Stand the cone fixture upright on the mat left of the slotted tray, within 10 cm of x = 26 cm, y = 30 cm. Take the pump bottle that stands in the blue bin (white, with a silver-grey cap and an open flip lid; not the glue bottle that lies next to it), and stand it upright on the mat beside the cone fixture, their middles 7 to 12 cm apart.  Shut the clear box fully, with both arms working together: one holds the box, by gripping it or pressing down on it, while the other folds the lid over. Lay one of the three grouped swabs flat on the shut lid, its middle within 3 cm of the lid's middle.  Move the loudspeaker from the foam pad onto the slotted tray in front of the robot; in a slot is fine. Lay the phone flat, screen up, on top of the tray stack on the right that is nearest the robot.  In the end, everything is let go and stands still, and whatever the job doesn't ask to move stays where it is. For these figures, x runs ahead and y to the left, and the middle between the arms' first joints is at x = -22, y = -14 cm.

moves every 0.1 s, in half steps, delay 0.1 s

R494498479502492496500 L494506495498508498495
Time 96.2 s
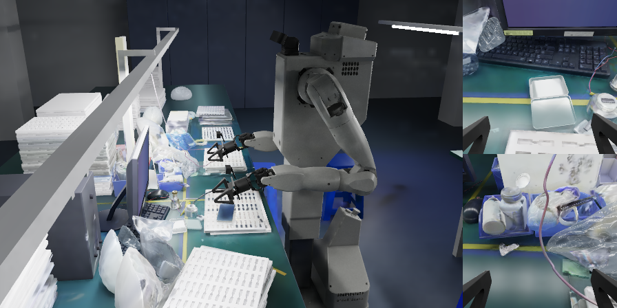C520 R469689766408537490489499599089e626677778 L482685639407534488488502599090e639676661

R491500453503482492500 L491510491498516496495
R479494417505466490490 L482518480495530491485
R471488398509458489490 L477516473493534491488
R478490439509472493495 L480510478493526493494
R475490437509470493494 L481510476491526493489
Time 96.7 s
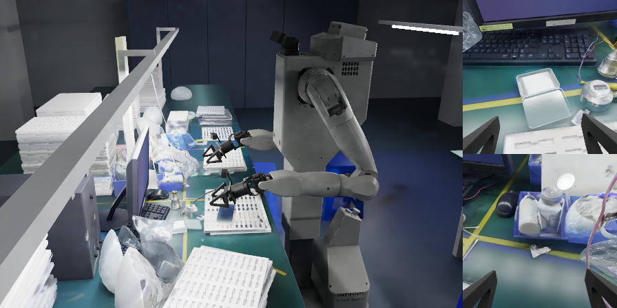C520 R464686749415544471467497594079e616680784 L478690636409540508511505599072e636676647

R490504459507480491494 L487508487494522495489
R484500430507468489500 L483516486495528493494
R485494456505480494500 L486510482494520495500
R482494430507468491493 L480510478495526493488
R487498456507480493492 L484504482496520496488
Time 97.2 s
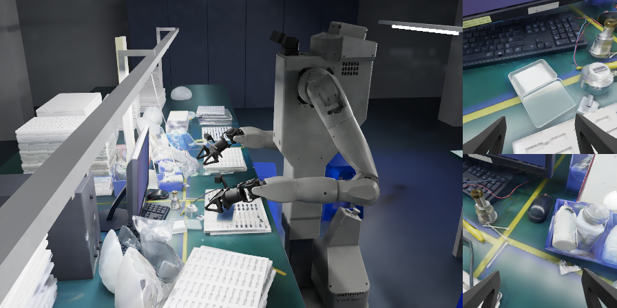C520 R460684736424550458450496586070e600682792 L475693634415546526532506595056e629674627

R484500430509468489495e405502544 L478512481495530493494
R474494409511460487493 L478516480493536493489
R480498429509468491493e393496537 L480512480493530493489
R468492420511464491500e368490532 L473508467491530493494
R464496402513456487493 L472514477493542491489
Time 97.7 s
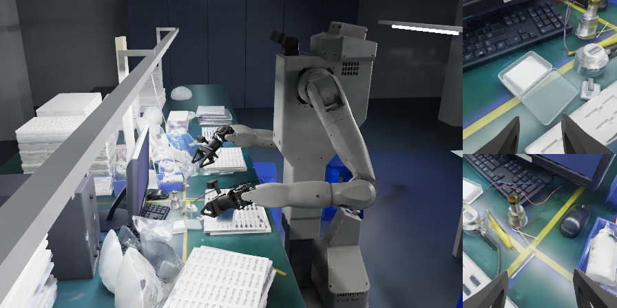C520 R456683718440558444430496571058e580682797 L471697630428553544556506583037e618669609

R461500379516448486493e315470516 L468524476493548489489
R451500360518440486489e288456503 L464516460491542491482
R459502393515452490494e329460501 L468498462492526497488
R453506374519446490500e304444489 L471500473492524497494
R460506403517456492500e342452491 L483504488496522498500
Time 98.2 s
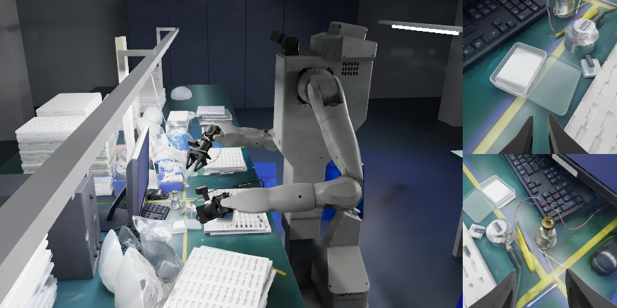C520 R451683699460564434414498550044e555679798 L466701625450560563580504560013e601662594

R452512384519448492493e320436472 L483520488495526493494
R445516363523440494493e300420448 L474510477494530495494
R437522342525432495490e285404420 L471522485494526495490
R429526319527424495494e275386385 L466522482496518500495
R421528298529416495490e267366346 L478528496498508500500
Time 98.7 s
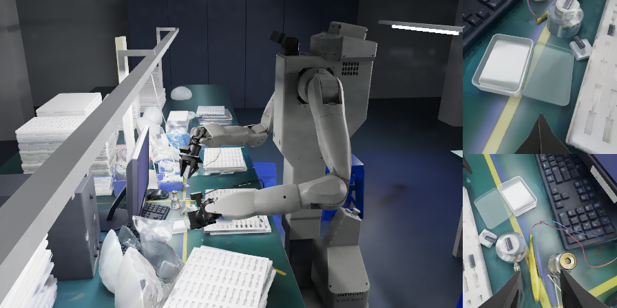C520 R445686683479571433404498528031e533671792 L462709623469564570591500541000e588660591

R420528274530408497494e266346299 L491534509
R420542274532408498492e285340273 L498532514
R428538309530420499500e317354295 L500520514
R428550311532420499500e336346269 L499512508
R441574341530432501500e377370285 L498506502
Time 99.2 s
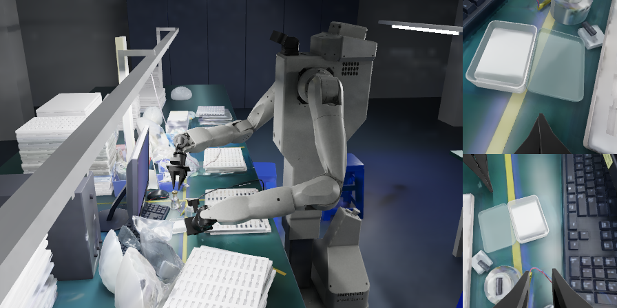C520 R439691660499575434400499500020e513660774 L461715626471564571592499539000e584661593

R452596370526446503500e413394301
R468594402522460502500e443420337
R483586434516472500500e471446378
R496568463510484499500e489470420
R504544486504494498500
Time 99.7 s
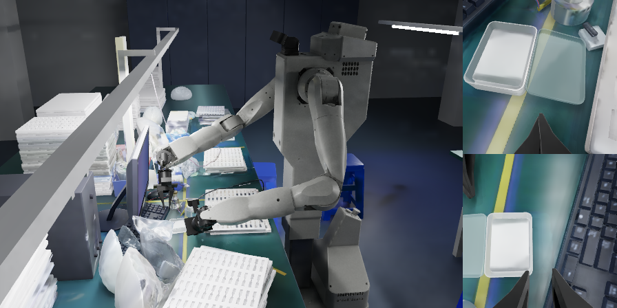C520 R432706642512582444403499477020e502648752 L461716626470564570592499540000e584662594

R508522497
R505516507
R503514510
R503514510
R503512508
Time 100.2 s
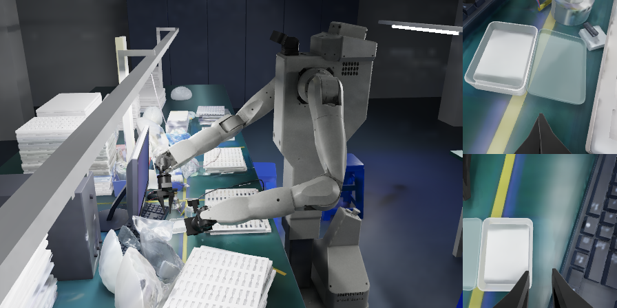C520 R433707640513581443403499475020e502647747 L461716626470564570592499540000e584662594

R503512508
R503510506
R504508504
R504506504
R500502502
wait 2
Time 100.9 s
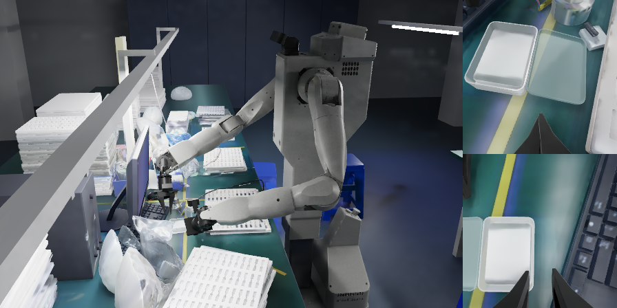C520 R434708641514581444403499475020e503648747 L461716626470564570592499540000e584662594

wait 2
R508512501 L499508508500502500506
R518526500 L498514516500504500500
R516534500 L498518514
R514538502 L497514506
R506530501 L500514504
R502522498 L500514502
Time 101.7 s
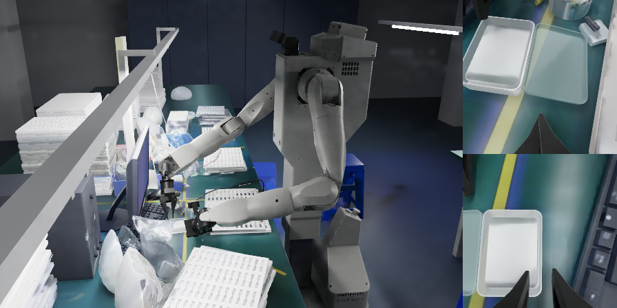C520 R435715642514582444403500476020e504649747 L461719626471565570592500538000e583662595

R502518496 L500510502
R503518492 L498504504
R507510487500500500495
R507508491502500500495
R507504495500500500492
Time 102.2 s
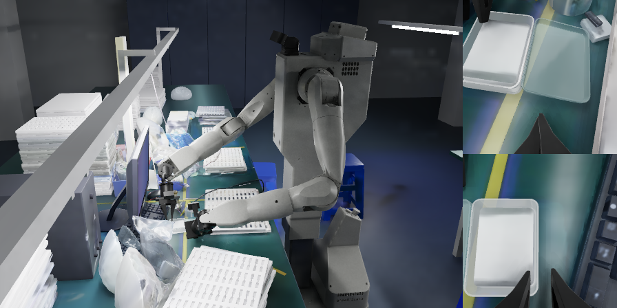C520 R435717642514581443403499476015e504649746 L461720627471565570592500538000e583663595

R505502494500500500494
R505502494500500500495
R502502496500500500495
R502502496500500500495
hold
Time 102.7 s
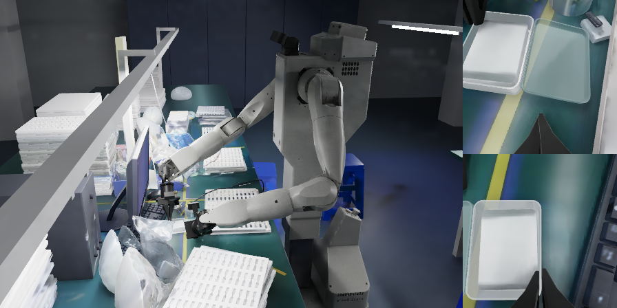C520 R435718642514581443403499476002e505650746 L461720627471565570592499538000e583663595

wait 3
R498494498
R496486498
R494480497
R494474497
R496480500 L499498510
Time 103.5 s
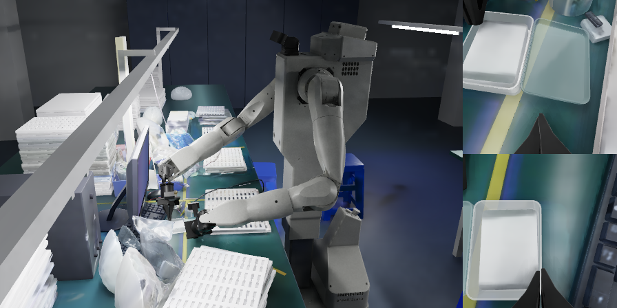C520 R436717642514582444403500476001e504649746 L461720627471565570592499538000e583663595

R494484501e487488509 L496498518
R494490503e487488509 L495498526
R491490505 L493498527
R491490505 L496498520
R494490503 L500498516
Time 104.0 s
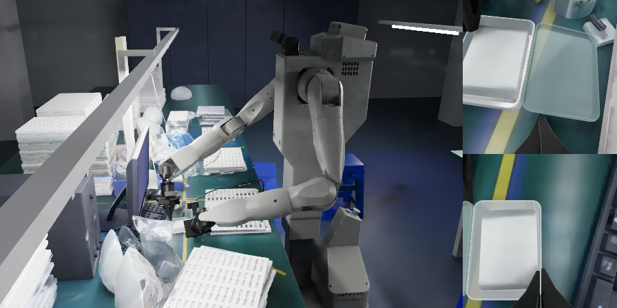C520 R436716641514582444403499475001e504648746 L460720629471566569592500539000e582663596

R496492502 L504488515
R498492498 L507476513
R498498498 L507464511
R500508498 L507458511
R502516502 L501456512
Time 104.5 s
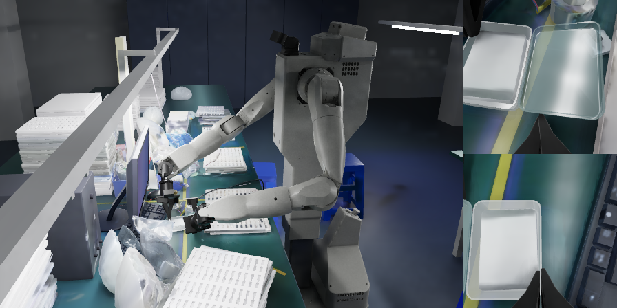C520 R435715642514582444403500476001e503648747 L460715630470566569592501539000e583663595

R502520502 L495456510
R504520502 L481464504500494500500
R506522501 L472468499500488500500
R508514497 L462476498500480500500
R509510495 L458482497502476500500
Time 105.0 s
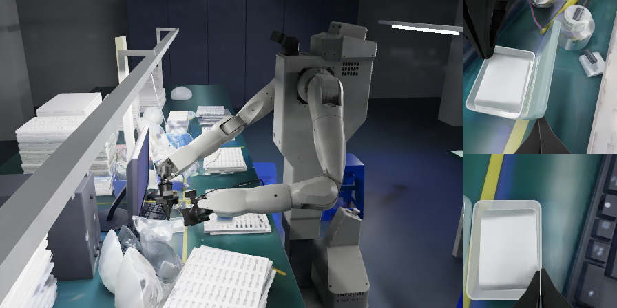C520 R434718643513581443403499477001e503648746 L455708631466566567589500545000e582662595

R506508497 L470494503502480500500
R506506497 L478502502502486500500
R506506499e496496504 L490502501502492500500
R506506499e496496504 L496498500
R504506502
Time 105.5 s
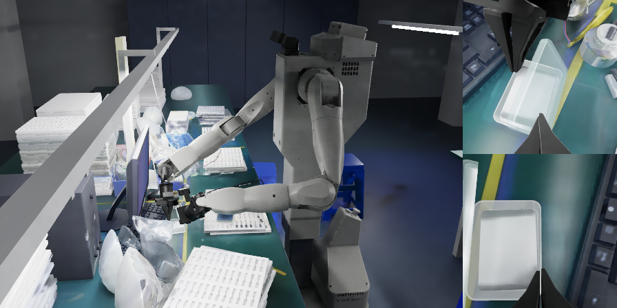C520 R435718641513581443403499476001e503648746 L450707632459565564584501554000e581665598

R501506506 L500498496
R501506506 L500498496
R500506504 L498498496
R500502502
hold
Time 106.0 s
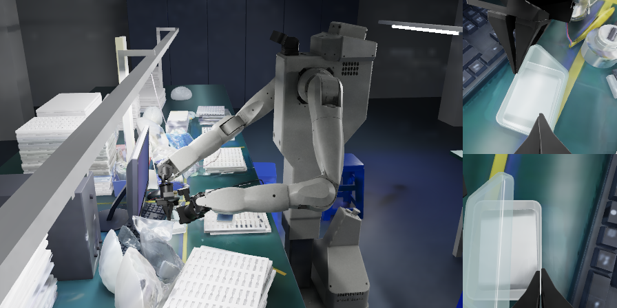C520 R435718641514581443403499476001e503647746 L450707632458565564584500554000e581665598

R500502504
hold
R502500500502500500508
R502500498502500500508
R500502500500500500507
R502502500
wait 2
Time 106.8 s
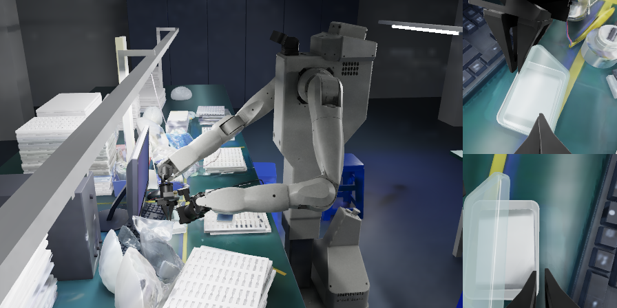C520 R435717641513581443403499476008e503647746 L450707632458565564584500554000e581665598

hold
R501484508
R498468518
R490440533
R474422553
R474412576 L488498501500496500500
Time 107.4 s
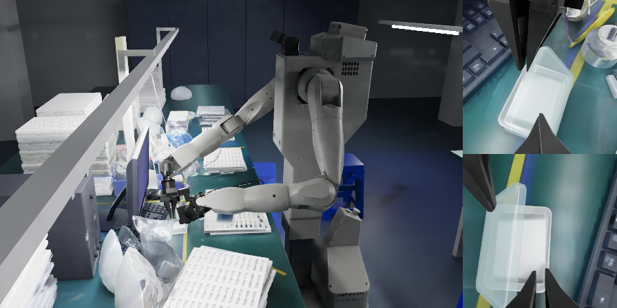C520 R438710644516582444404501474008e502648754 L450707632458565564584500554000e580665598

R477406586 L474498503500494500500
R489422597500508504500 L463506504500492500500
R492456576502508502500 L473502505
R499464582504510500500 L473512505
R499480560504508500500 L483510504
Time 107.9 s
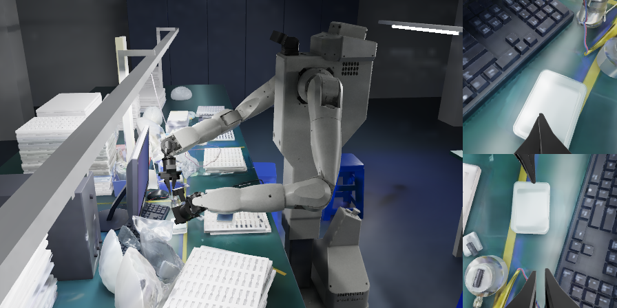C520 R436695663512583445402500479008e500648777 L444707632455564562581500559000e577666601

R512478578504520502505 L486522500
R504488611510538503505 L484522502
R515498640512546501508 L486526500
R516514649514548500505e574536615 L496524504
R515552620512536499505 L504494500
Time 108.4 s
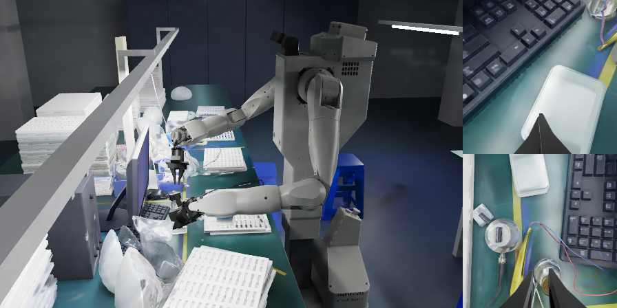C520 R440691686496586449400500507016e508652795 L441713631456565562581499559000e574666602

R517582584508522499500 L508468497
R515592548504510498500 L524442483498500500514
R507582529 L536428466498500500506
R496556514 L563442438498500500507
R489534509 L580460428
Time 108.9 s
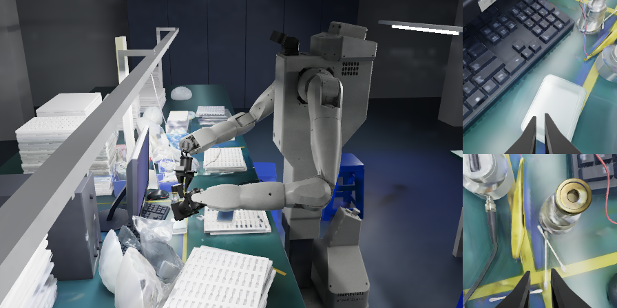C520 R443712700493589454401501517018e520659804 L446698627454563562581501559006e581663597

R490518503 L590478427498500498512
R492512497 L592484434498502496509
R493504493 L576484446498502498510
R493498493 L563484455498502498506
R490492495 L548492469498502498506
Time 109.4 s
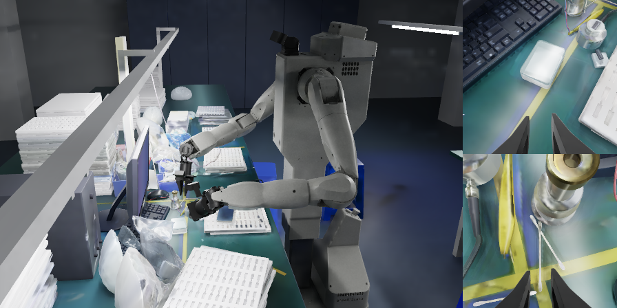C520 R442716701492589454402501517018e521660804 L464691610454564561580500560022e596656587

R490490495 L537494478
R490490495 L521500492
R494492495 L510502499
R496496496 L504502502
R496496498 L502500502
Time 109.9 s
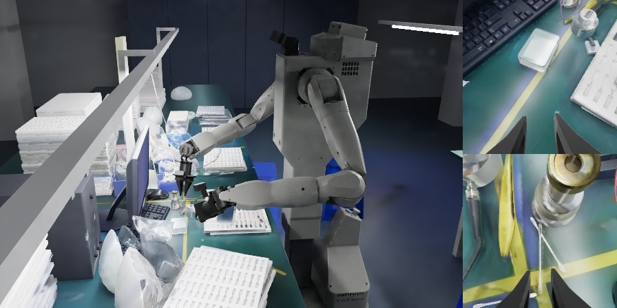C520 R442716701492588454402500517018e521660804 L469690606455565561580500560025e601653584

R498496500 L502500504
L502500504
hold
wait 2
R501514494
R501526488500498500500
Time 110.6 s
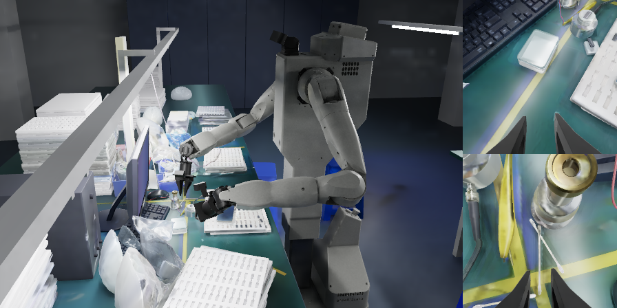C520 R442715700491588454402500517018e521661803 L469690606455565561580500559025e601653584

R504532484
R508530485
R507528491
R507526495
R508520499
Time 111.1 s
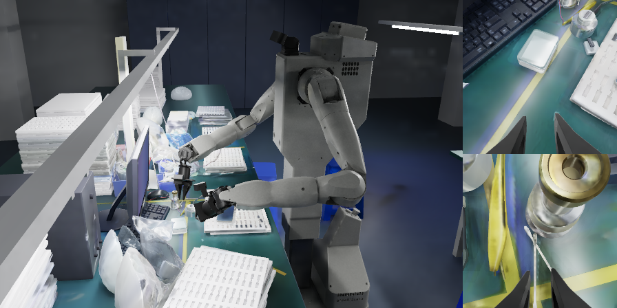C520 R440720698491588453401499517018e521662800 L469690606455565561580500559025e601653584

R508512499
R506506497500498500495
R504504496500498500495
R506504499500500500491
R504504498500500500493
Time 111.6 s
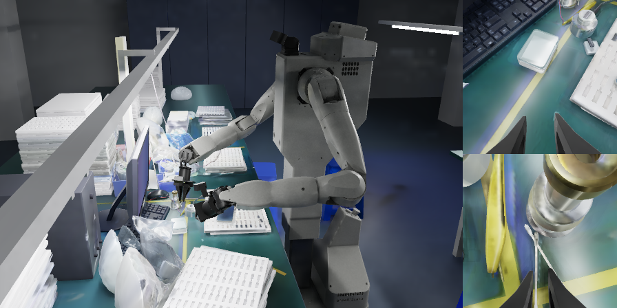C520 R441722698491588453401499516010e522662800 L469690606455565561581500559025e601653584

R504502498500500500495
R500502500500500500496
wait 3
R500492500500500500505
R502482500
R500466500
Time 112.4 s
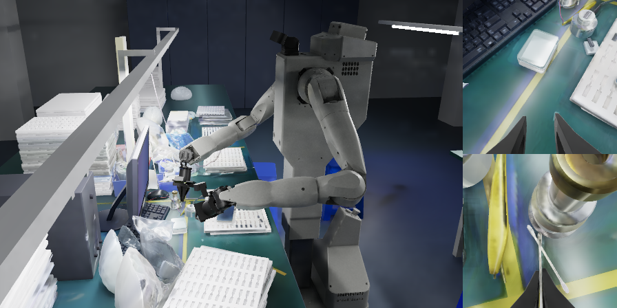C520 R442721698491588453401499516003e521662800 L469690606455565561581500559025e601653584

R498454502
R498442504
R491432507
R488440515
R488452515
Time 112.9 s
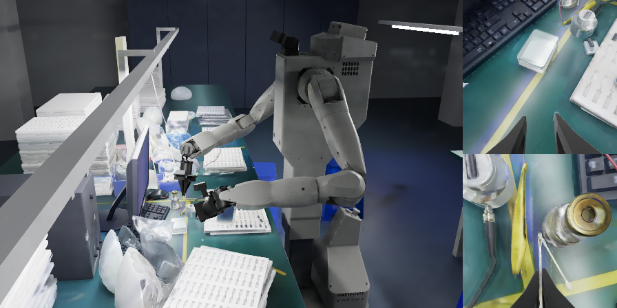C520 R443710695492588453401499515003e520660801 L469690606455565561581500559025e601653584

R493474511
R497490510
R497496510
R497498510
R497498510
R497498510
R499498508
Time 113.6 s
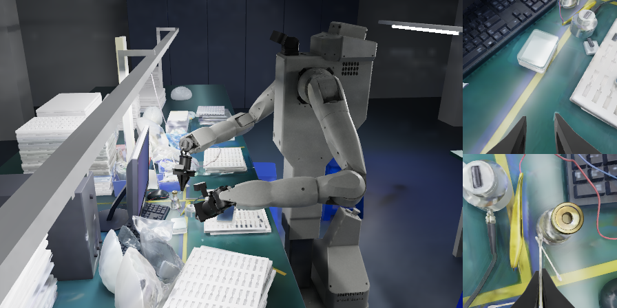C520 R442706696492588453401499515003e519659803 L469690606455565561581500559025e601653584

R499498506
hold
hold
hold
R500476496
R499452494
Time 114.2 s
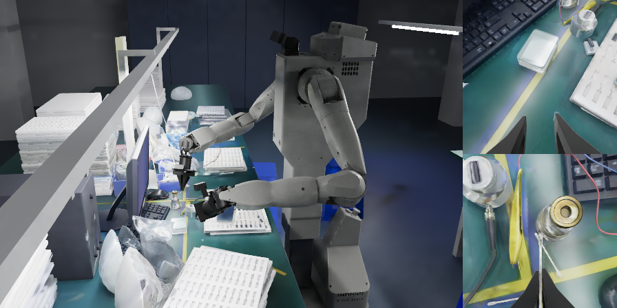C520 R443706697492588453401500516003e518658803 L469690606455565561581500559025e601653584

R497428474
R493420457
R495444413498496502500
R499474379498494502500
R511492344498492500500
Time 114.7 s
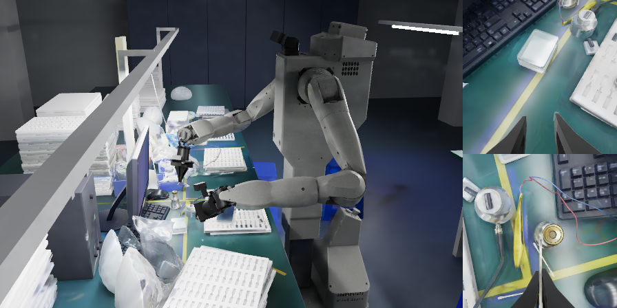C520 R440693687491588454401498516003e511653797 L469690606455565561581500559025e601653584

R516492339498492500500e409430412
R503492347502494500500e423438397
R483486343501496506500e440452371
R485514341499496506500e467480358
R511548344498494502500e496502357
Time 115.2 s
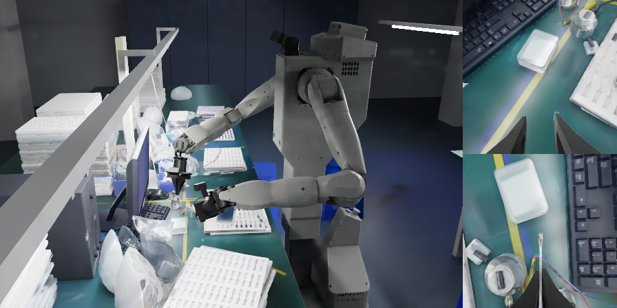C520 R440695657492588454401498513003e500647777 L469690606455565561581500559025e601653584

R523582378e513514379
R520590412e521518402
R514564445
R510540465
R502524480
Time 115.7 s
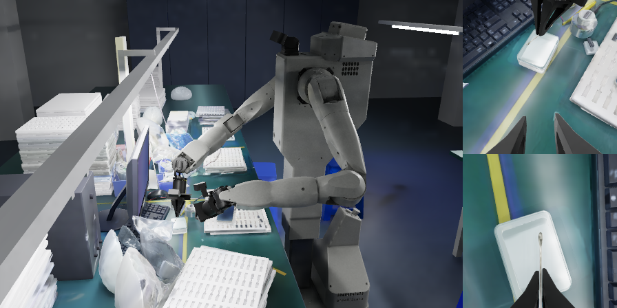C520 R444712639496588454401501511003e502649757 L469690606455565561581500559025e601653584

R499518488
R503510488498498502514
R505502489498498502512
R507500489500498500509
R507500489
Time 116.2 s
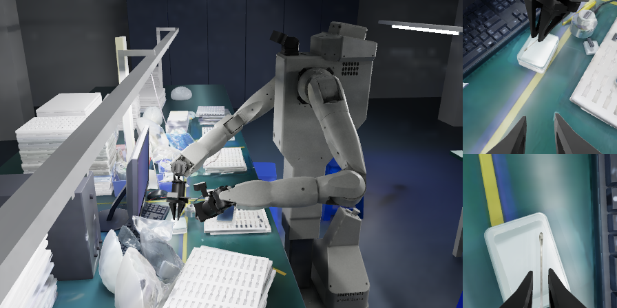C520 R442714639495588453401500511014e502649755 L469690606455565561581500559025e601653584

R505498489
R507500489
R505498492
R502500496
hold
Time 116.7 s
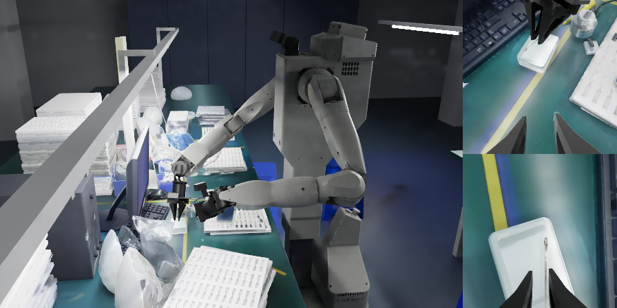C520 R443714638495588453401500510014e502649755 L469690606455565561581500559025e601653584

hold
R502478502
R503454506
R520440518498500502508
R531436530496500502508
R558464557494502501522
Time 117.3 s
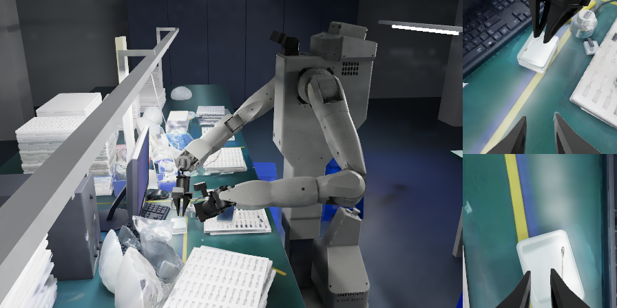C520 R449701636495587451400499508021e503650760 L469690606455565561581500559025e601653584

R589494568494502499518
R621512574494500495529
R627514570494500495520e507494621
R613494571494498499529e504484613
R587472570492500503520
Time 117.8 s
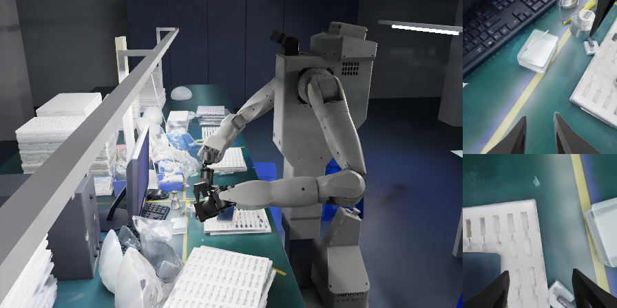C520 R478701649497584446400501507064e507654782 L469690606455565561581500559025e601653584

R574482560494502503524
R587506552496502498514e531508570
R575542536498500496510e519502546
R539556526
R504546517
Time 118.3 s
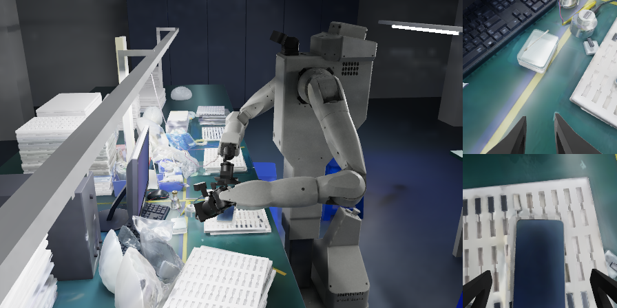C520 R495703657496581442400500507089e511655796 L469690606455565561581500559025e601653584

R499538512
R497530510e483482506
R497528510e475476505
R491512509
R473492505
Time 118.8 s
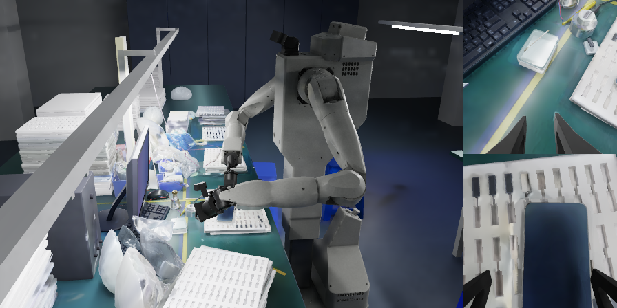C520 R497710658496582442400500507089e511654797 L469690606455565561581500559025e601653584

R485496506
R493500507
R493500507
R493502507
R495502508
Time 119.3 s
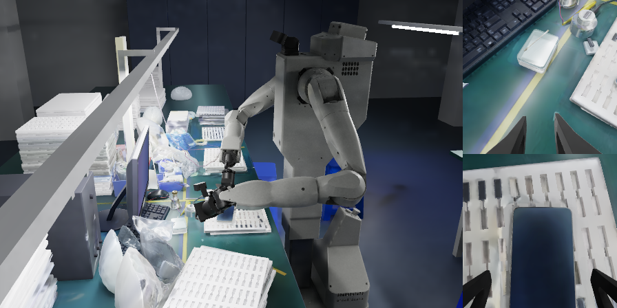C520 R495709658495581442400499508089e510653797 L469690606455565561581500559025e601653584

R498502504
hold
hold
hold
R502508500
R504518500500498500500
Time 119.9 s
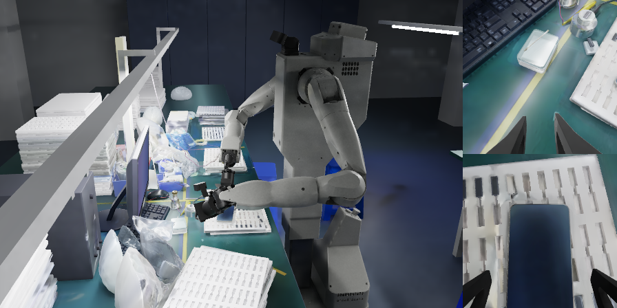C520 R495709659494581442400499508089e510653797 L469690606455565561581500559025e601653584

R502520500e488488497
R504522502e486488496
R500514498
R490508495
R496514496
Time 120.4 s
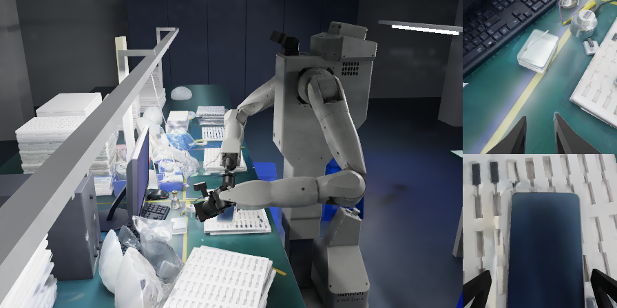C520 R495715660495582442400500508089e509652798 L469690606455565561581500559025e601653584

R500516496
R504510496
R504504496
R504502496500498498460
R504502496500498500460
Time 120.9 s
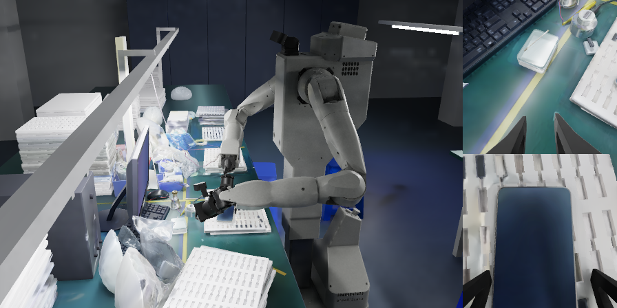C520 R494716660495581442400500508076e509652798 L469690606455565561581500559025e601653584

R500502498500500500460
R496504500502502500460
R496502500502500502460
R496502498500500502460
R496494498
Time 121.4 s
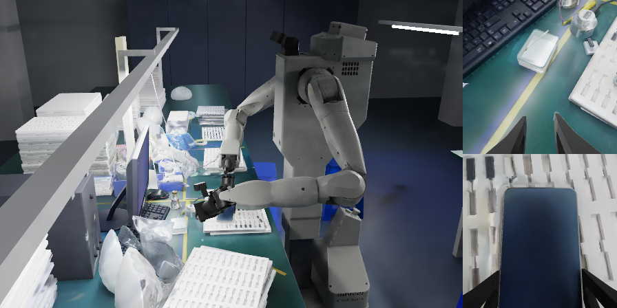C520 R495716660496581442400500508069e509652797 L469690606455565561581500559025e601653584

R498488500
R498476500
R500466500
R498448498e479476506
R501426494e475470507
R499426494
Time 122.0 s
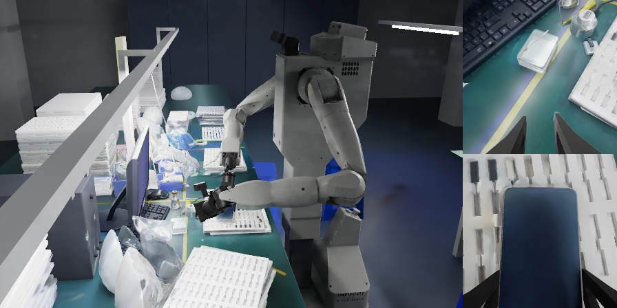C520 R496711660495583444400500508069e507650797 L469690606455565561581500559025e601653584

R498440496
R502470502
R506488505e489486505
R504490502e489486505
R500486500
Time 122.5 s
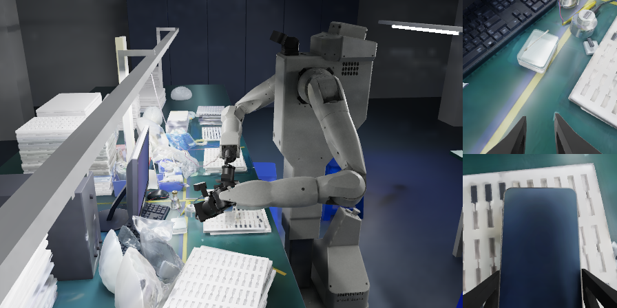C520 R495705660495582444400499507069e504647798 L469690606455565561581500559025e601653584

R500486498
R502486498
R502490498
R502494500
hold
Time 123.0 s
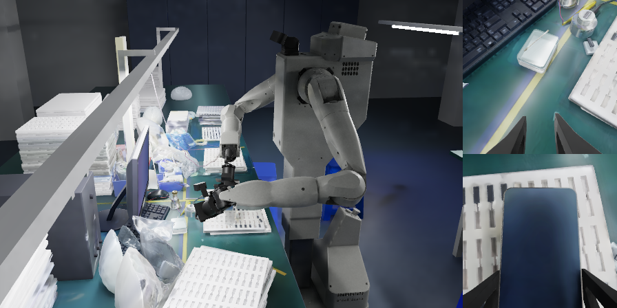C520 R495703660495582443400499507069e504646799 L469690606455565561581500559025e601653584

hold
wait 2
R501494524
R501486550
R500478595
R494476624
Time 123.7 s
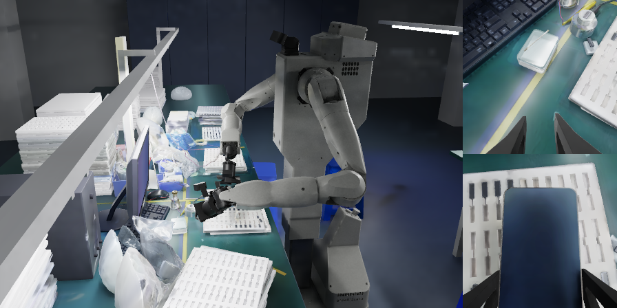C520 R496700667496581442400500507069e505643807 L469690606455565561581500559025e601653584

R498480647e532434634
R499484661e547428644
R499490673e566424650
R502494685e588422656
R502498699502500500490e607418661 L498504520494504497500
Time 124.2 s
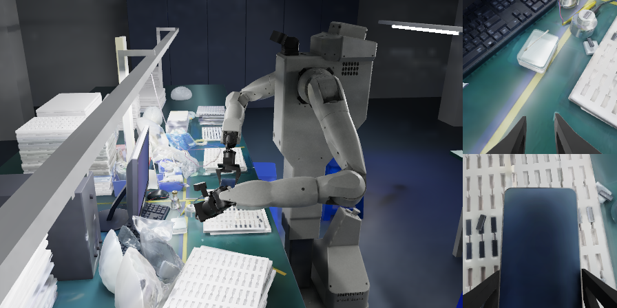C520 R496696693496581442400500507069e513632830 L469690606455565561581500559025e601653584

R505502716e627412663 L498510540487506495500
R507502730e647404663 L496516574477510487500
R510504742e664396661 L486508589471514487500
R514504757e678384654 L482504595469516487500
R515504717e651402625 L480490556479510494500
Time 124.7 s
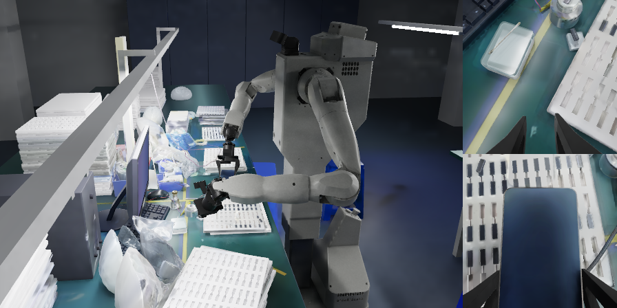C520 R495696720496581441400499506069e528621851 L470698626470580552586500550025e594652583

R515504729504498500490e660392618 L477492562475510491500
R518504743e665380609 L479504582467512486500
R518504756e666372599 L487520621460518480500e389506522
R519504766e667366589 L476508632460520482500e372508532
R518504776e663362576 L471506634456520483500e357506543
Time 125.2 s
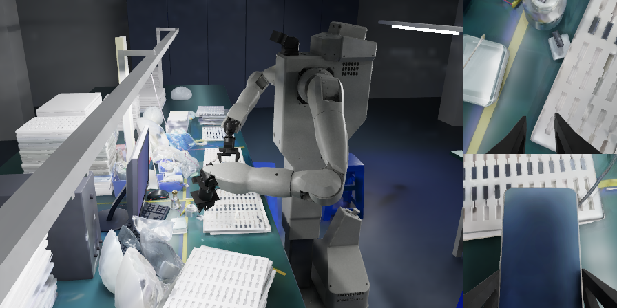C520 R496696747496580440400499505069e548607865 L469701641484592536591499542025e580652585

R519504784506498499490e656362563 L471520618461516486500e374512549
R521502790506500499490e645364550 L474532608469514489500e393518555
R519502790506500501490e633372539 L475536582479508494500e426524552
R521502786506500499490e616382527 L478530552490504499500e461526544
R523512764506500499490e591404518 L484516516
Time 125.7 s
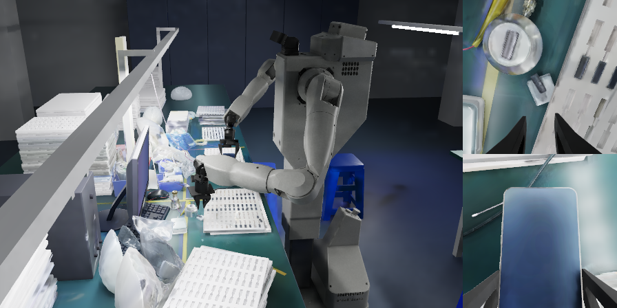C520 R497696785497580439400499503069e566591873 L465708661493598520594500534025e564656593

R523522736508502499490e563428509 L496518496
R516542665508504497490e526468503 L499514490
R511556582504504496490 L498504496
R509548513 L496500496e508514515
R505540490 L496498498e510518517
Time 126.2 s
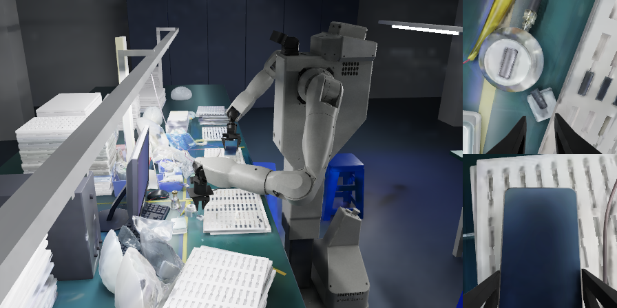C520 R500704821497582443400499505069e575582875 L465711658493598519594500534025e564658596

R503532494
R500530498 L505504511
R502522498
R504514496 L496496496e505510511
R506508499500500498520 L496496496e505510509
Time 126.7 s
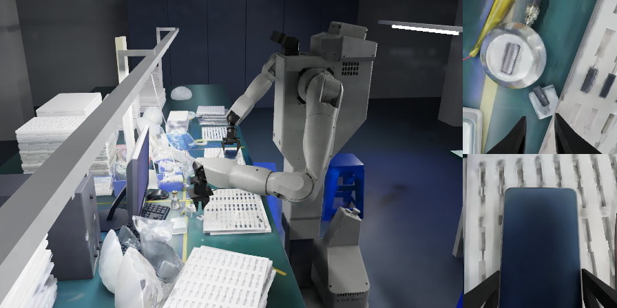C520 R499708820496582443400499505069e573585875 L465711658493598519594500535025e565660597

R504508498500500500520
R504506496500500500518 L504502502
R504506498
R502504500
hold
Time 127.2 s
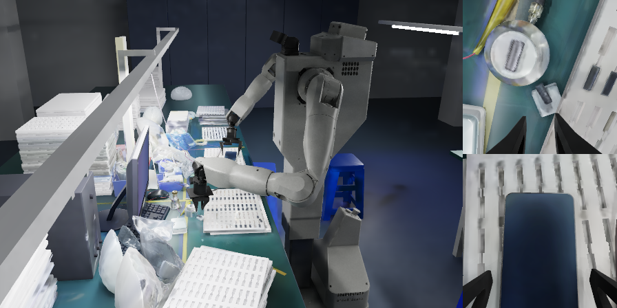C520 R499708820496582442400499505087e573585875 L465711658493598519594500535025e565661598

hold
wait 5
R500482500 L498502504500492500500
R500466500 L495504508500482500500
R500440504 L496510516500470500496
R494418515 L496514522500464500500e547598640
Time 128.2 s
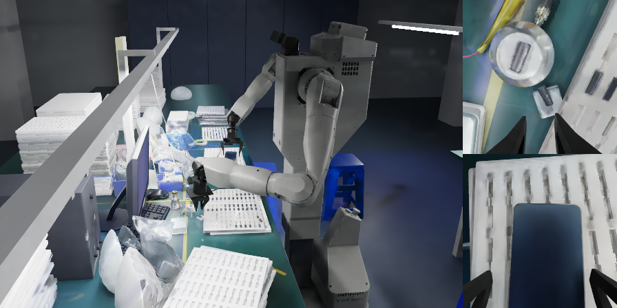C520 R501705817499581441400500503087e574583875 L463710658490598517590501544024e567665603

R489416525 L503518530502464498495e552604669
R493426527 L512524542505464494500e548598682
R498444520 L511530531504470496500e543576658
R498456516 L508532521504476496500e534556628
R497474512 L508536517504484496500e527540602
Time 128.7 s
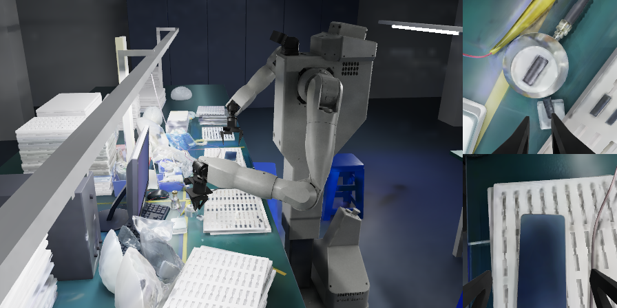C520 R500690820498581442400500504087e580575875 L462712660486598515581503559019e572677624

R495486508 L510538517504492496500e520526573
R497494506 L510524517
R497494506 L505508511
R497494506
R497494506 L496496496
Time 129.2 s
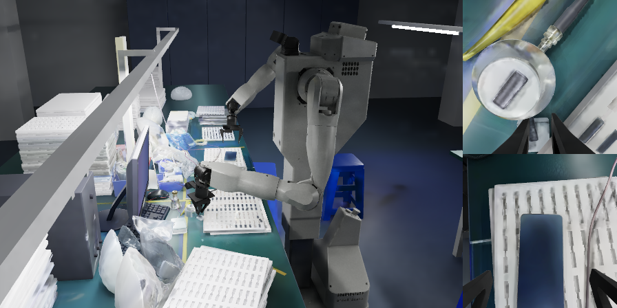C520 R499688821497581442400499504087e581574875 L464718664488598517579499562019e576682636

R499494506 L496498496
R500496504 L496498498
hold
hold
hold
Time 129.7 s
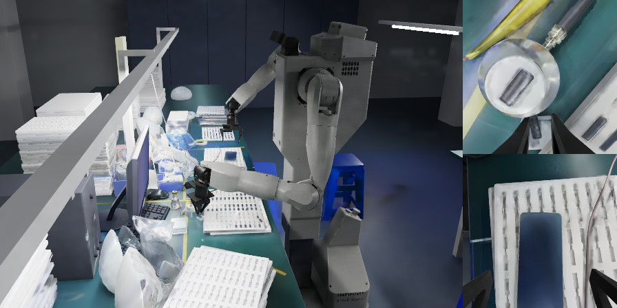C520 R499688821497581442400499504087e581574875 L464718664488598517579499562019e576682636

hold
L498502496
L497504494
L495504491
L495506489e501508530
L499504494e501508530
hold
L508506521
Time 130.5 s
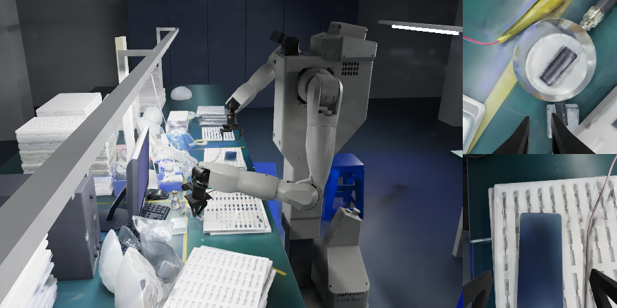C520 R499688821497581442400499504087e581574875 L462717659486598515578501562019e575682638

L507506509
L504502504
L504502502
hold
hold
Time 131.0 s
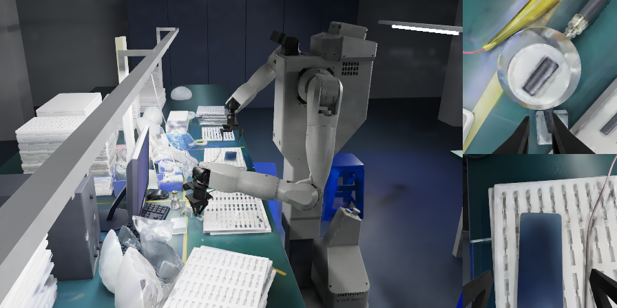C520 R499688821497581442400499504087e581574875 L462718660487598515578500562019e575682639

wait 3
L500500502498500500505
L500500504498500500505
L499500506
L500500504e502506534
L500498504e503508543
L501500510
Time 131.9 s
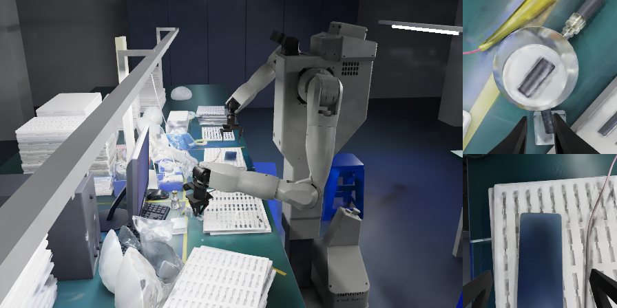C520 R499688821497581442400499504087e581574875 L462718660487598514578502563024e576683641

L504502515
L502500504
Le502504522
Le502504522
hold
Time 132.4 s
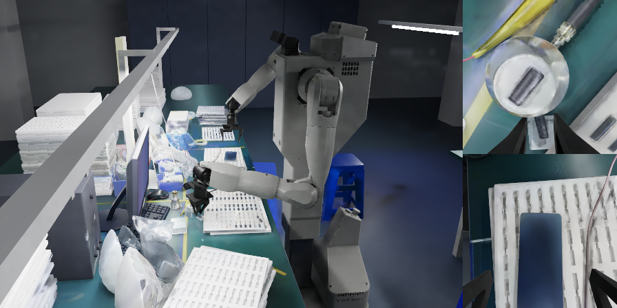C520 R499688821497581442400499504087e581574875 L463718661487598514578501563024e576684645

L501500508
hold
hold
hold
hold
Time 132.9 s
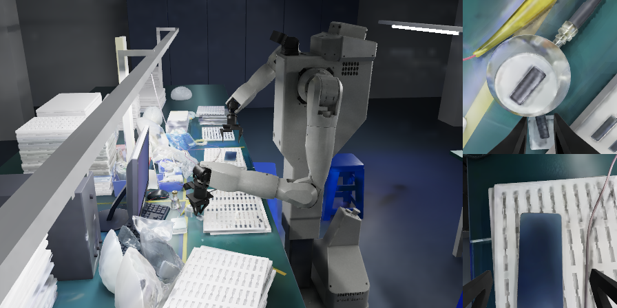C520 R499688821497581442400499504087e581574875 L463718662488598515578500562024e576684647

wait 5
L500504500
L500508500
L500510500
L500512500e502504532
L500510500e502504538
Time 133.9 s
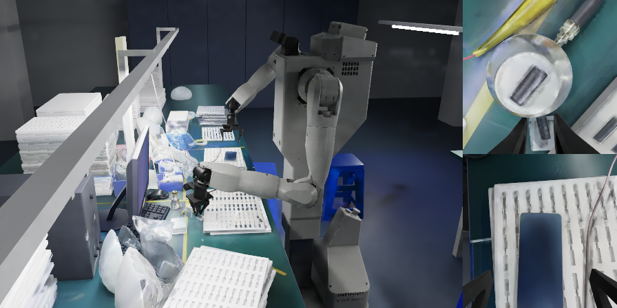C520 R499688821497581442400499504087e581574875 L463719661487598515579501562024e576684648

L501508508
L501504512
L500502504
L500502500500502500495
L500502500500500500495
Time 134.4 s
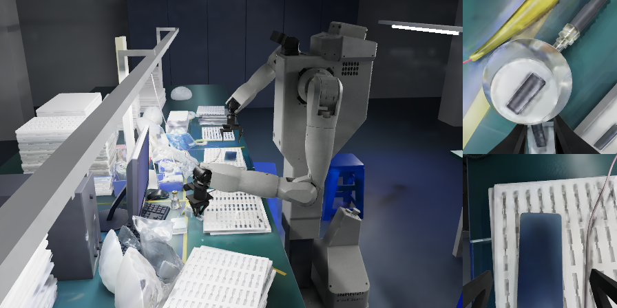C520 R499688821497581442400499504087e581574875 L462720663487598516579500562022e576685653

L500502500500500500495
L500500500500500500495
L500500502500500500495
L500502502502500498495
L500500502502500500495
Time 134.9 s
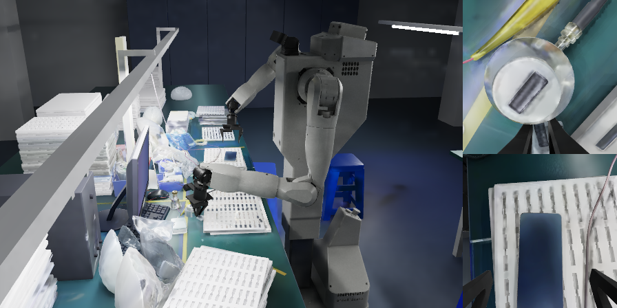C520 R499688821497581442400499504087e581574875 L462720663487598515579501562013e576685653

L502502502502500500495
L502502500500500500495
L502502498500500500495
L500500498500500500495
L500500500500500500495
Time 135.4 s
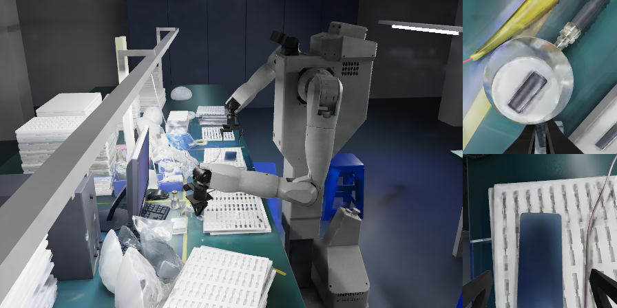C520 R499688821497581442400499504087e581574875 L462720663487598516579500562009e576685653

L500484498500500500508
L501466494
L500454496e489498507
L495450491e487498513
L492468495
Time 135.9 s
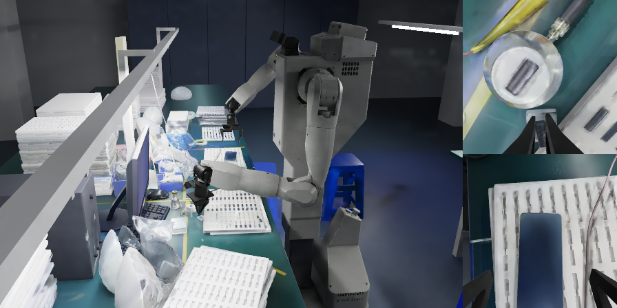C520 R499688821497581442400499504087e581574875 L464715660489598515578500562009e576685652

L493484505
L496492504
L496494502
L496496502
L498496502
L498496502
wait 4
L508500501500508500500
L514500500500514500500
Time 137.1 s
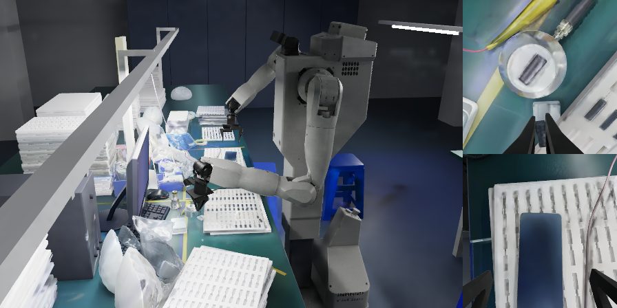C520 R499688821497581442400499504087e581574875 L463712661488598516580500561009e576685652

L528500501500526500500
L536498498498536500500
L547502493498540498500
L547504491498542498500
L543502491498538500500
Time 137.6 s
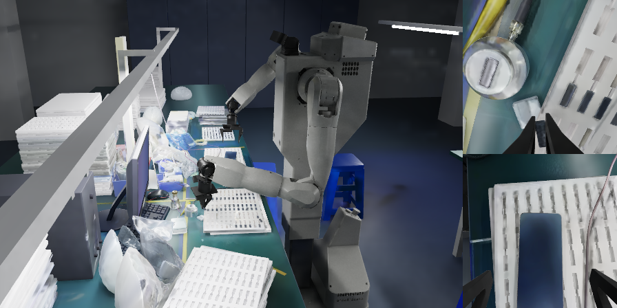C520 R499688821497581442400499504087e581574875 L471711664494598521594499533009e579684645

L538502486496532500500
L529504491498524500500e515482419
L523504496500520500500e507478418
L510510483496510502500
L498516478
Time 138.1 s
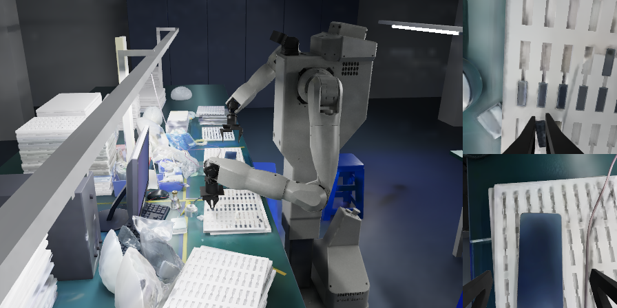C520 R499688821497581442400499504087e581574875 L479713663499598521599498513009e583681630

L497518494e497486457
L502520504e495482451
L503512494498500498514
L493502473496496502511
L493498489500496502506
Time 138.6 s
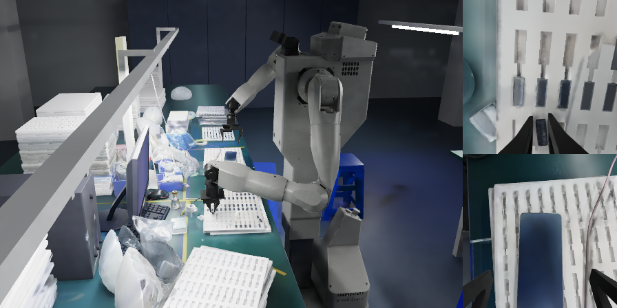C520 R499688821497581442400499504087e581574875 L479716662499598519599499512020e583679623

hold
hold
hold
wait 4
L500478500
L500454500
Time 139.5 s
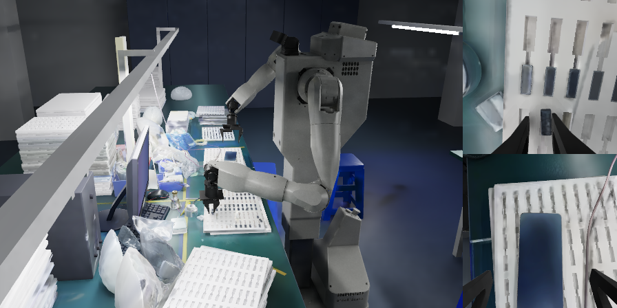C520 R499688821497581442400499504087e581574875 L478715662498598520599499514020e582678621

L485444504506494503500e477478453
L467446506513488507500e475476453
L452456499521480512508
L441466502524474517508
L449476527533472514510e504518539
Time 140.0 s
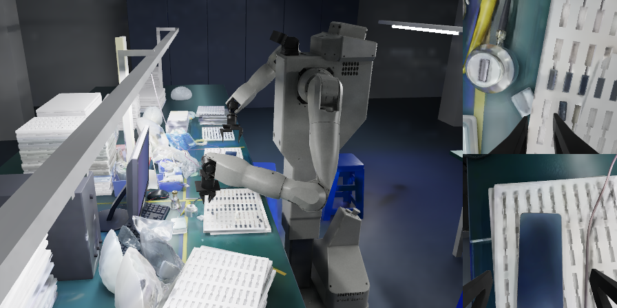C520 R499688821497581442400499504087e581574875 L468701661484594531596507528026e579676619

L459482544537476510506e505520549
L453478527535474512509
L442474514532470516506
L446476530535472514509
L451478541537474512506
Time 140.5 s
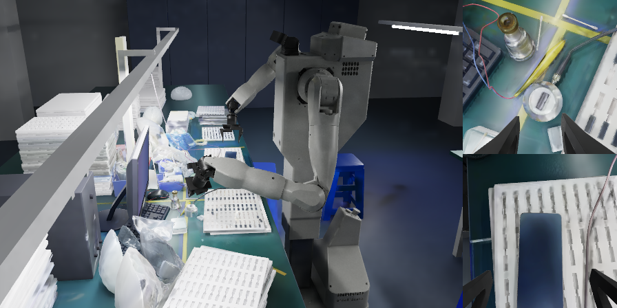C520 R499688821497581442400499504087e581574875 L455695668463578551586507551039e579682634

L456480533531476511507
L459480524527480511505
L462498532519488506500
L462516536514492504500
L470522535506496503500
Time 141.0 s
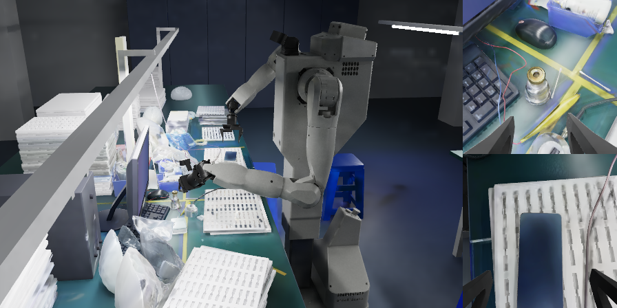C520 R499688821497581442400499504087e581574875 L445694675450563559576499565046e578685651

L477516528
L484512520
L486510515
L491506507
L498502504
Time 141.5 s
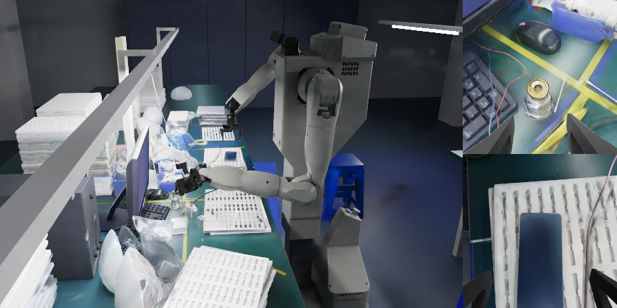C520 R499688821497581442400499504087e581574875 L441697679449563559575500566046e575685656

L498498504
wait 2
L489508513
L478518522
L470526533
L468526537
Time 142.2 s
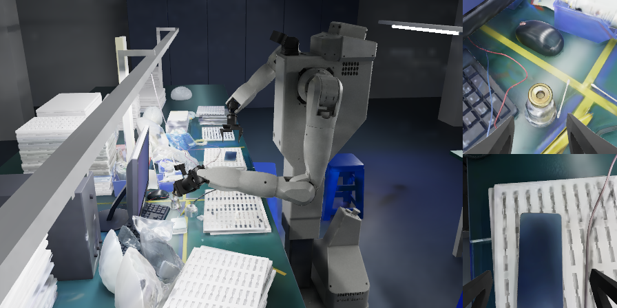C520 R499688821497581442400499504087e581574875 L438701682449563559575500566046e573684658

L475522527
L482516518
L489512511e491498491
L489508511e492498485
L495504508502502500460
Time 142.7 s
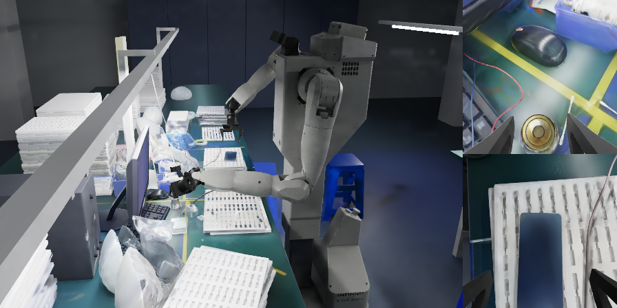C520 R499688821497581442400499504087e581574875 L434704689449562560576500565046e570684661

L497502494500500500460
L499502492500500498468
L502502496500500498476
L502502498500500500476
L502502498500500500476
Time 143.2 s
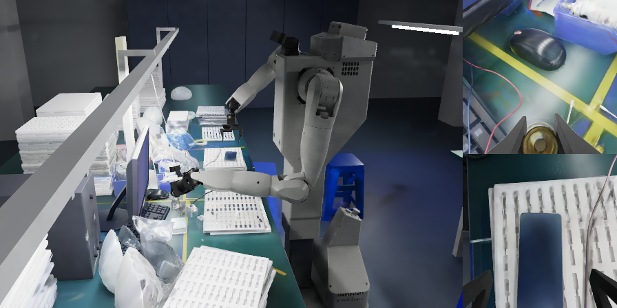C520 R499688821497581442400499504087e581574875 L433704688448562560576500565025e569684659

L498494498
L494486497
L496468498
L496448498
L494416499
L490388503
L490396503501502506490
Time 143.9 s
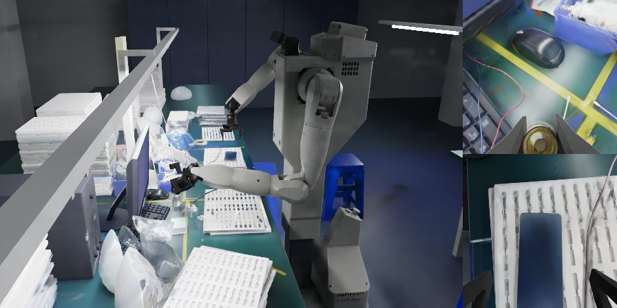C520 R499688821497581442400499504087e581574875 L434696686450565558575498566025e567683657

L490416503501500506490
L494454503
L497476506
L499486506
L497486506
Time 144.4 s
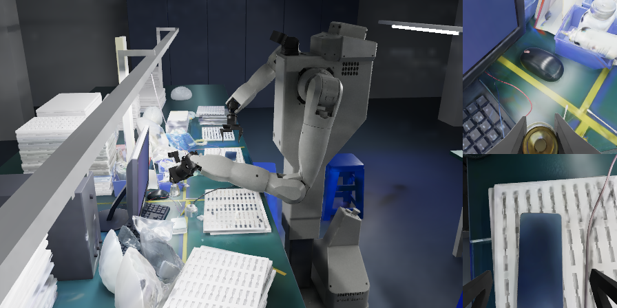C520 R499688821497581442400499504087e581574875 L433687686449564558575499567025e565682655

L498486504
L498490504
L498494502
L500496502
hold
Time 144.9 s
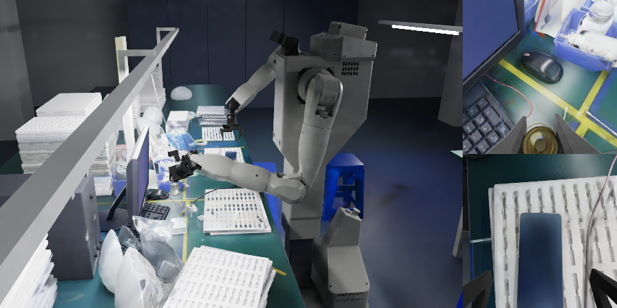C520 R499688821497581442400499504087e581574875 L432685686449563558575500566025e565682655

hold
hold
hold
L508500479500496500490
L518500460500492500490
L535504421500486500490
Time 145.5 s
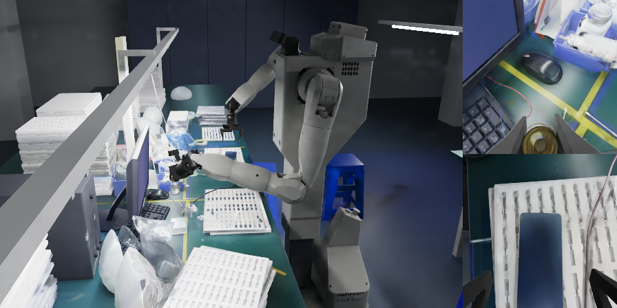C520 R499688821497581442400499504087e581574875 L434684685447562558574500567025e567683655

L546510394498480498490
L556512377498476498490
L558512372498474498490e567512491
L560510378498474498490e564510499
L559510382498474498490
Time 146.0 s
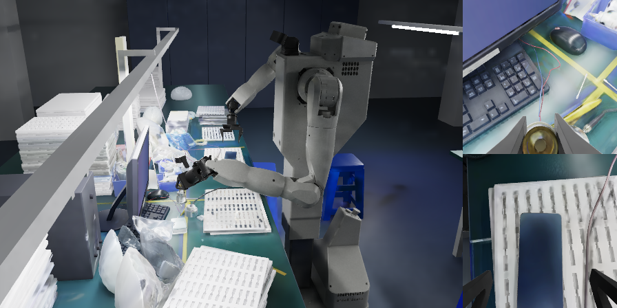C520 R499688821497581442400499504087e581574875 L445684654436562545559501581025e580685651

L560508390500478498490
L561508386500478498490
L558508376498474498490
L558506378500474498490e538502500
L557506380500476498490e532500501
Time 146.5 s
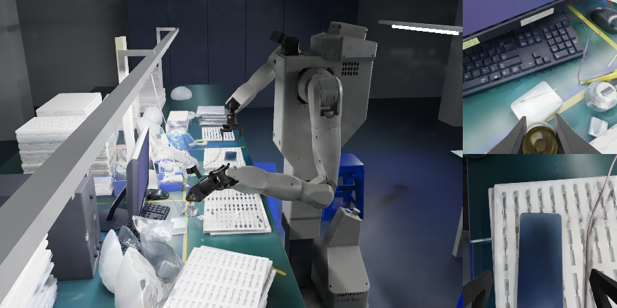C520 R499688821497581442400499504087e581574875 L459684626429562533541500591025e591686650

L557506382500476498490
L557506385498476498490
L557506385500478498490
L555514385500478498490
L552524389498480498490
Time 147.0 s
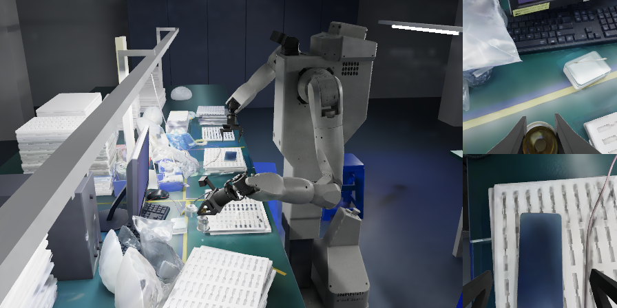C520 R499688821497581442400499504087e581574875 L472684597423562518522499598025e597686648

L541556416498486498490
L529580441500494498490e509502513
L518584468
L514572481
L507546491
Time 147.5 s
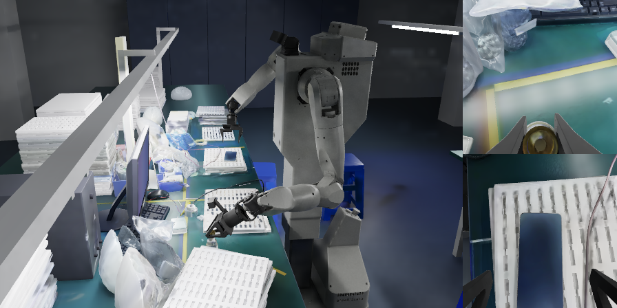C520 R499688821497581442400499504087e581574875 L478700584423562513516499599025e598686649

L505530494
L503520490
L503520492
L503514494
L505506494
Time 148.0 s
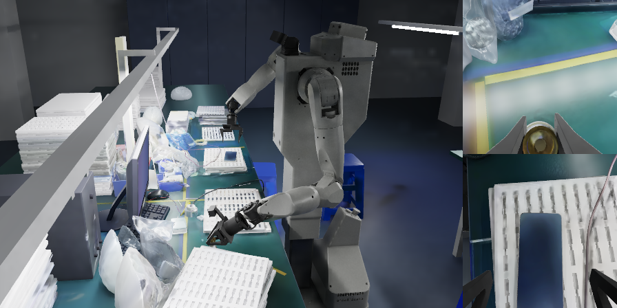C520 R499688821497581442400499504087e581574875 L478705584423562514517499599025e598686650

L503506494498498500528
L503506494498498500528
L505506494498498500525
L509512493498498496506
L509510493
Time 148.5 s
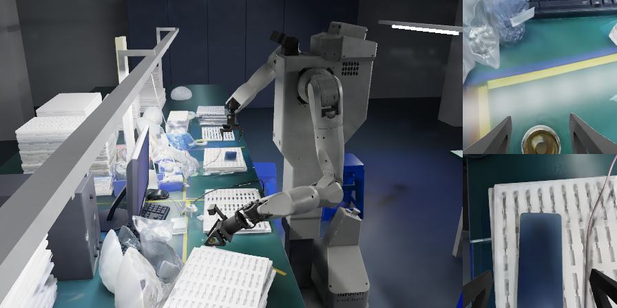C520 R499688821497581442400499504087e581574875 L478703583422561513517500599051e598686650

L504508496
L502506498
L502504498
hold
hold
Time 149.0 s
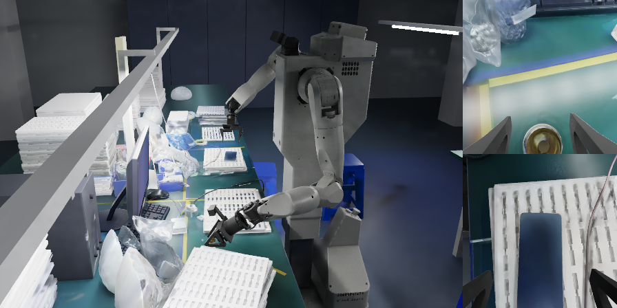C520 R499688821497581442400499504087e581574875 L478704583422561513516500599051e599686650

hold
L514480498
L529458495
L535438510500504500500
L532434522500508502500
L501450566500518502500
L475468602502526502500
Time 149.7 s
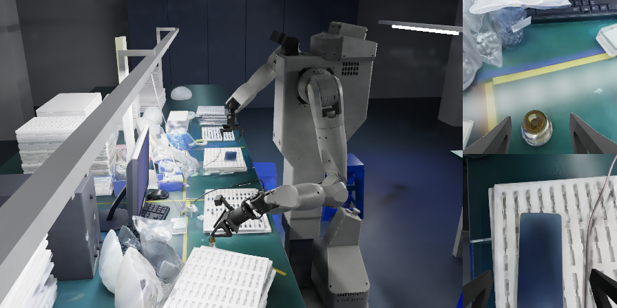C520 R499688821497581442400499504087e581574875 L484692587422561515520501598051e603685649

L456478630502532502500
L456478630502532504500
L454474630502532504500
L452472630502534504500e485500486
L450474629500532504500e478500483
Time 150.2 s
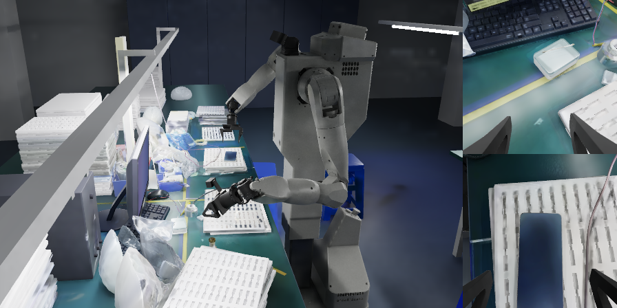C520 R499688821497581442400499504087e581574875 L473688620429560538546499589051e602686650

L452476626500532504500
L453478620500530502500
L448480625500530502500
L446484629500528502500
L446484625500526502500
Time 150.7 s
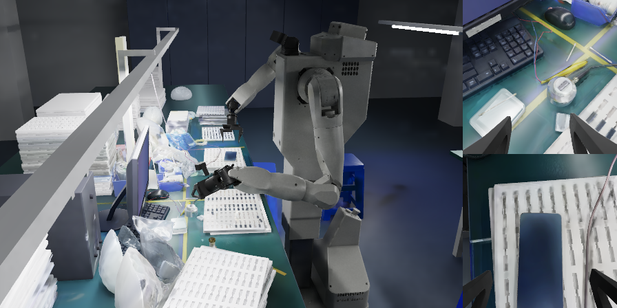C520 R499688821497581442400499504087e581574875 L461684653441559555568500573051e593686649

L444488625500526500505
L442488624498526500505
L442490624498524500505
L442488626500524500500
L442492628500526500500
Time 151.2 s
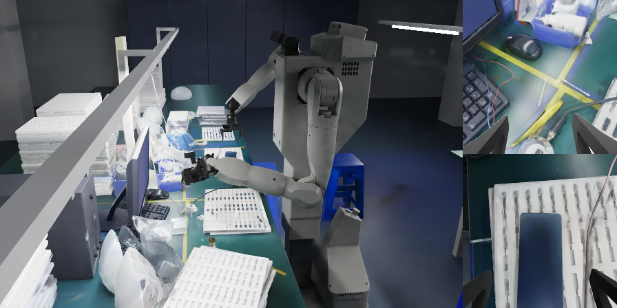C520 R499688821497581442400499504087e581574875 L449684684455561565582500557057e576684653

L440492630500526500500
L440488628498526502505
L440486630498524502500e406472528
L442490628500524500500e406466528
L442494622500524500500
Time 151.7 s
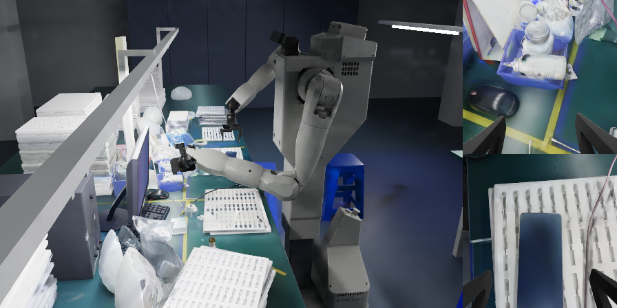C520 R499688821497581442400499504087e581574875 L436684716471563573593499537062e556680661

L451512599500514502500
L465528585500508502500
L483534561e478488516
L493538544e486492498
L494522521
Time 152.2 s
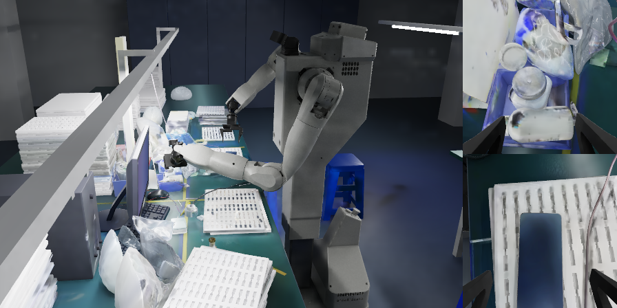C520 R499688821497581442400499504087e581574875 L429690737478562576596498529062e545674669

L486512502
L494502503
L498498504e497498492
Le497500490
L500498504
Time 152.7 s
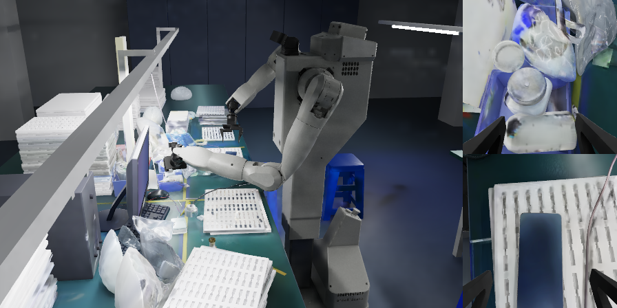C520 R499688821497581442400499504087e581574875 L427692737476562575595499530062e544674668

hold
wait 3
L485506510500492500506
L472514521500486500506
L470524535502488498505
L476524550502492498500e482488520
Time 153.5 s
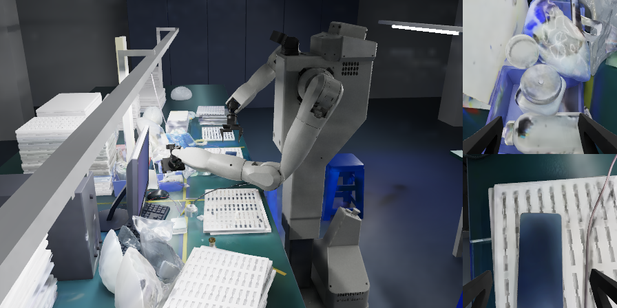C520 R499688821497581442400499504087e581574875 L422696738471563572593500538067e542673670

L483522548e479488508
L488520537
L486516517
L490514515
L497506510e491496491
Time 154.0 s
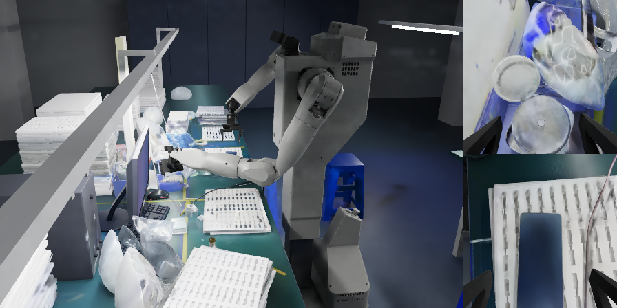C520 R499688821497581442400499504087e581574875 L419701746470563572592499539068e539671673

L497500506e493498487
L502494504500502502460
L496496496500500502460
L500500500500500500460
L500506498500500498460
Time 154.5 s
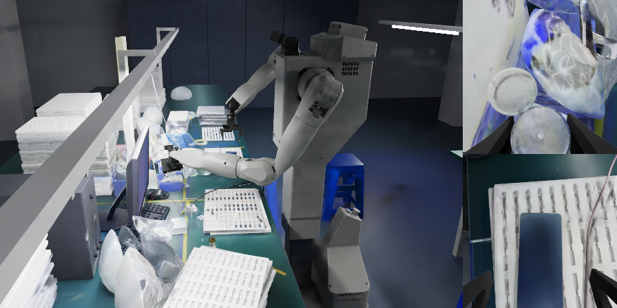C520 R499688821497581442400499504087e581574875 L419699748470561573592500538045e538670673

L500504498500500500460
L500504498500500500460
L498494502
L496486504
L493484505500490500490
L493486505500482500490
L493486505500478500490e512508497
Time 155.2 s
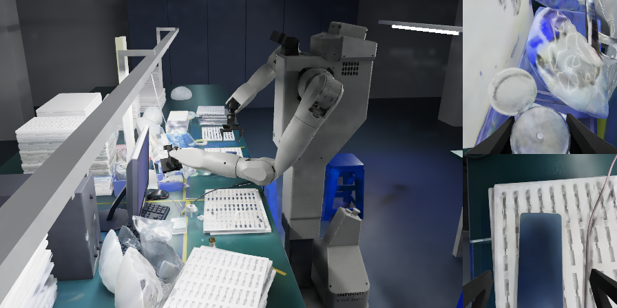C520 R499688821497581442400499504087e581574875 L417699746465563569589501545045e538670673

L499488510502480500490e513508495
L503476512504490500490
L498464504504494500490
L499444506
L497424506
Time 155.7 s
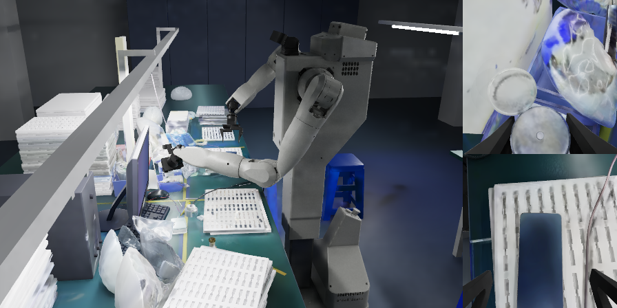C520 R499688821497581442400499504087e581574875 L417696747458564564584500555045e540672672

L497410506e477490475
L495404506e473486473
L497416506
L494436499
L500466504
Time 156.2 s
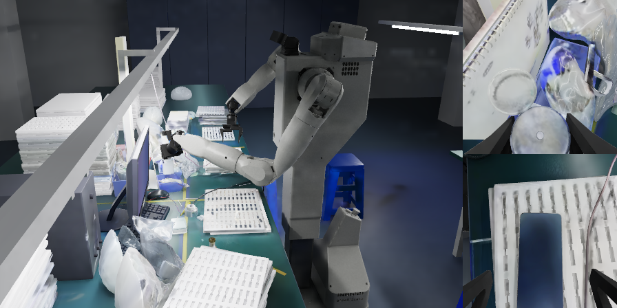C520 R499688821497581442400499504087e581574875 L416679748457563565584500555045e537670670

L501482506
L501488506
L501488506
L501488506
L501490506
L502492504
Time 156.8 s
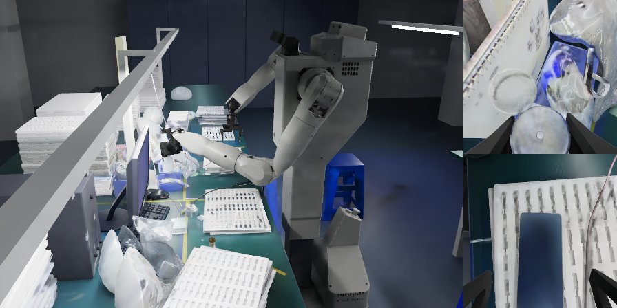C520 R499688821497581442400499504087e581574875 L416678748458563565584500555045e536669669

L500496502
hold
hold
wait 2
L513500477500496500490
L525500454
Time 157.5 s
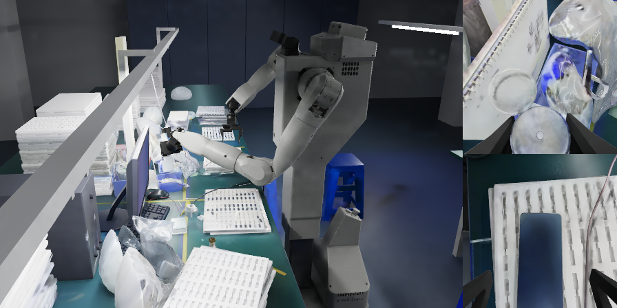C520 R499688821497581442400499504087e581574875 L417676748457562566584500554045e538671667

L543502416500492500490
L553516381498486498490
L563520362498484498490
L569518365498486498490
L568512371498486498490
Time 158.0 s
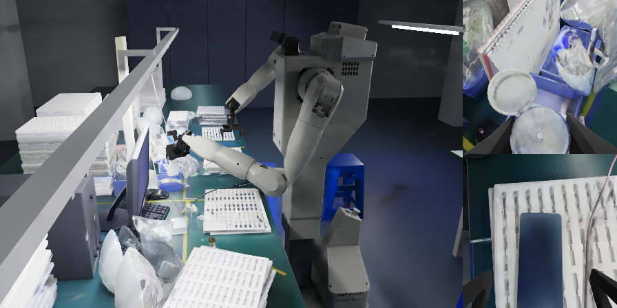C520 R499688821497581442400499504087e581574875 L429675722451561562578501562045e552677654

L568514371498484498490
L565512368498482498490
L564512370498482498490
L564514370498482498490
L562516370500480498490
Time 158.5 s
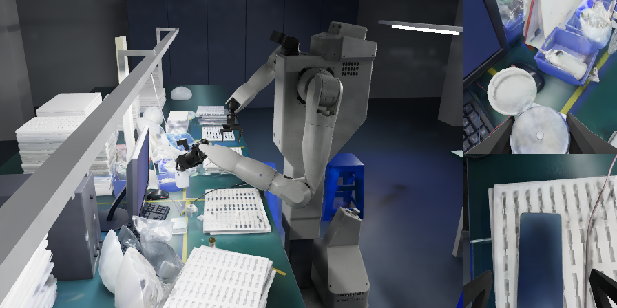C520 R499688821497581442400499504087e581574875 L443676690442562554569500573045e573682639

L559516368500476498490e595508480
L557516369498474498490e590506490
L556516371498474498490
L556516377500476496490
L554514375500474496490
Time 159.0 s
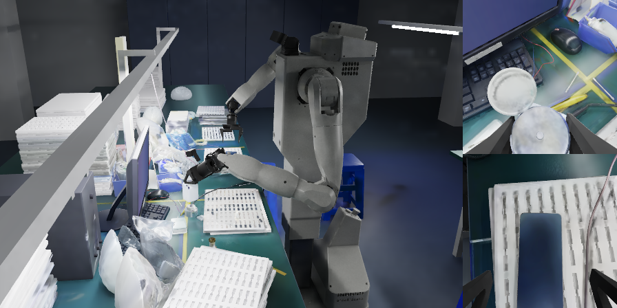C520 R499688821497581442400499504087e581574875 L456677657432561541551500586045e593683634

L553514369498472498490
L553514367498472498490
L554516373500474498490
L552518375500474498490
L550522375500474498490
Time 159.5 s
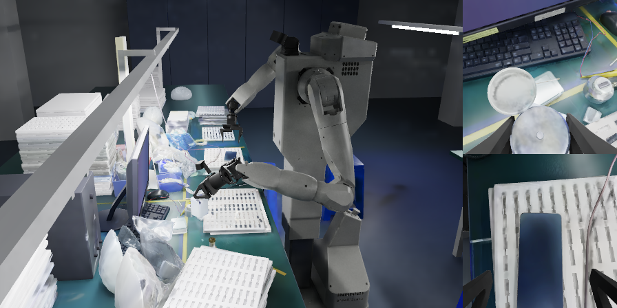C520 R499688821497581442400499504087e581574875 L467679623425562523530500596045e607682633

L541552402500482500490
L534586427500490498490
L525596458
L521588472
L512556483e508502519
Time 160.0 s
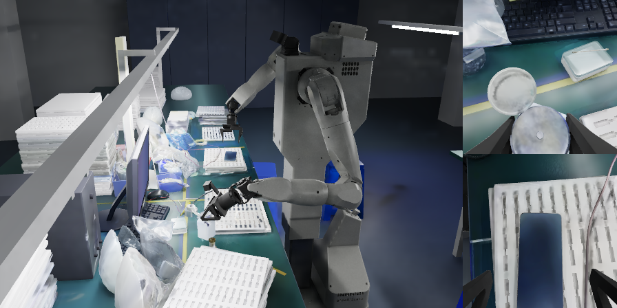C520 R499688821497581442400499504087e581574875 L474695606424563516521500598045e615681635

L505534490e502504516
L502524496
L500522498
L500514500
L502508500
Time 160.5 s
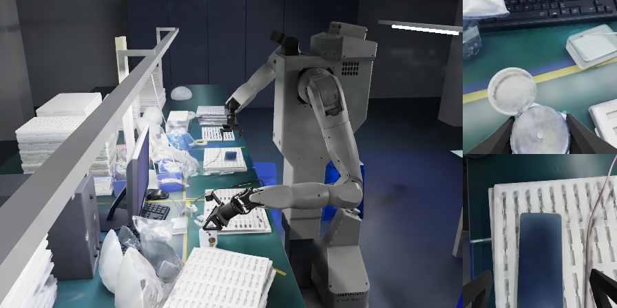C520 R499688821497581442400499504087e581574875 L475700605423562517521500598045e616682638

L502506500500500500524
L502504500500500500524
L502504498500500498522
L502504498500500498505
L502504500
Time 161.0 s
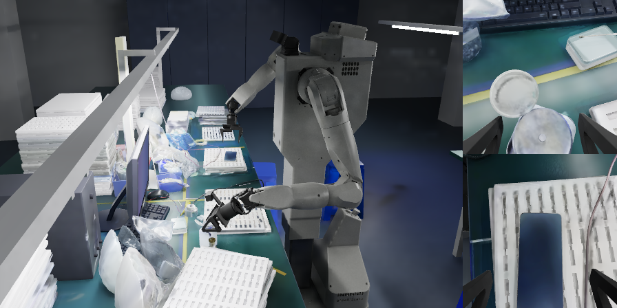C520 R499688821497581442400499504087e581574875 L474700605423562517521500598067e616681638

L502504500
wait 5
L514486498
L529470495
L547446489
L564438483
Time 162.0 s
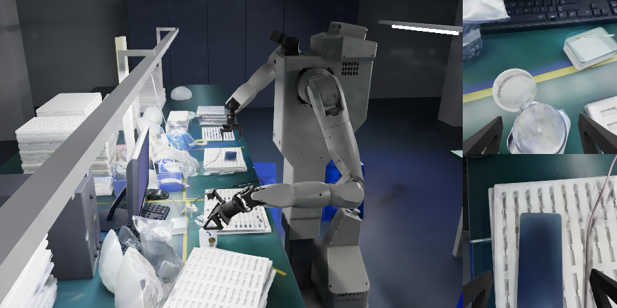C520 R499688821497581442400499504087e581574875 L479695604423562517521499598067e619681637

L564436485
L557442490
L541458494
L531468495
L516484498
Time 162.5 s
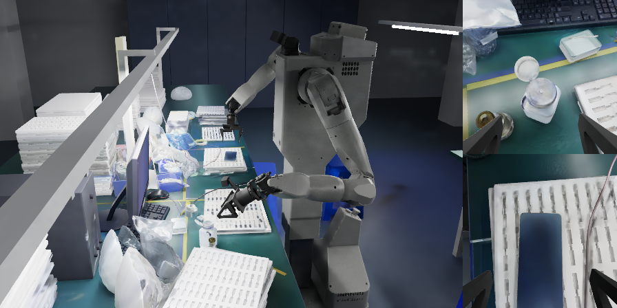C520 R499688821497581442400499504087e581574875 L490682601423562517521500598067e628677635

L508494499
hold
hold
hold
hold
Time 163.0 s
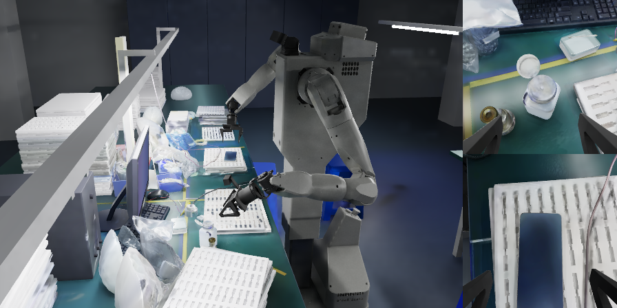C520 R499688821497581442400499504087e581574875 L491682601423562516521500598067e629677635

hold
hold
hold
hold
hold
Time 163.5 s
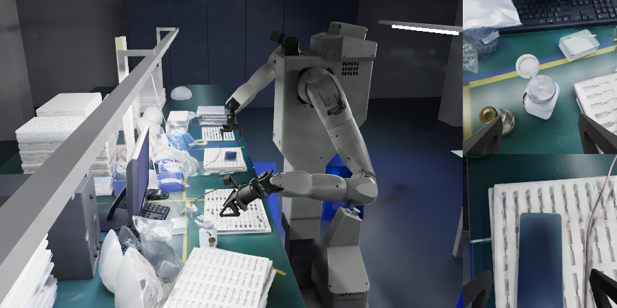C520 R499688821497581442400499504087e581574875 L491682601423562517521500598067e629677635

hold
hold
hold
hold
hold
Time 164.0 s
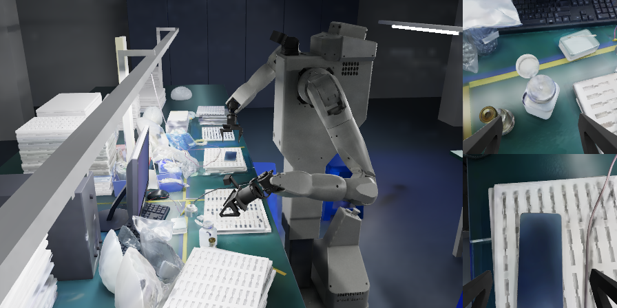C520 R499688821497581442400499504087e581574875 L491682601423562517521500598067e629677635

done
